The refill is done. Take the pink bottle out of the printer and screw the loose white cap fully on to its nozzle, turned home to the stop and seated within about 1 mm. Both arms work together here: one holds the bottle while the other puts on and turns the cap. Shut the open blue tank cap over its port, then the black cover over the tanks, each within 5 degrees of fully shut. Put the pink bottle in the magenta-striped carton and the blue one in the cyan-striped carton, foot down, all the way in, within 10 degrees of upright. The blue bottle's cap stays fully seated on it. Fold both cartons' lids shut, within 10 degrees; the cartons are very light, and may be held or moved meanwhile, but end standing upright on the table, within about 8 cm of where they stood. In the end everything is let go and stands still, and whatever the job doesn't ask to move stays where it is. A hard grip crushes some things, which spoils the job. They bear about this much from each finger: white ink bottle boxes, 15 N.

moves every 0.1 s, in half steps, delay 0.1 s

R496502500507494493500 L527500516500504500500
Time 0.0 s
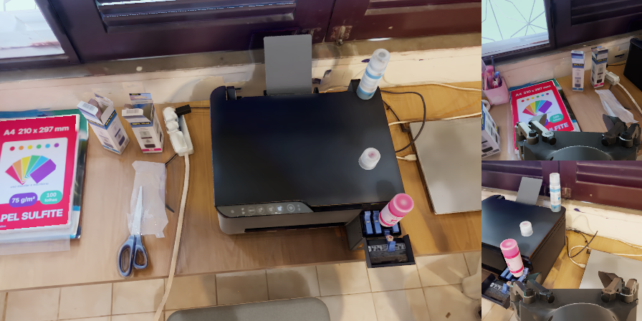C565 R619679308462559572589503545090e624644163 L393676285519557580596504474090e409647147

R492502499514486483500 L553500535498510502500
R484506495520478474500e485486485 L593498556498518502500e445462535
R482508496525472468500e481490482 L612498570498522502500e427450552
R479516490530466458500 L628504572494524503500
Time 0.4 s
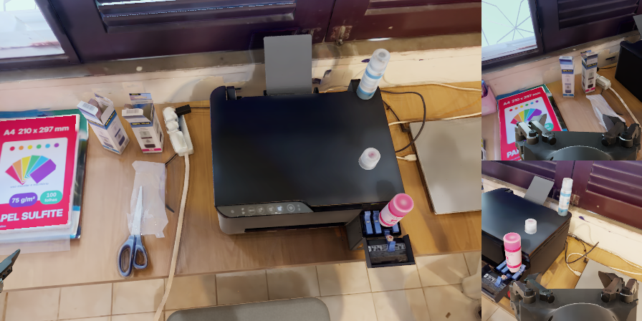C565 R617678308462555574582482555090e622644161 L405676293524558578594505467090e402644153

R475514492536462453500 L630504574494524503500
R470512493538460451500 L634500572496524502500e412462613
R472512496541458449500 L632500570496524502500e417452627
R472510496543456450500 L633506562496524504500
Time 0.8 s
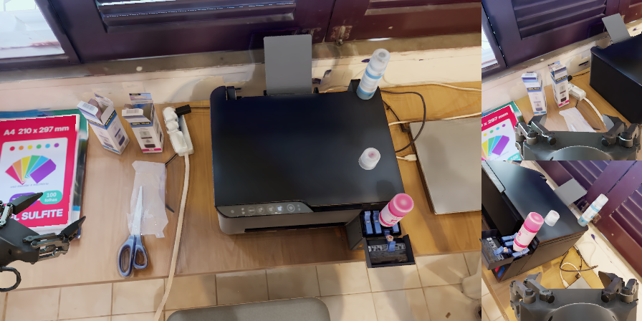C565 R611681307458549576549441565090e617648159 L431676309535561571588505453090e385637173

R476508496543458450500 L633506560496524504500
R478508500543460450500 L636508554494524503500
R476506502543460450500 L634508554496522504500
R474506504547462450500 L634508548496520502494
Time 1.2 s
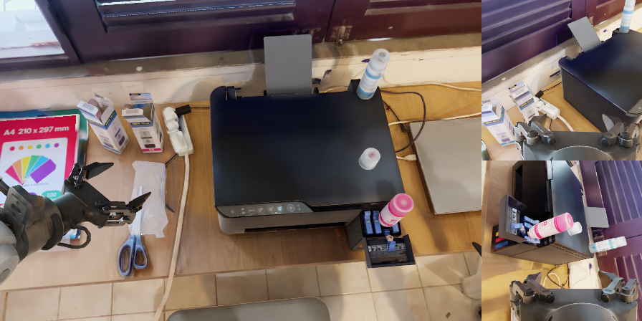C565 R606682306453543577501413549090e614656159 L458677321545564563579505439090e374630205

R459526490545458444500e564326504 L637508542496522504494
R441536483554452434493e526434502 L637508540496522504493
R425536481564446429493e496518502 L637510538496520502500e544450664
R421532485573446426491 L638512532496518502494e561442656
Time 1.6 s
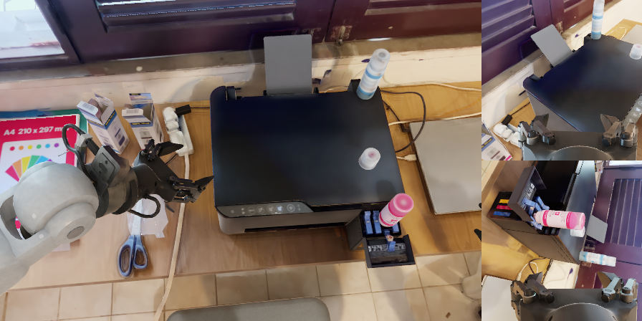C565 R604684308453537580466409523086e619642159 L487678329553566553568503427083e377625239

R420530491579448425495e493554507 L634512528497518506495
R420528495583450423492 L638512524498518504492
R413536488579448423494 L641512520498516502494
R420532491572452430492e519536530 L641514514496516502491e611450612
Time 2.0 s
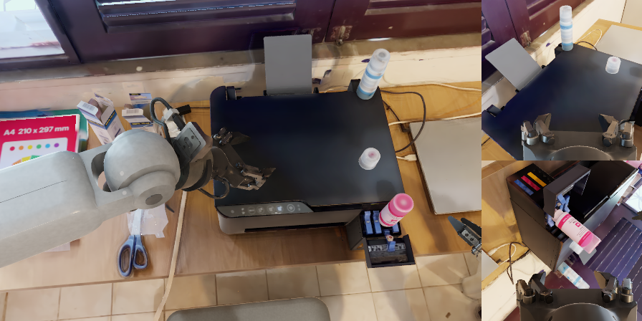C565 R595688308447525581431432475077e618650160 L515681334558569544558503419075e392616268

R436528496561460441495e525530532 L644514511496516502494e622442599
R458522502546472458494 L631514514500514504492
R471514506537480467500 L628514509500514502494
R480510504528486476500 L602512507498510500494e598470547
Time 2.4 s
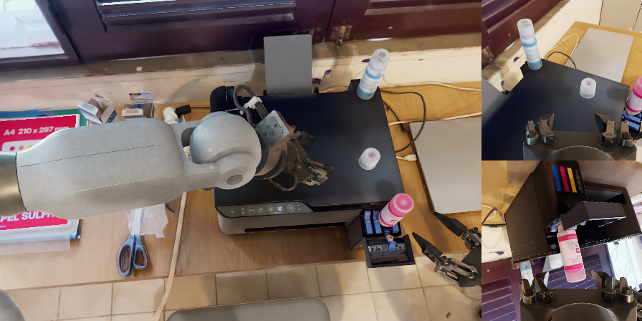C565 R584693307435516574424482438069e621656165 L544684335562570535548502412066e415609288

R484506503520490482500 L578508507498508500500e582462529
R492504501509494491500e509502509 L531504513
Re509496507 L507500509
L498500504
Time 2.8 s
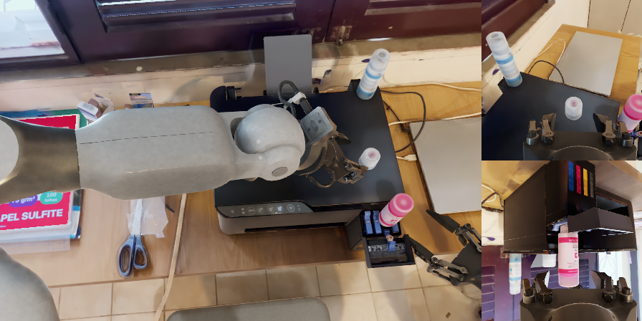C565 R582694307432514572427498432068e622659167 L557685335564571531543501410062e428605294

hold
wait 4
R486504517
R471506532
R458504539
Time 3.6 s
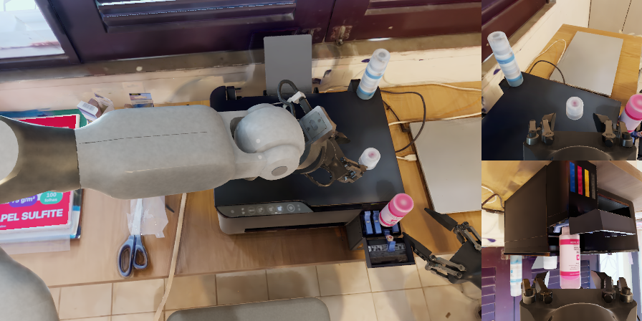C565 R581695309433515573426497432068e623659168 L557685335563571531544501410062e429604294

R454502540 Le510472495
R459500537502498500485 Le512466495
R463500531502498500485
R478498518502498500460e516502522
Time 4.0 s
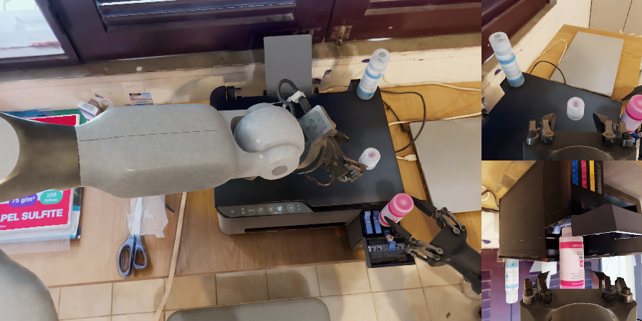C565 R574697317433515573426497432060e626663174 L556685336563571532544501410062e430601293

R487496507502498500460e511496511
R494498501500498500460
R496500502500500500464 Le510478497
R496480500500500500464 Le510476495
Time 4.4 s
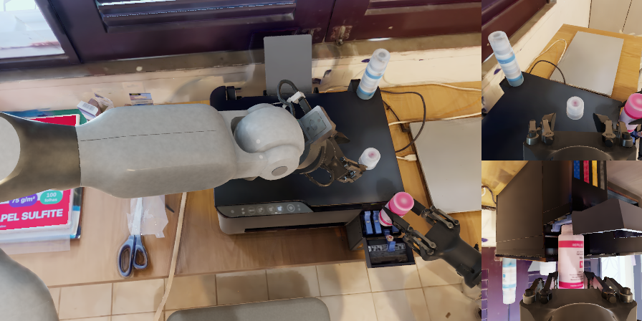C565 R572696318432514572427498432037e628663176 L557685335563571531544501410062e430601293

R496460500500500500464
R498440498 L515514507
R499434494 L531528513
R522436482 L539538515
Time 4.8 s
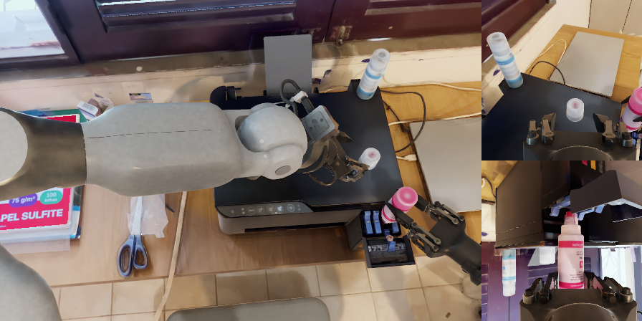C565 R571689318432514572427497432037e628661175 L559686336563571531543501410062e433600294

R545440470e493462469 L536540519
R559460471e492462471 L532536519500498500493
R555476473 L527532516500498500493
R535490485 L513516511500500500495e511522509
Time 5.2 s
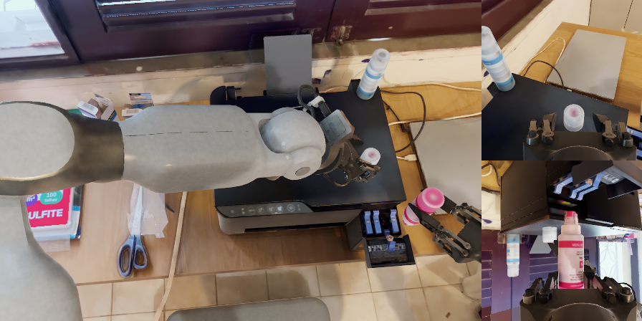C565 R579679313432514572427497431037e627655170 L566694339563571531544501410058e440604298

R516496497 L504506504e500514504
hold
hold
hold
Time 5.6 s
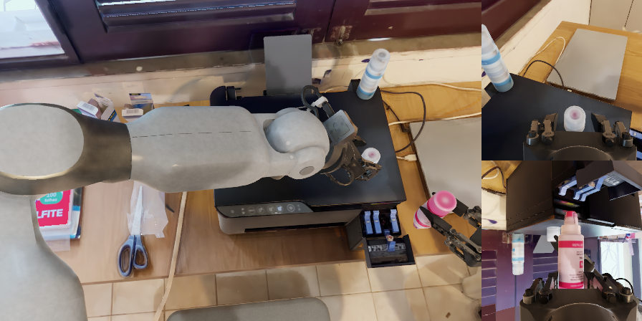C565 R582678312432514572427498432037e626654169 L567695340563571531544501410055e441607299

hold
hold
hold
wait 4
R494500501491500509490 L500500500500500500460
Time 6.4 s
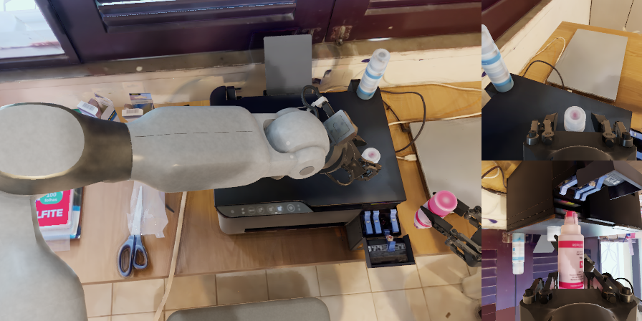C565 R582678312432514572427498432037e626654169 L567695340563571531544501410055e442607299

R490500503482502519490 L500500500500500500460
R483502507469504529490 L500502500500500500460
R475502506463504537490 L500502500500500500469
R465500507454506548490 L496476498500498498469
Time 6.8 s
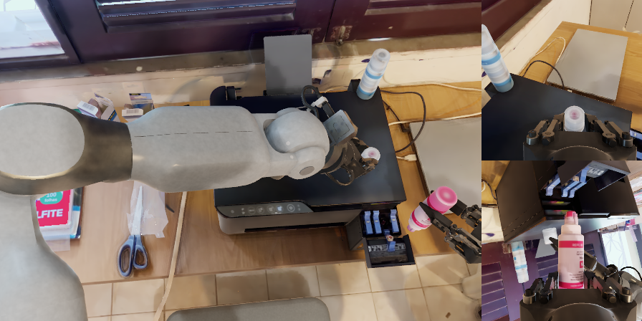C565 R581677313432514572427474437037e628653170 L567695340563571531544501410032e441607299

R463500509445506555490 L490448495500496498469e475486490
R459500508441506559490e530472523 L467428487501486488490e436490478
R459500512438506561490e536462527 L450424476502478478490
R451508510436506561490 L429434458502470472490
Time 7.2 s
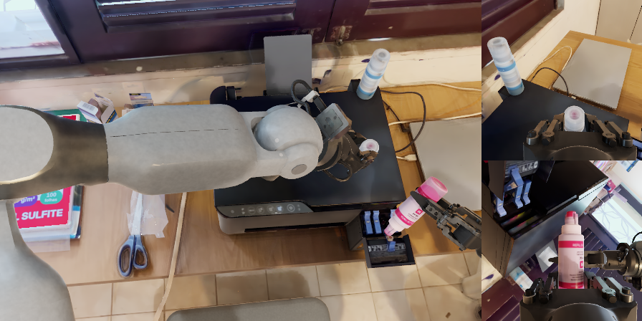C565 R575675316431514571445425462037e632650173 L562685340564567537551499414032e433605296

R447508511438506561490 L426434447503466466490
R432510514438506563490e551448557 L421440441501466466490
R424516519438504563490e559440578 L421444439501466466490
R404530520436502561490 L421442441501466466490
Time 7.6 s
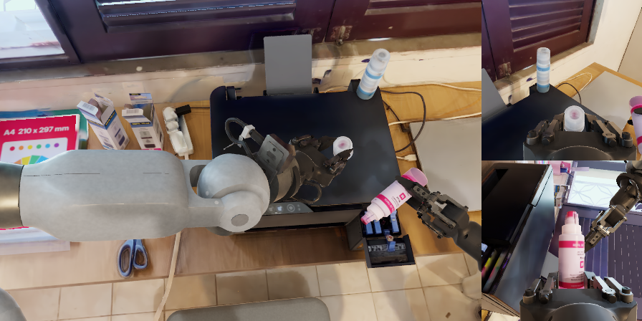C565 R567675321431512571488401505037e639643181 L546671333565549557571486431032e411609286

R395530525436502561490 L421442441501466466490
R390528522438500561490 L426444447503468468490e436540448
R393524525443502557490 L432448450503470470490e450538455
R406520520454500548490 L453476462500480478490
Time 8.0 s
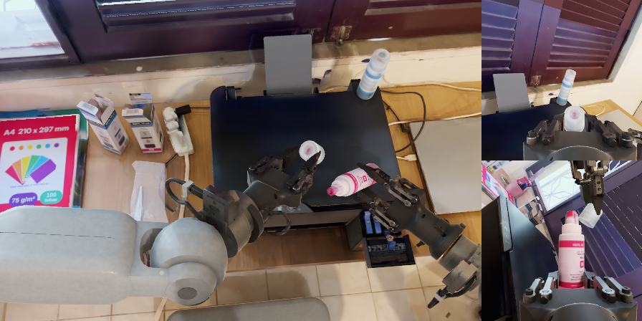C565 R551680329430511570533418546037e649638202 L530658325558533575581470451032e397615275

R414516515460498539490 L474500472499490486490
R437516510469498527490 L487510489499494494490
R449510506480498520490 L497506494
R470506499489498509490
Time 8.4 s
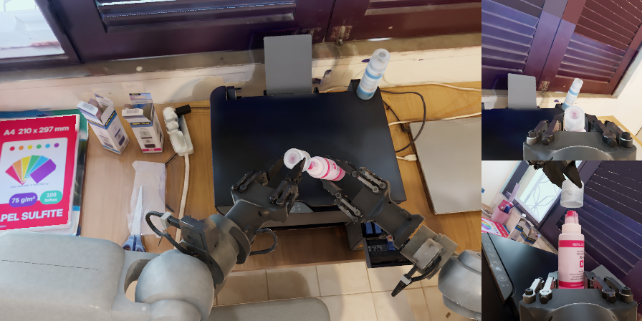C565 R538682334429510570554444563037e653634225 L525657321554528579582462457032e393619272

R482506494
R494500495
R496498496
R496498498
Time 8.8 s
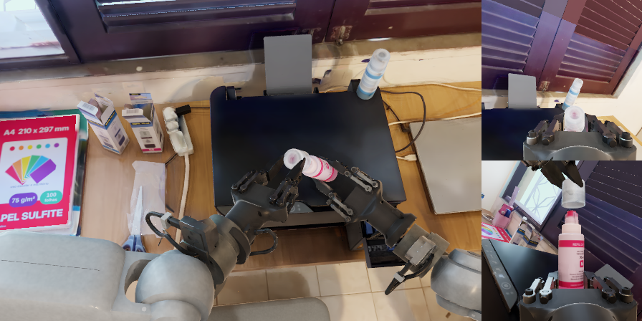C565 R536683333428511569555447565037e653632230 L525657321554528579582462457032e394619272

R496498498
R496498498
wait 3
L506514503
L512528505498502500490
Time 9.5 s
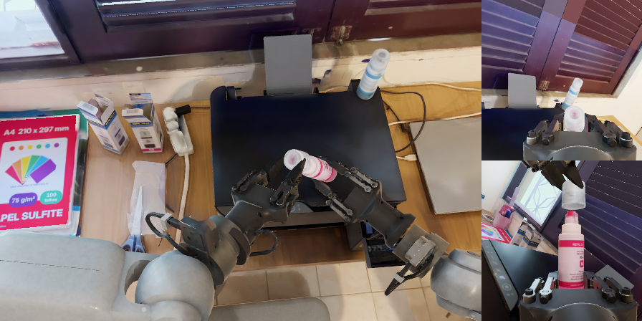C565 R535683333428510569554447565037e653632230 L525657321554527579582462457032e394620272

L511536507
L509528511
L509524509
L509522509
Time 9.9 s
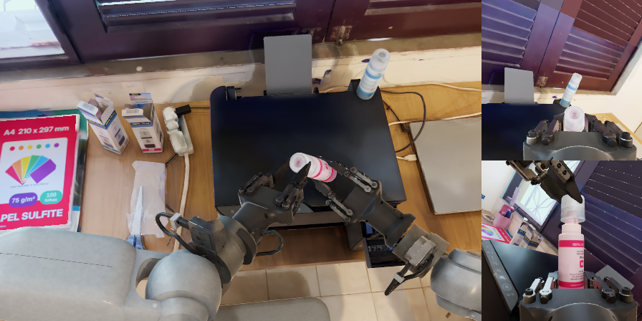C565 R535683333428510569554447565037e653632230 L528662322555528578581462456032e396622275

L504514504498500502516
L500508502498500502516
L500504500495508508514
L498500502491514515500
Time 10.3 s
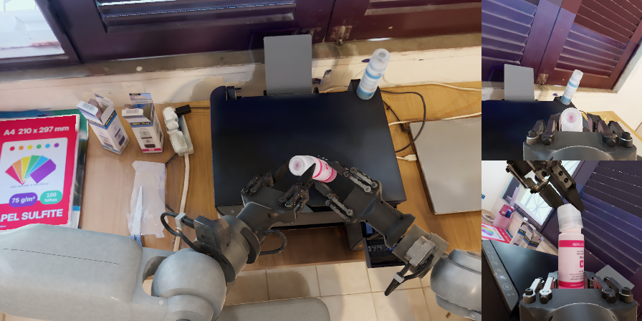C565 R535683333428511569554447565037e653632230 L529665322556531577581462456045e397622276

L495490510488520523500
L497488510484524527500
L497486514483526529500
L497486516483528529500
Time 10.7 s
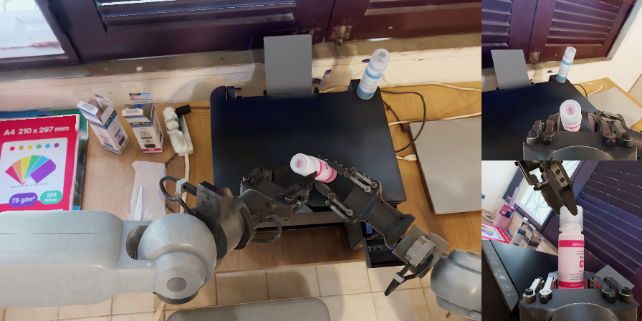C565 R535683333428511569554447565037e653632230 L529666320561550561579470446047e395613272

L496486518483526529500
L496486518483526531500
L499486514481526528500
L499486516482524526500
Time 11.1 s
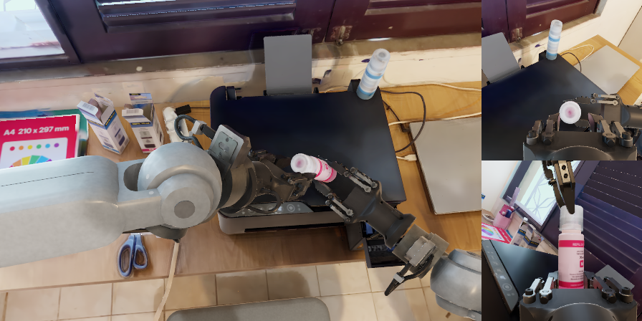C565 R535683333428511569554447565037e653632230 L528666320558571539571478433047e399602272

L499490516486520523500e554414507
L499490516490514517500e570366480
L491496513497506512500
L489496513
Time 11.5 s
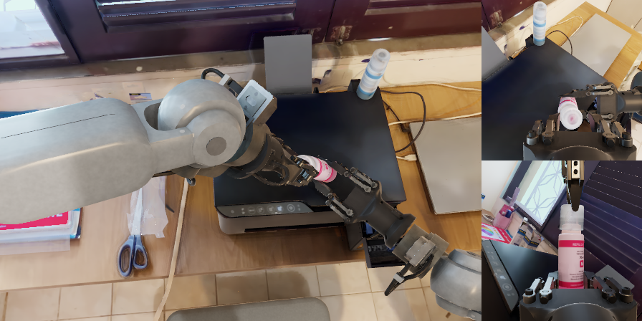C565 R535683333428511569554447565037e653632230 L529664321552582524564481425047e409586274

L493502505
L496500504
L496498502
L498498502
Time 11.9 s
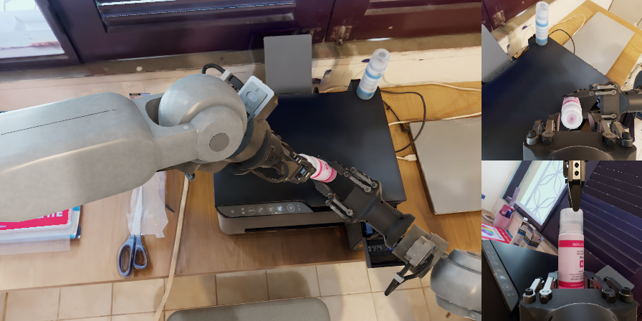C565 R535683333428511569554447565037e653632230 L528664322551583524564482425047e411583273

hold
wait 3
L500502502500500498494
L500506502500500498494
L500508502500500500488e515470489
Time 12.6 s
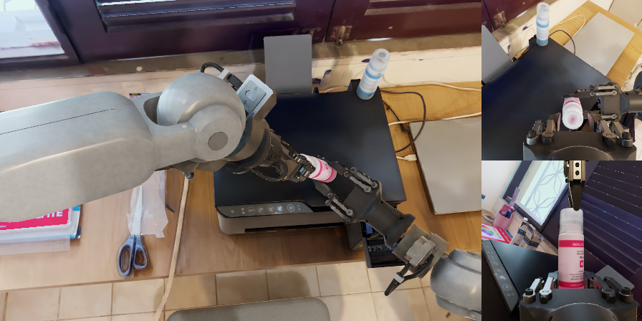C565 R535683333428511569554447565037e653632230 L528664322551582524564482425044e411582272

L500510500500500500488e523458484
L498504502508510505488
L498504500513520507488
L500502498521534510488e515476491
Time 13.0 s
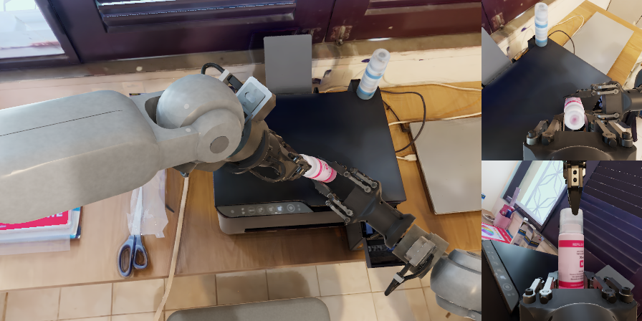C565 R535683333428511568554447565037e653632230 L528665323552582524561485422032e414578271

L500504498525542510494e521468488
L498502500533554515494
L500502500540562520494
L500502500540562520504e527464484
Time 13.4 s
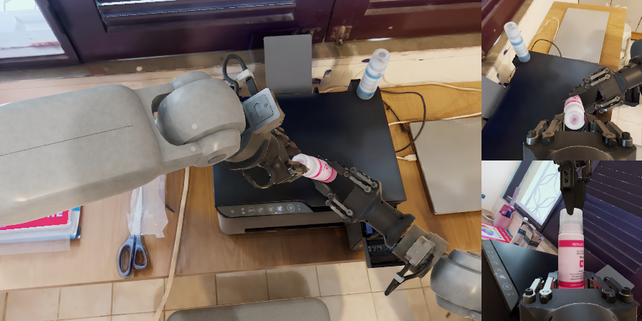C565 R535683333428511569554447565037e653632230 L528665322552582524530508405032e416573269

L500500498541562518500e532456479
L498502498537556517500
L498502500531548515500
L500502500529544513500
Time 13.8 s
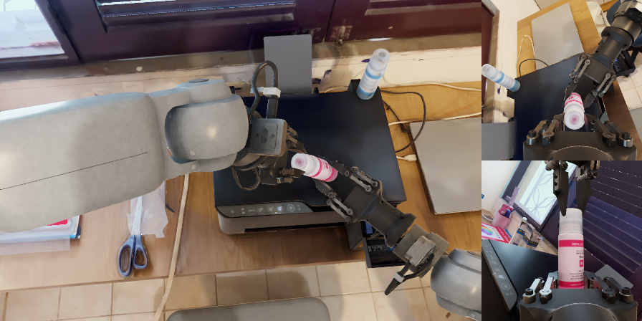C565 R536683333428510569555447565037e653632230 L527666323553582524486536408032e420568266

L500502500527542512500
L500500500521532510500
L500500502515524507500
L500500502510514503500
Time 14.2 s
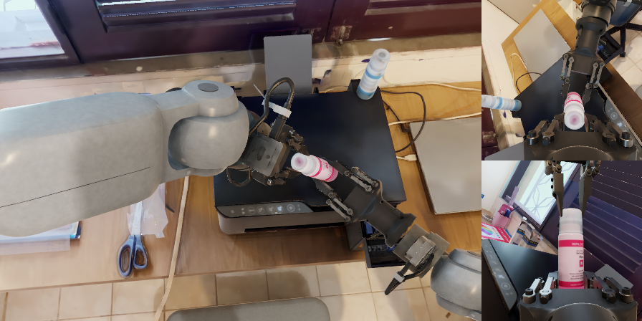C565 R536683334428511569555447565037e653632230 L527666323553582524460548422032e422566265

hold
hold
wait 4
R500500498500498500530 L502498502500500500490
R502500498500498500530
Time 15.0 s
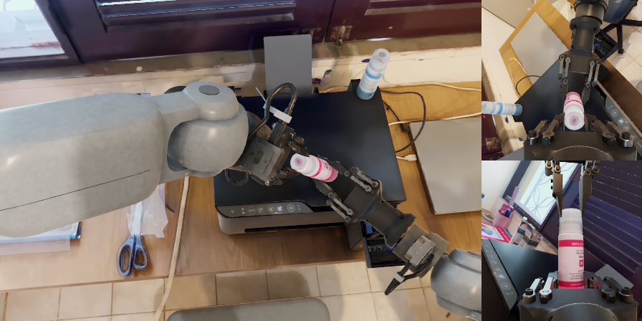C565 R535683333428511569554447565038e653632230 L526666323553582523456550425031e422566265

R504500500502500500527
R514502505500504500509
R535502489 L494500501506510505490
R560496475496504500500 L488498505513522507490
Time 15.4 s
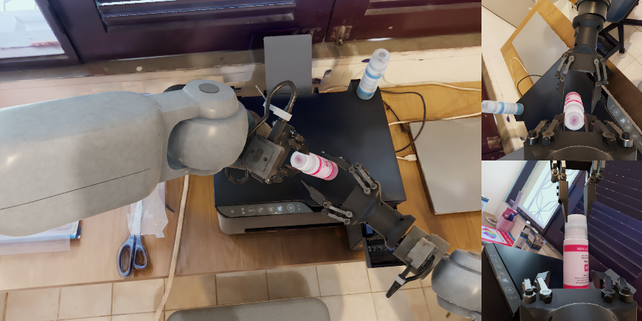C565 R534682331426510566552447567066e653633227 L526666324553581524455551427031e422565265

R591494516487512507500 L477492514521534510490
R606496555479514512500 L468490517527542512490
R604504597475514514500 L460488525535554515490
R598510621471514515500 L455486528541564518490e463516487
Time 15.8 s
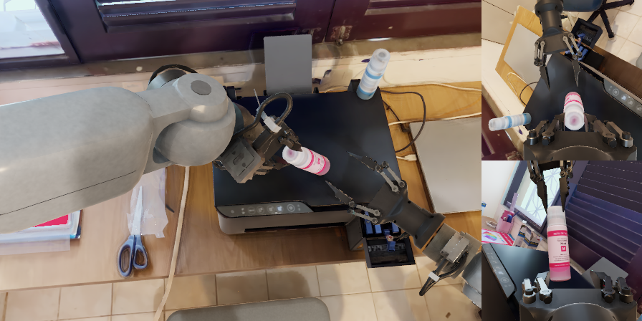C565 R548681334427513567558459571066e652637212 L522665327553582523433557453031e420565262

R587512630469510515500 L447484533546570520490e453526488
R583508632471508515500 L449484534548576520490
R583508630471508513500 L447484533548578522490
R581510628469508513500 L445484535550578522490
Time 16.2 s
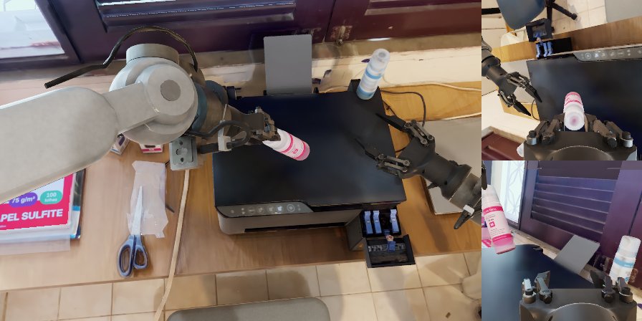C565 R564683357428518567566485574066e653634226 L511661334553582523415550518031e411570260

R569506608475508512500 L432486542542576524490
R556506589481508506500 L417490549536576527490
R532508549490504503500 L392494569525566532490
R518508520 L365500576517562540490
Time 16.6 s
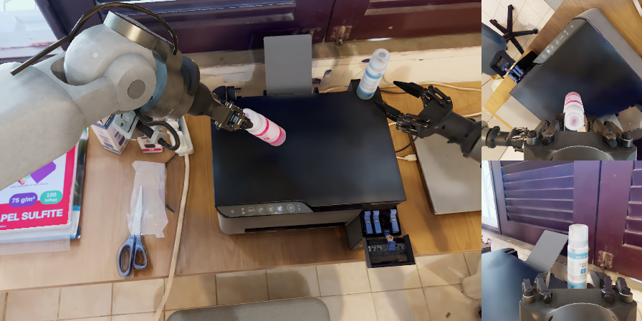C565 R575683375429523567569502573066e652628242 L500658342551584519432525569031e405576260

R512510505 L348502585510554545490e564460526
R512508505 L342506588504548545490e585456536
R512506505 L342504586502542546490e590466544
R512506505 L356496588504534541490
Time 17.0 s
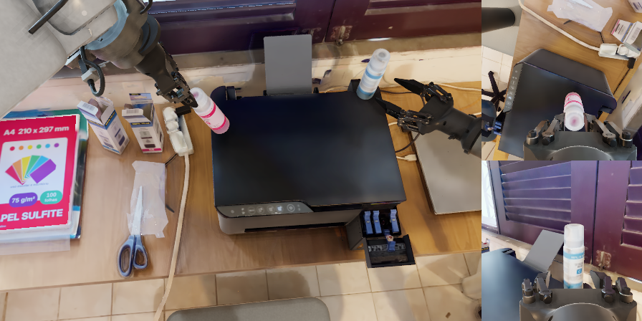C565 R575684376429523566569502573066e652627244 L476659355532595507460506592030e416571266

R510506505 L379500578505532535490
R506504503 L381506574503532532490
L404502560502526526490
L427502550502518520490
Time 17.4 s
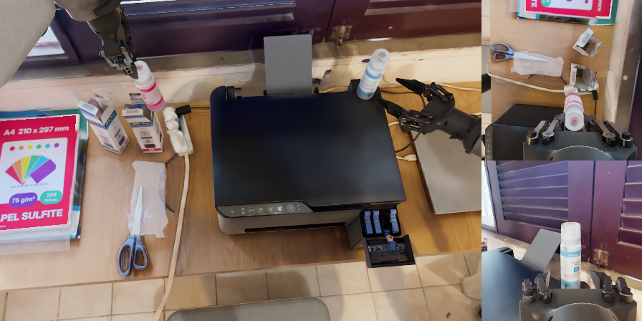C565 R576685377429524567569503572066e652627244 L452660369509600504485497599030e427572275

L463500527503508510490
L487502511
hold
hold
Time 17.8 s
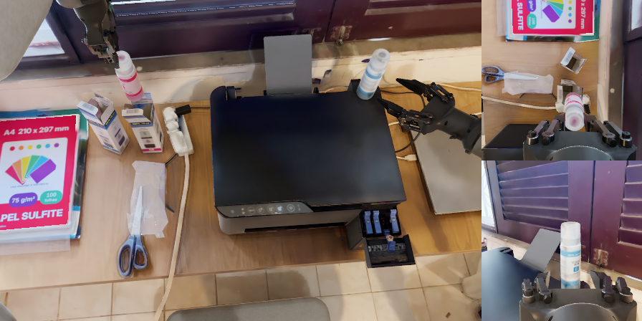C565 R576685377430524567569503572066e651627245 L445660374502600505491495599030e430575279

hold
R486504517 L494528501494500495490
R471510532 L488556503491500493490
R457514536 L490570503490500495490
R454518538 L496562502494500497490
R459516533498498498487 L500552502
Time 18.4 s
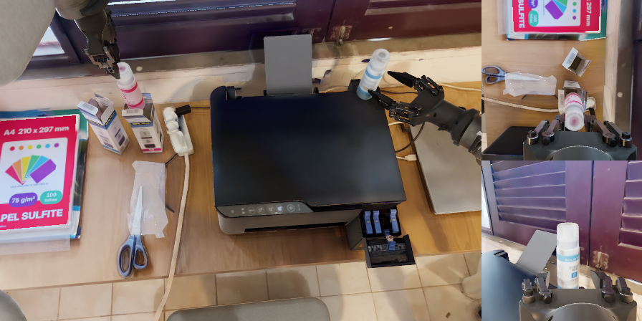C565 R572686383430523568570503571066e649624252 L443670374505600500491501600030e429580283

R462514527498498498487 L500550500
R477506516500498498460 L500552496
R487502507502498500460 L500554496
R496498504502500500460 L500576496
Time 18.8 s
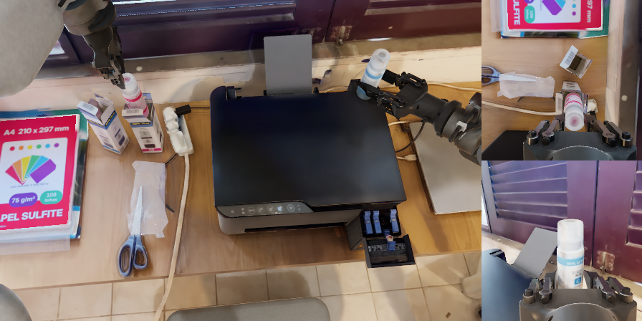C565 R567688388430524567570503572040e646622260 L443679375506600500491500600030e428584285

R496498502500500500466 L500596496
R486476495500498500466 L501606490
R479452488500498500466 L501602492
R441450481506492499490 L501582494
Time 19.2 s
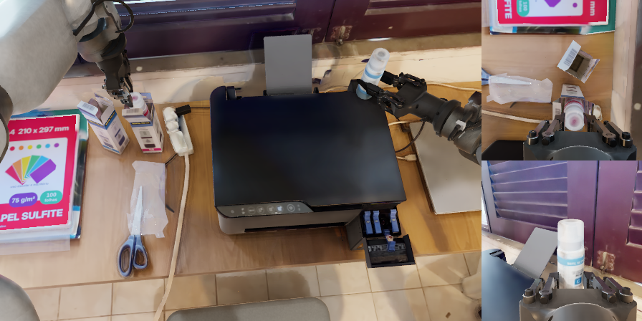C565 R566687387430526567570503572035e646622261 L444697375506600500491500600030e427591288

R410464476508488499490 L501564494
R377486465506482497490 L500532498500500500514
R363492462508480497490 L500510498500500500508
R359498459506478497490 L500498500500500500506
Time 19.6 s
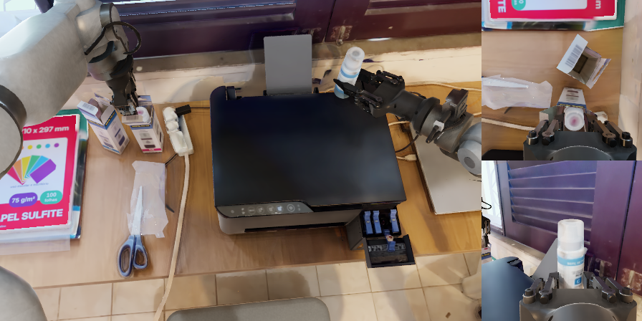C565 R549682383426524563565498576035e645621263 L444708374506600499491501600035e427596290

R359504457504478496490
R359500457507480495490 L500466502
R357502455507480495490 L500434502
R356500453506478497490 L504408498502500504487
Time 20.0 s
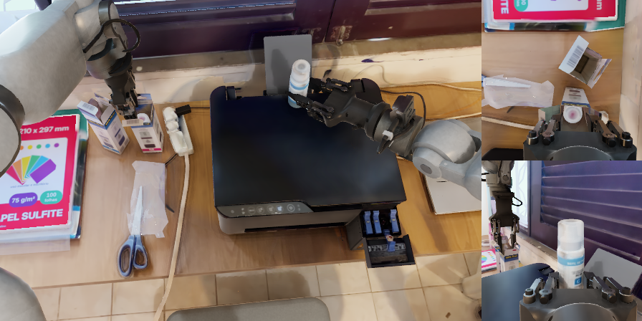C565 R523683376420524555555493583036e638618275 L444704374506600499491502600039e427594289

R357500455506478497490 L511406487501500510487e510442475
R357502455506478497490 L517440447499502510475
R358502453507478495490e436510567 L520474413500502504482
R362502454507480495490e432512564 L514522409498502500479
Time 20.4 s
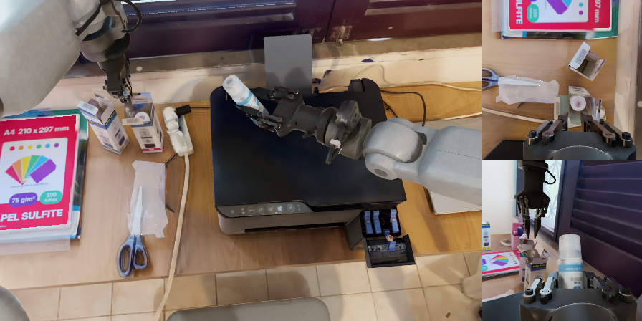C565 R497683369414525545543487589037e627618288 L445689368500600500490500599017e426583283

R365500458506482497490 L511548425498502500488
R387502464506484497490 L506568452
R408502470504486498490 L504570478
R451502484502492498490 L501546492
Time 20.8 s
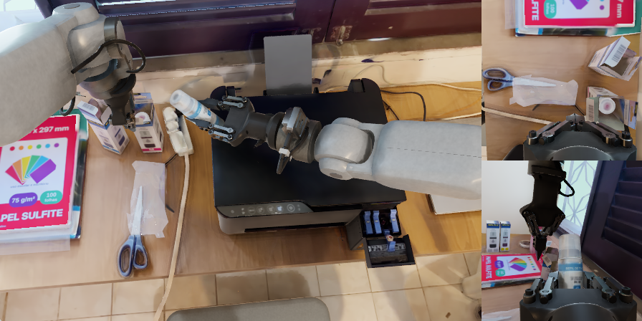C565 R474684362411526537533483593036e615619298 L447698357500600500491500600000e421580278

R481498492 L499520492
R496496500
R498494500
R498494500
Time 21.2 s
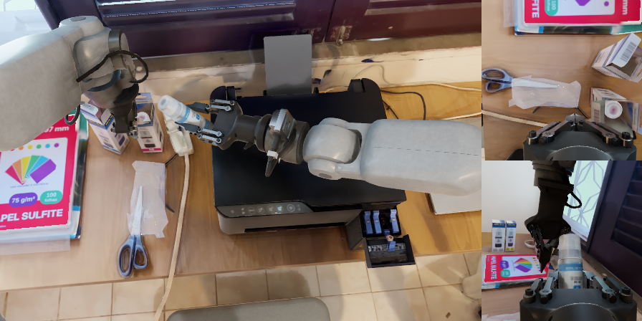C565 R470684361410526535531482593036e612619300 L447702356500600499491501600000e421582280

R496494500
R498496500
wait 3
R500480498501498506490
R502462496503498510490
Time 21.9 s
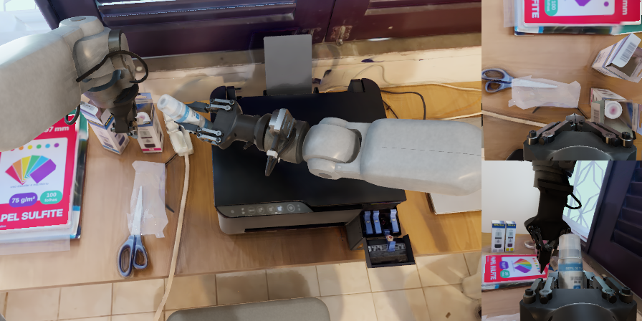C565 R470683360410525535531482593036e612619300 L447702356500600499491501600000e421582280

R515464493508496521490
R519474488513492531490
R525500490510494527490
R522508496506498521490
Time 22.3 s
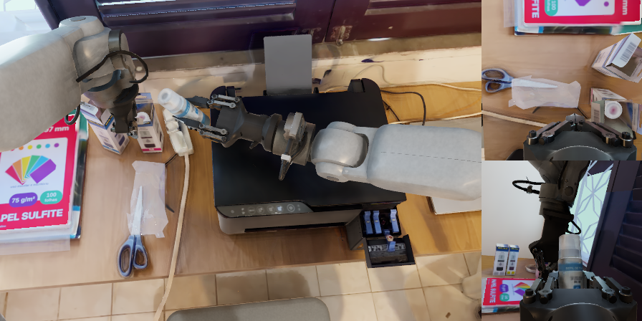C565 R471675358405507531529479593036e615623299 L447702356500600499491501600000e421582280

R512504497503498512490e513542491
R508508503e511528491
R506504505
R504504502
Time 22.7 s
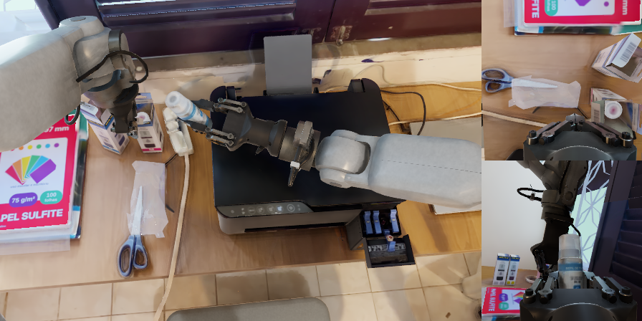C565 R473675357404499530529479593036e616630298 L447702356500600499491501600000e421582280

R502506500
R502506500
R502504502
hold
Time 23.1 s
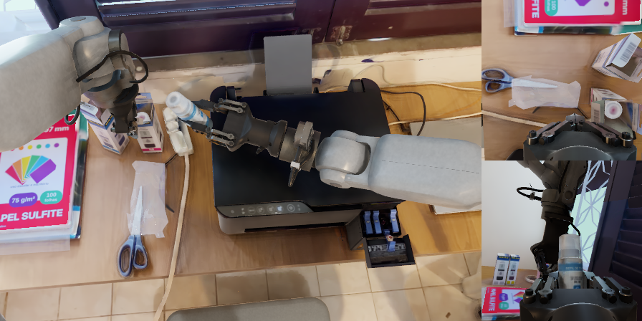C565 R473675357405499530529480593036e617630298 L447702356500600499491501600000e421582280

hold
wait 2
L499500516500502500500
L497498532500506500500
L497494536
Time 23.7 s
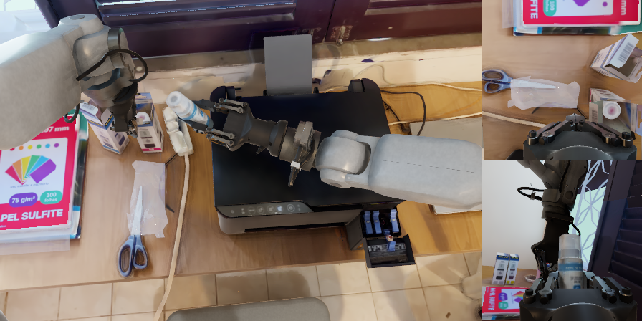C565 R473675358405499530529480593036e617630298 L446702357500600499492501600000e421583280

L499490532
L500488528
L502488528
L501490530
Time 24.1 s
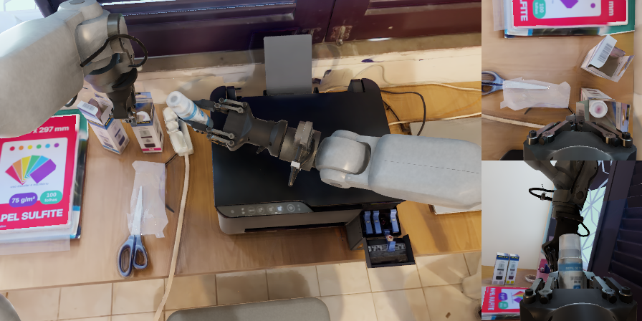C565 R473675358405499530529480593036e617630298 L446700363500600499493501600000e424585283

L501494530
L499500530
L499504530
L502510528
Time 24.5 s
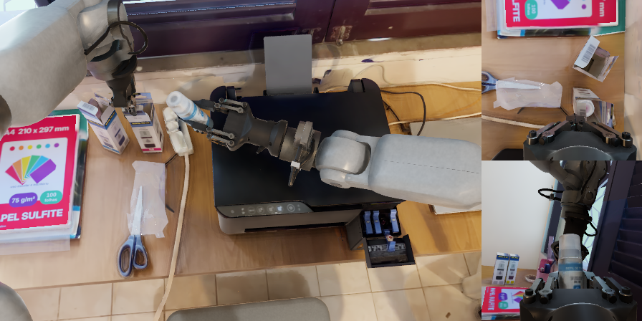C565 R473675358405499530529480593036e617630298 L445699369500600499493501600000e426588286

L502514526e502534518
L502520522e501534516
L502524518
L501526514
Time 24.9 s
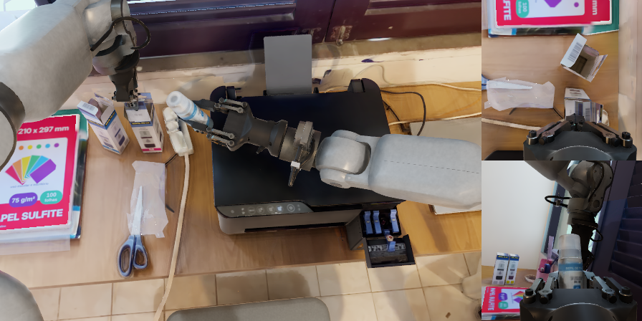C565 R473675358405499530530480593036e617630298 L445703373500600499493501600000e427593289

L503526510
L501516506
L502504504
L498468504
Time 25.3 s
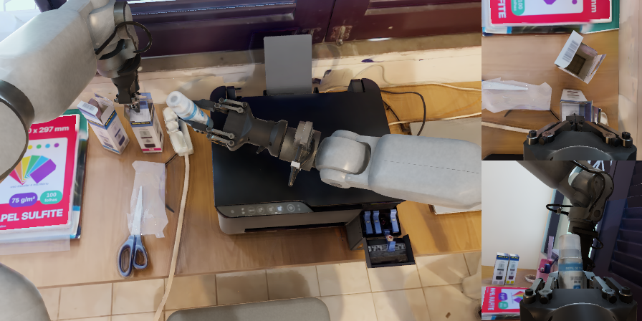C565 R473675358405499530530480593036e617630298 L445707375500600499493501600000e428596291

L494436501
L457420508502506500500
L423428511500512500500
L415460511500530500500
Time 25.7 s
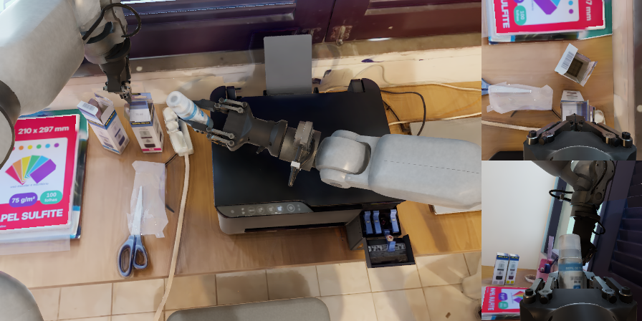C565 R473675358405499530530480593036e617630298 L440696375500600498497502600000e427593289

L431482512502550500500
L447506503500550500500
L452518502500544500500
L470542501500526500500
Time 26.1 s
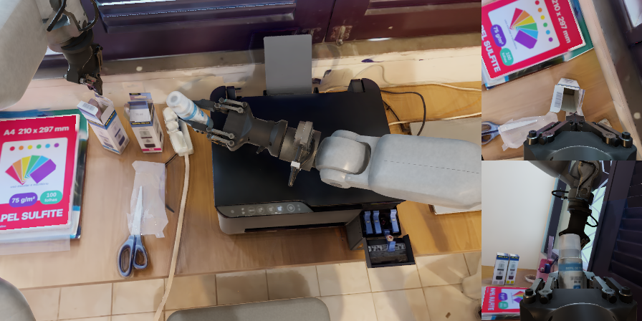C565 R473675358405499530530480593036e617630298 L427693376500600499530501595000e423595288

L488564503500506500500
L498574498
L498570498
L498538496500502502514
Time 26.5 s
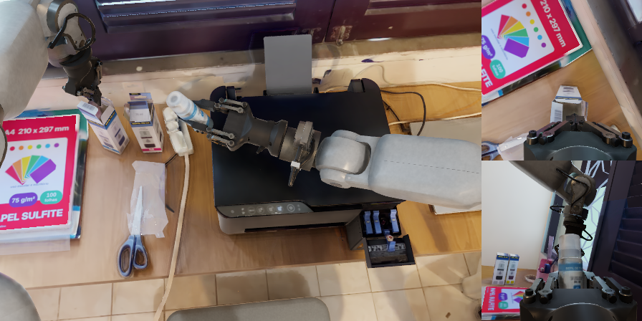C565 R473675358405499530530480593036e617630298 L425704376500600499536501593000e422601290

L497512492500502502512
L499498492500500500523
L495498492500498500514
L495500490500500500521
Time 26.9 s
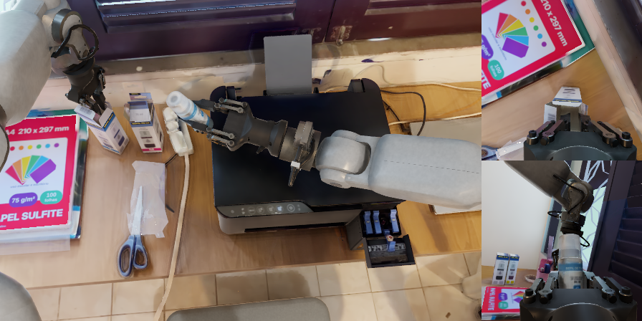C565 R473675358405499530530480593036e617630298 L424708375500600499537501593019e422602290

L495498492500500500514
L496498496500500500509
hold
L500468500
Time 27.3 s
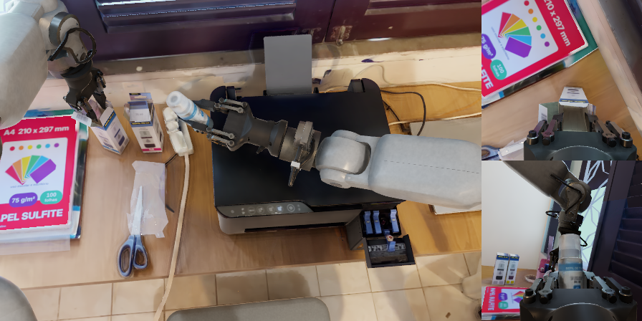C565 R473675358405499530530480593036e617630298 L424708373500600499537501593035e420600289

L500438500
L504412502
L508404501
L539410489503496490500
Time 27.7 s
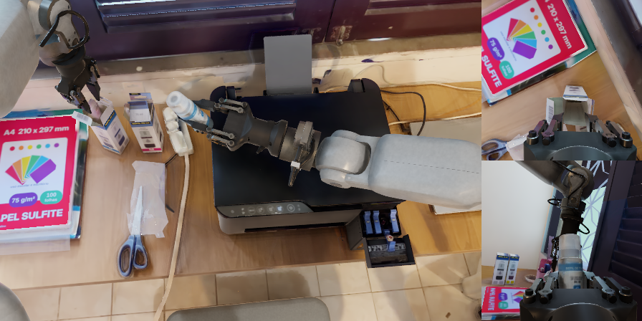C565 R473675358405499530530480593036e617630298 L423696373499600499536502593035e420594286

L568416478506492482500
L588426464506492478508e492428451
L598428460506492478508e496430449
L592432456504492480512
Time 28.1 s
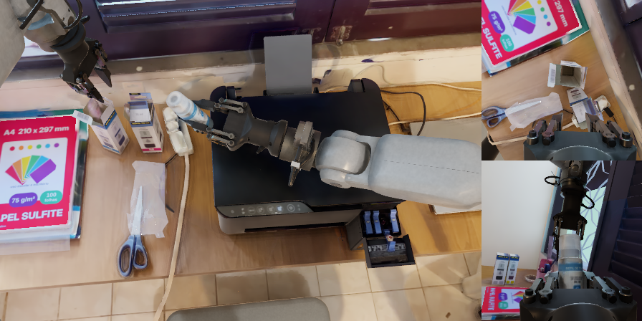C565 R473675358405499530530480593036e617630298 L437679369512599503530493595040e418583278

L596432456504492478508
L596430458506492478511
L598430458506492478508
L594450462504494480509e500464460
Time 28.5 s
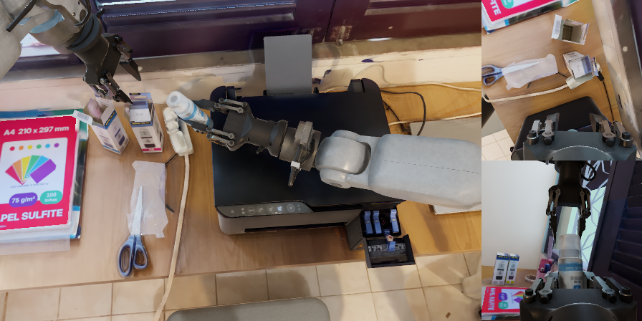C565 R473675358405499530530480593036e617630298 L456665361526596508521486597053e415573268

L589468468503496484505e506470472
L566502478501498494500
L553522487
L531520493
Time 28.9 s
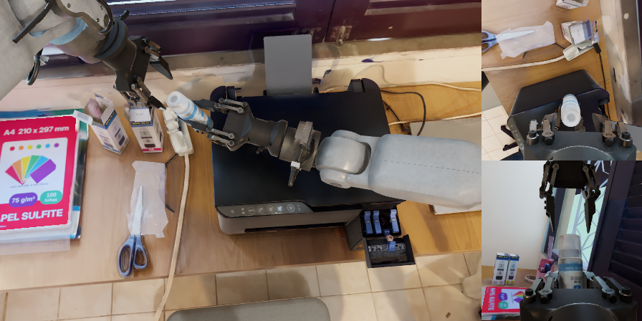C565 R473675358405499530530480593036e617630298 L471661356534593512516482597059e415569263

L513510493
hold
hold
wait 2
L496504500500500498460
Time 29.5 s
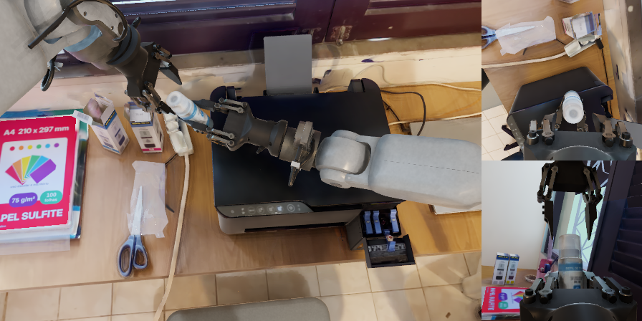C565 R473675358405499530530480593036e617630298 L473663355534593511517483597059e416569264

L490508499500500498460
L492508499500500498460
L494506499500500500469
L494504499500500502469
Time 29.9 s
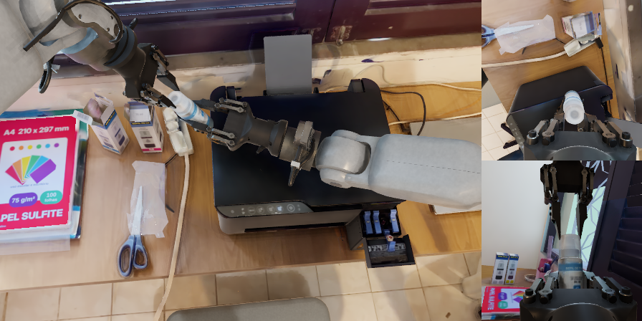C565 R473675358405499530530480593036e617630298 L473663355536593511517482597032e415569264

L494504499500500502469
L494504499
L496504500
L496504500
L496504502
L496502502
L496502500
L496502500
L496502500
L496502502
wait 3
R502498498500500500528
R504498498500500500528
R533492489500502500524
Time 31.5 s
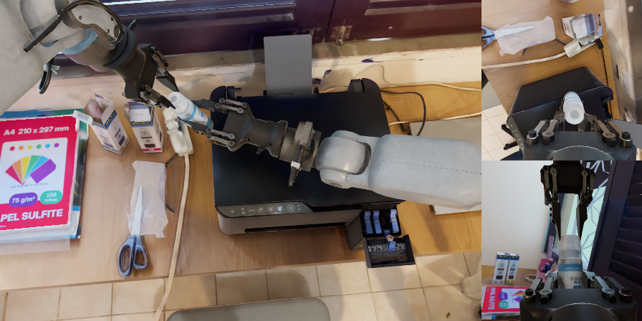C565 R473675358405499530530480593046e618630297 L472664355535593511517482597032e415569264

R560496481498502498507e561510451 L510494499
R595500468489508493500e592506418 L479486508500502504490
R618502464481516492500 L448482518499506510490
R623506449469524489488 L411478534501508516490
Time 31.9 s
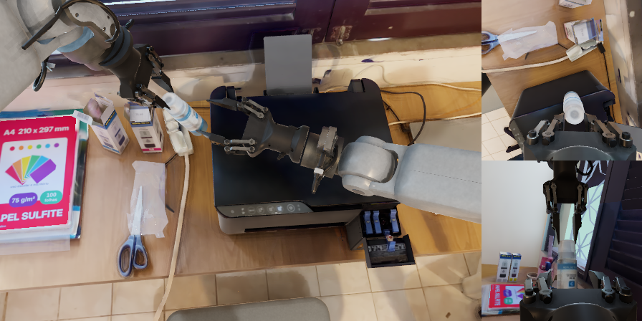C565 R486673352405502532531482593062e629630286 L469663356532594510519483597032e416570264

R621514444459530484488 L390478540500508520490
R618510436457532486483 L382480546500508522490
R618506438457534486489 L382484546500510524490
R616508438457534486485 L382492544500510524490e529514535
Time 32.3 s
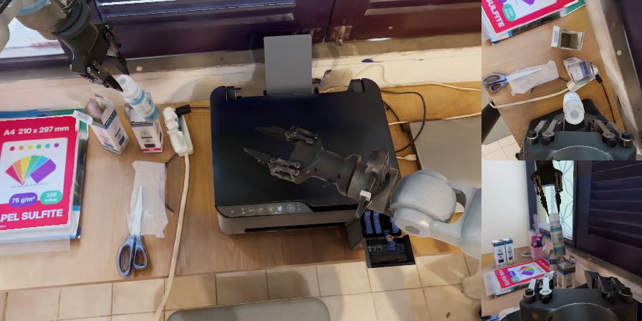C565 R509676341415523547549504587046e646627259 L447660362519598507528488595032e418571268

R614504438459532486490 L384494544500508522490e529518537
R616502440459532486486 L402496536500506518490
R613500444461534487490 L423498529501504514490
R613500444461534487485 L463498515499502508490
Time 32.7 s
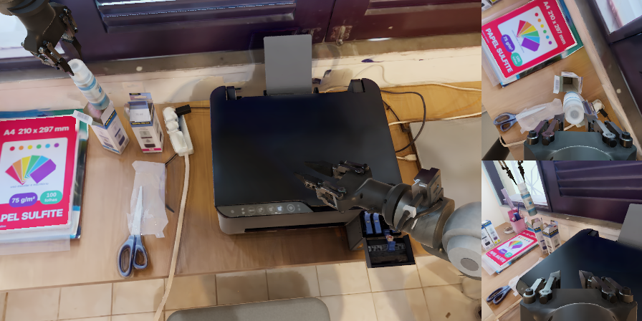C565 R531680328430549552568523570029e653631228 L426659370505600506536493593032e422575274

R610502439461532485489 L487498507
R611504444461532485486e489418417 L500498502
R612518436457530482491
R621548424448534479492e465296439
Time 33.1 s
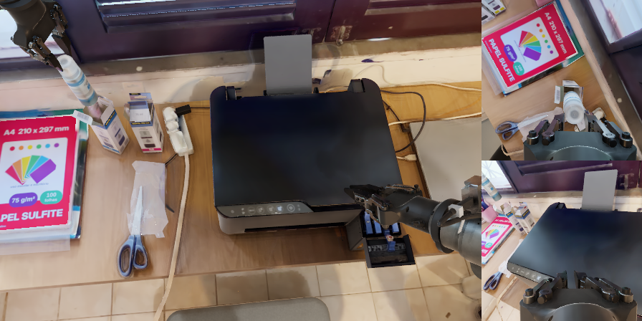C565 R551679318445566551582532547012e651629210 L423659371502600506536494593032e422576276

R634568413440538475500e448278455
R632592413440538473494e449304485
R622608416442534473500e458344520
R588598433456524480500
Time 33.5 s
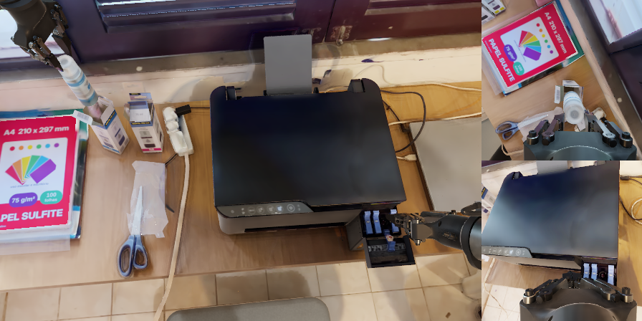C565 R570689307463584539593533518000e646602203 L423659371502600505536494593032e422576276

R554576455471516487500
R522542476484508495500e494472528
R503518484492500499500e492478517
R503508488
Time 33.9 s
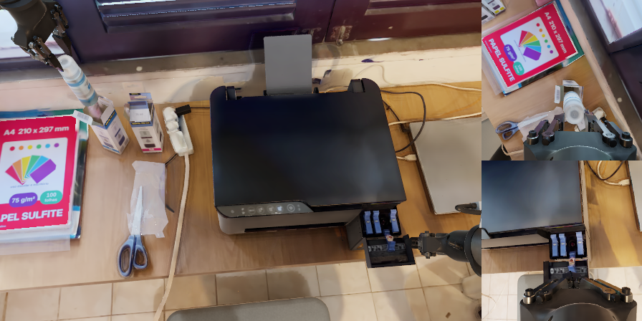C565 R579701300472592528596528504000e644592209 L423659371502600505536494593032e422576276

R505506492
R503504492
R503504492
R503504494
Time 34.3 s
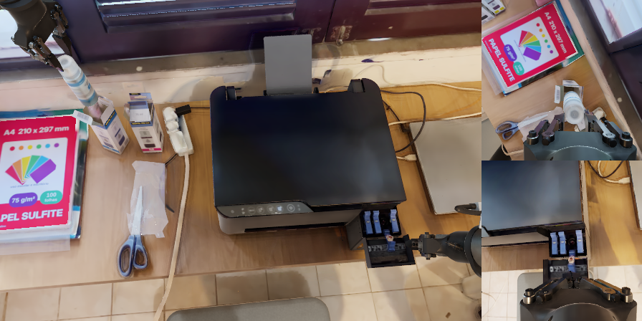C565 R580701300473592527596527504000e643590210 L423659371502600505536494593032e422576276

R502502496
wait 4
R491526493 L501528508498500502490
R483552486 L503556514494500501490
R480564480e510504543 L501570512494500501490
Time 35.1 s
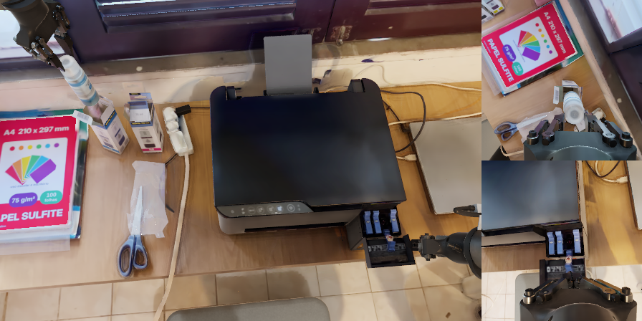C565 R580704299474593527596526504000e644591211 L423662372502600504536495593032e423578277

R485560485e508502545 L499564508
R493548487 L498552504
R495534492 L498552498
R495516506 L496552496
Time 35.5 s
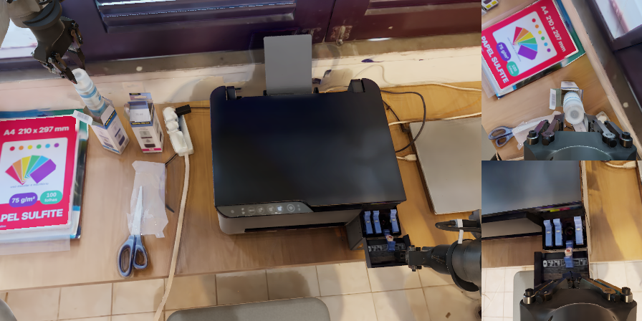C565 R578715297473593526596527504000e645592218 L424674374502600503537496593032e424583282

R495506516 L496554496
R494496520e500498518 L496574496
R494490518e497488516 L496594496
R498482522504500502500 L497606492
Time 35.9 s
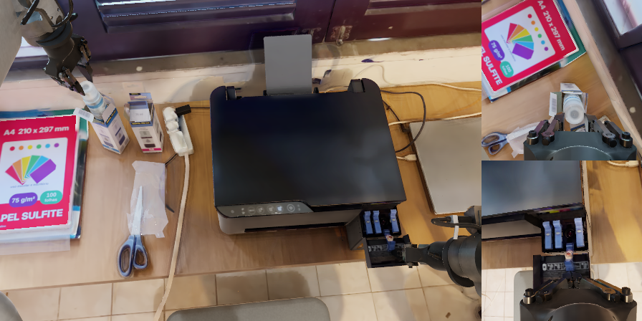C565 R577716299473593525596527504000e646594221 L424686374502600504537496593032e423587284

R499474530510502503500 L497606494
R502472542516506505500 L496584496
R502474546519506508500 L496564496
R500490540517506508500e495488493 L496528500500498502514
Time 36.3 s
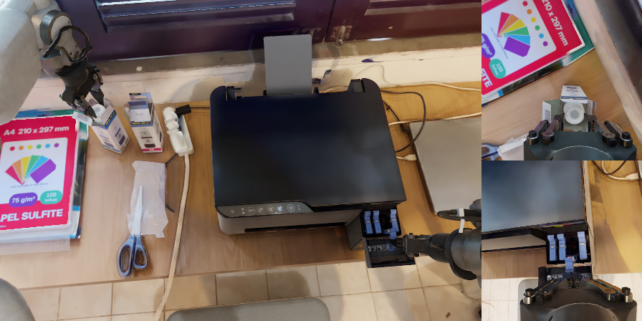C565 R577712304470590532595531504000e645592220 L424705373502600502537497593032e423595288

R502498542519506508500e500498502 L496508500500500502507
R501508534515506507500 L498496502500500500505e486506497
R499514530511506507500 L498496502e484506495
R496514526506502505500 L500476502
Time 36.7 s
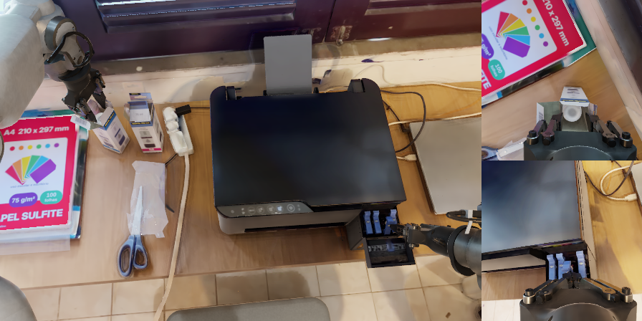C565 R577712312467584544594535504000e645592220 L424707373501600502537498593038e422596288

R497518516 L500458500
R495518508 L498434504
R496518504 L496428504500500502500
R496512502 L494436503498500502507
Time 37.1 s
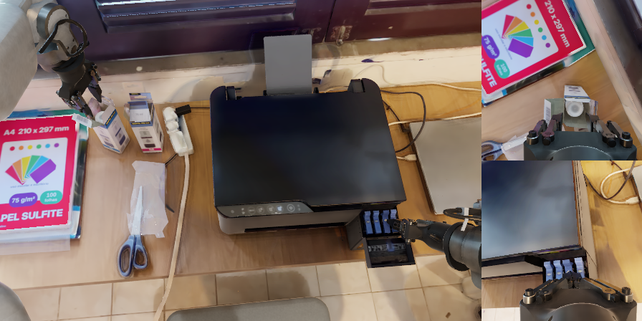C565 R577715315466583545593536504000e647595223 L423699373501600501536499593038e422593287

R498506500 L492444505496500504507
R507480491 L492468499498500502540
R516454483 L496486496502500500540
R530454481501490516500 L495498488500500500536
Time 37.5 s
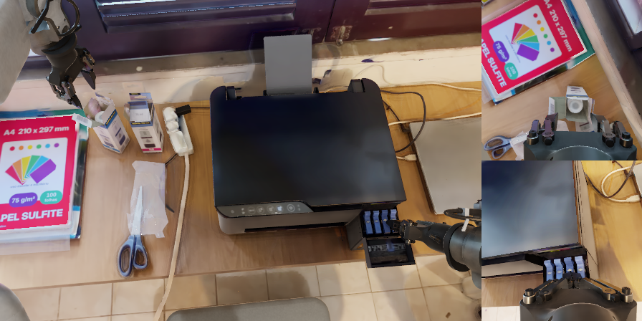C565 R577713314465583544593537504000e647594222 L422691373499600499536501593063e423591286

R538470479501482530500 L491498485500500500517
R568494478499484536500 L493498491500500500507
R562498475498480542500 L494496495
R563504473496478544500
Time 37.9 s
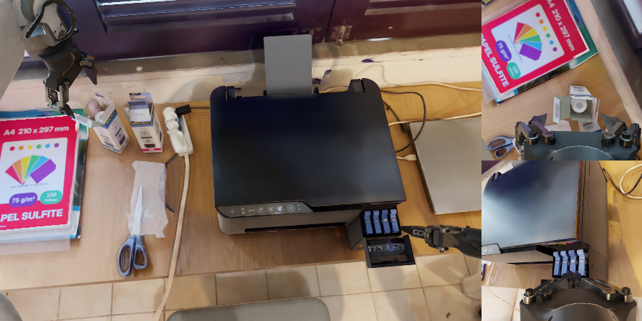C565 R582707308440571537579558518000e643588216 L421691371500600499536501593089e421589284

R554506475496476546500
R541534465497484534500
R528558458498490522500
R508564453497494512500
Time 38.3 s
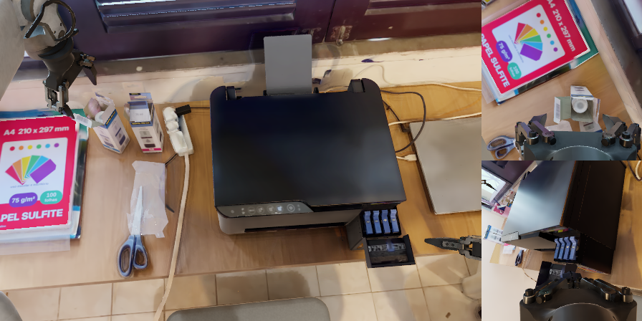C565 R591709302418551526557577527000e648597222 L421691371500600499536501593089e421589284

R503564462
R496536478
R495514492
hold
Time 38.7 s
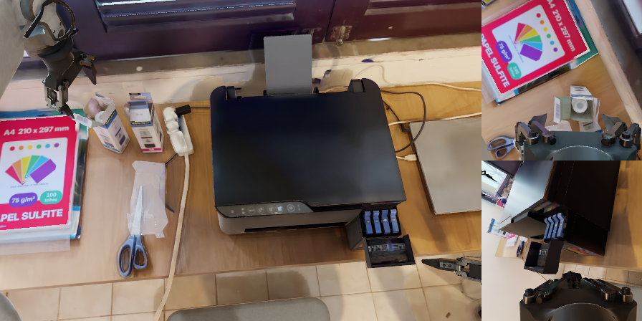C565 R592718295416549524554580527000e650603226 L421690371500600499536501593089e421589284

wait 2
R480514502 L502528500
R462526503 L502556502
R442516499 L502582496
R436502498 L501588494
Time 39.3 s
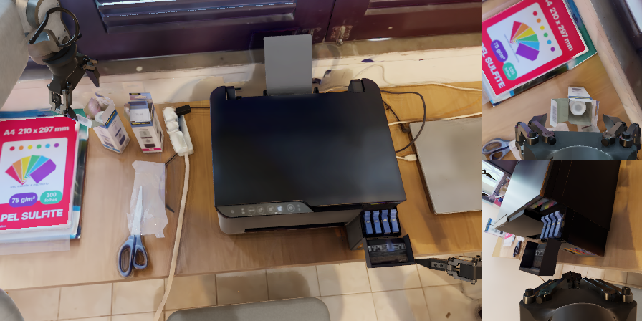C565 R588722296417550524555579527000e650604227 L421697372500600500536500593089e421592285

R456480498 L502574496498502500493
R476462500 L502560498498502500493
R496456504 L502528504500502500485
R497454508 L501508506500500502489
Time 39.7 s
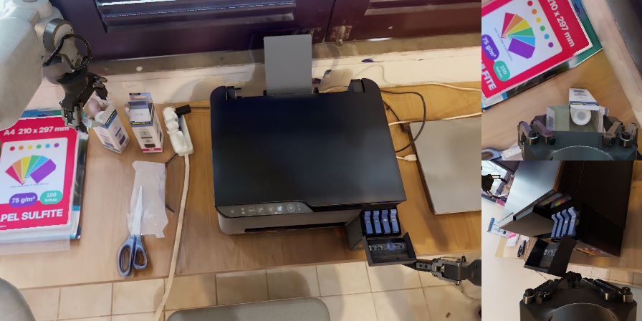C565 R581719295416549524554580526000e650603226 L422710371500600499537501593082e421598289

R497456514 L501496510500500502485
R496458522 L503494510500500500490e498512504
R495464530 L505496510500500498486e494514501
R495468534 L505496510500500498490
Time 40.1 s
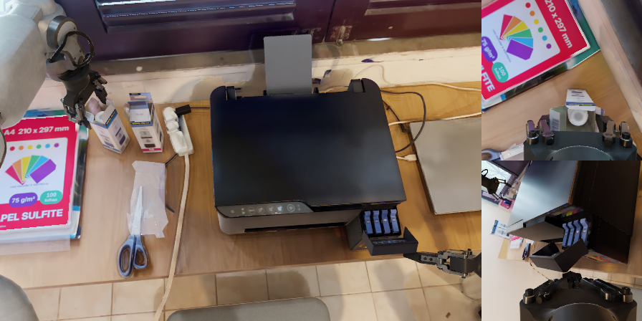C565 R581712298416549524554580526000e649599224 L422709373499600499537501593065e422599289

R497476538 L503496508500500500488
R498482542e506520497 L505498507500500500492
R496488540e508522499 L507480507500500500495
R495490538 L504464504
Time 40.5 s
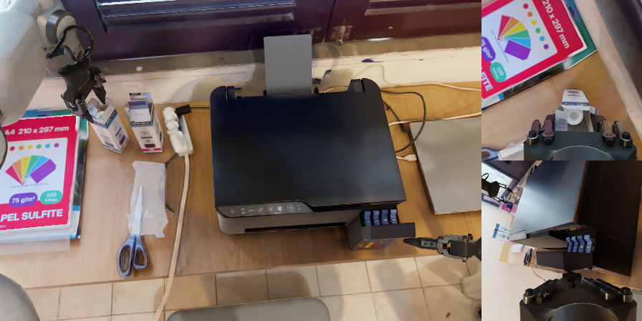C565 R580708304416550524554580526000e649601223 L423707374500600499537501593053e422600290

R495494532 L503450508
R495496530 L503448510
R495500530 L507476511
R495502530 L509498515
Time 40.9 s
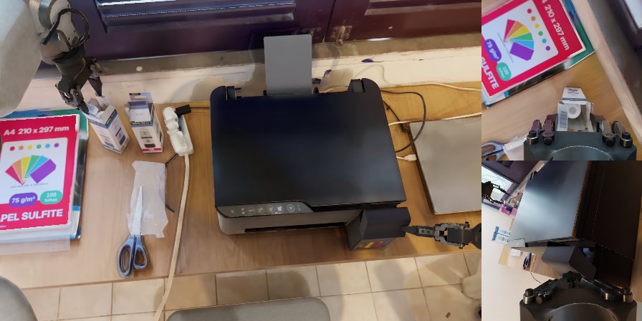C565 R580708309416549524554580526000e650604225 L423699375499600499537501593052e423598289

R496500520 L507514511
R497498510 L507518511
R503484492 L505520510500500500492
R506472476e487454487 L507522509500502500492
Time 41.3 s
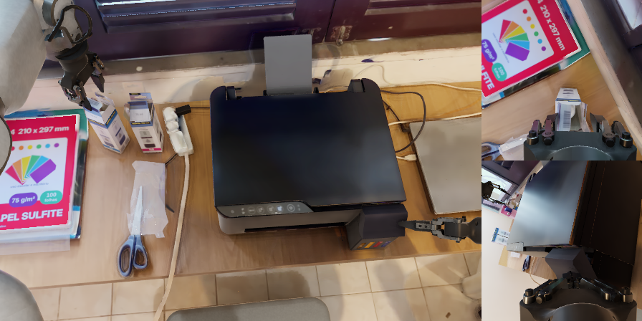C565 R580708312416549524554580527000e651606226 L424700377499600499537501593051e424600290

R532474461500500500514e483442484 L505524508500502500490
R555488451498500498505 L505526508500500500494
R576488455498502496514 L505528507500500500493
R584480459498502498509 L506528505498500498495
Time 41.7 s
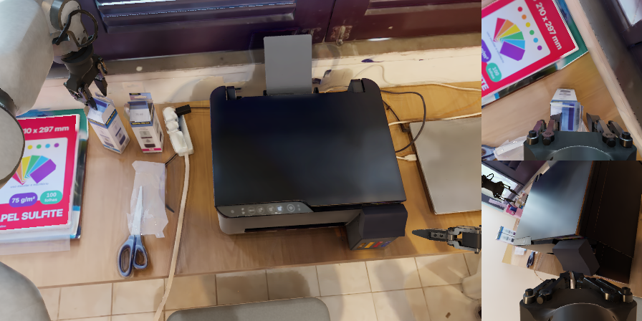C565 R586703305416548524553580528007e648598223 L424704379499600499537501593040e425603292

R579478471498502498523 L504518502e496520504
R566480478498502496517 L502508502
R535488489500500498511 L502476500
R514496495 L502446498
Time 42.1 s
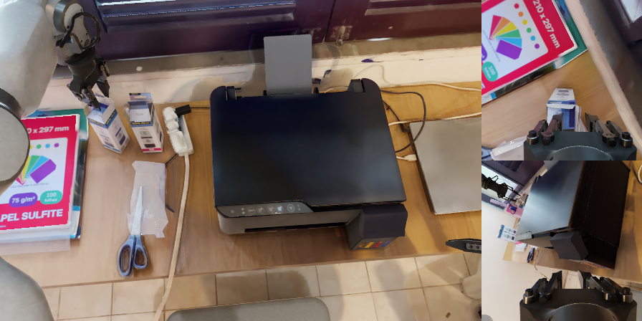C565 R599699300416549524554579527028e646592221 L425706379500600498537502593036e426604293

L533432493505492512500
L564440480508484525500
L602460457505484535508
L611472450506480541508
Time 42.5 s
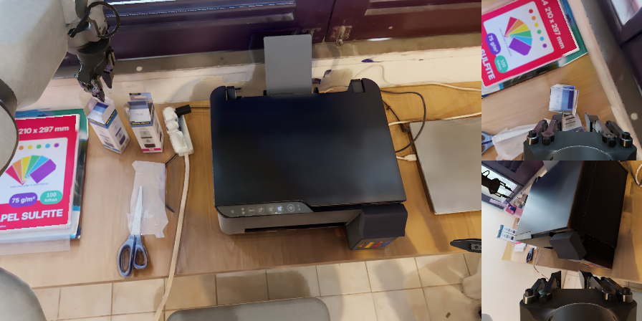C565 R600698300416549524554579528030e646592221 L433694378488599502527501596037e430592290

L611476448506480541510
L605476451505480539506
L580480463503484530506e576488507
L563486473504490524500e539508509
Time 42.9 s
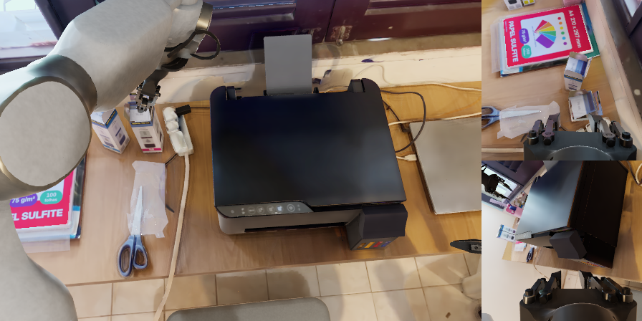C565 R600699299416549524554579527030e646592221 L454688369460592503511502599047e449580289

L531496487503494510500
L521508494
L498504500
L500504500
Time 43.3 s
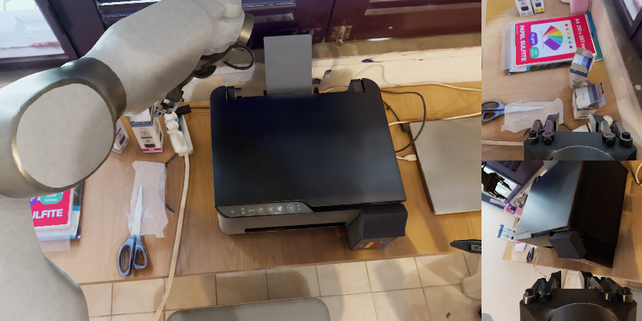C565 R600699299416549524554579527030e646592221 L459687366453588503507501600050e453581290

hold
hold
hold
hold
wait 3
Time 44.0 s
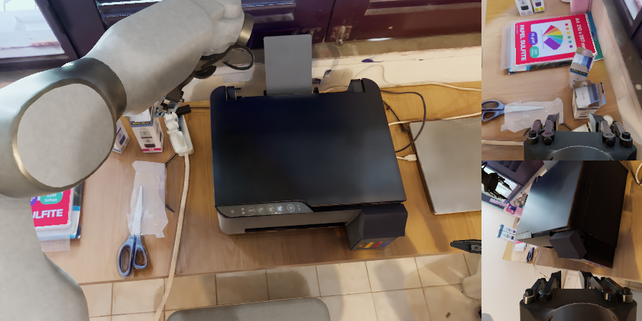C565 R600699299416549524554579527030e646592221 L459687366453588503507501600050e453581290

hold
hold
hold
hold
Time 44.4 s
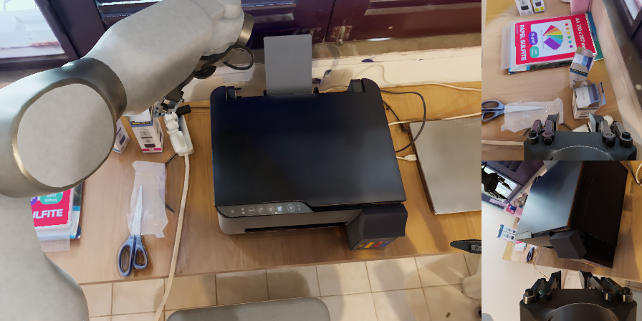C565 R600699299416549524554579527030e646592221 L459687366453588503507501600050e453581290

hold
hold
hold
hold
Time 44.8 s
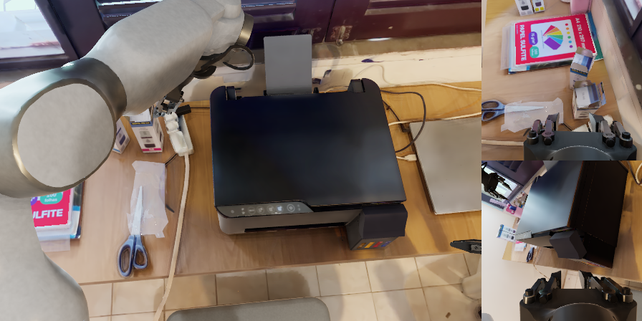C565 R600699299416549524554579527030e646592221 L459687366453588503507501600050e453581290

done
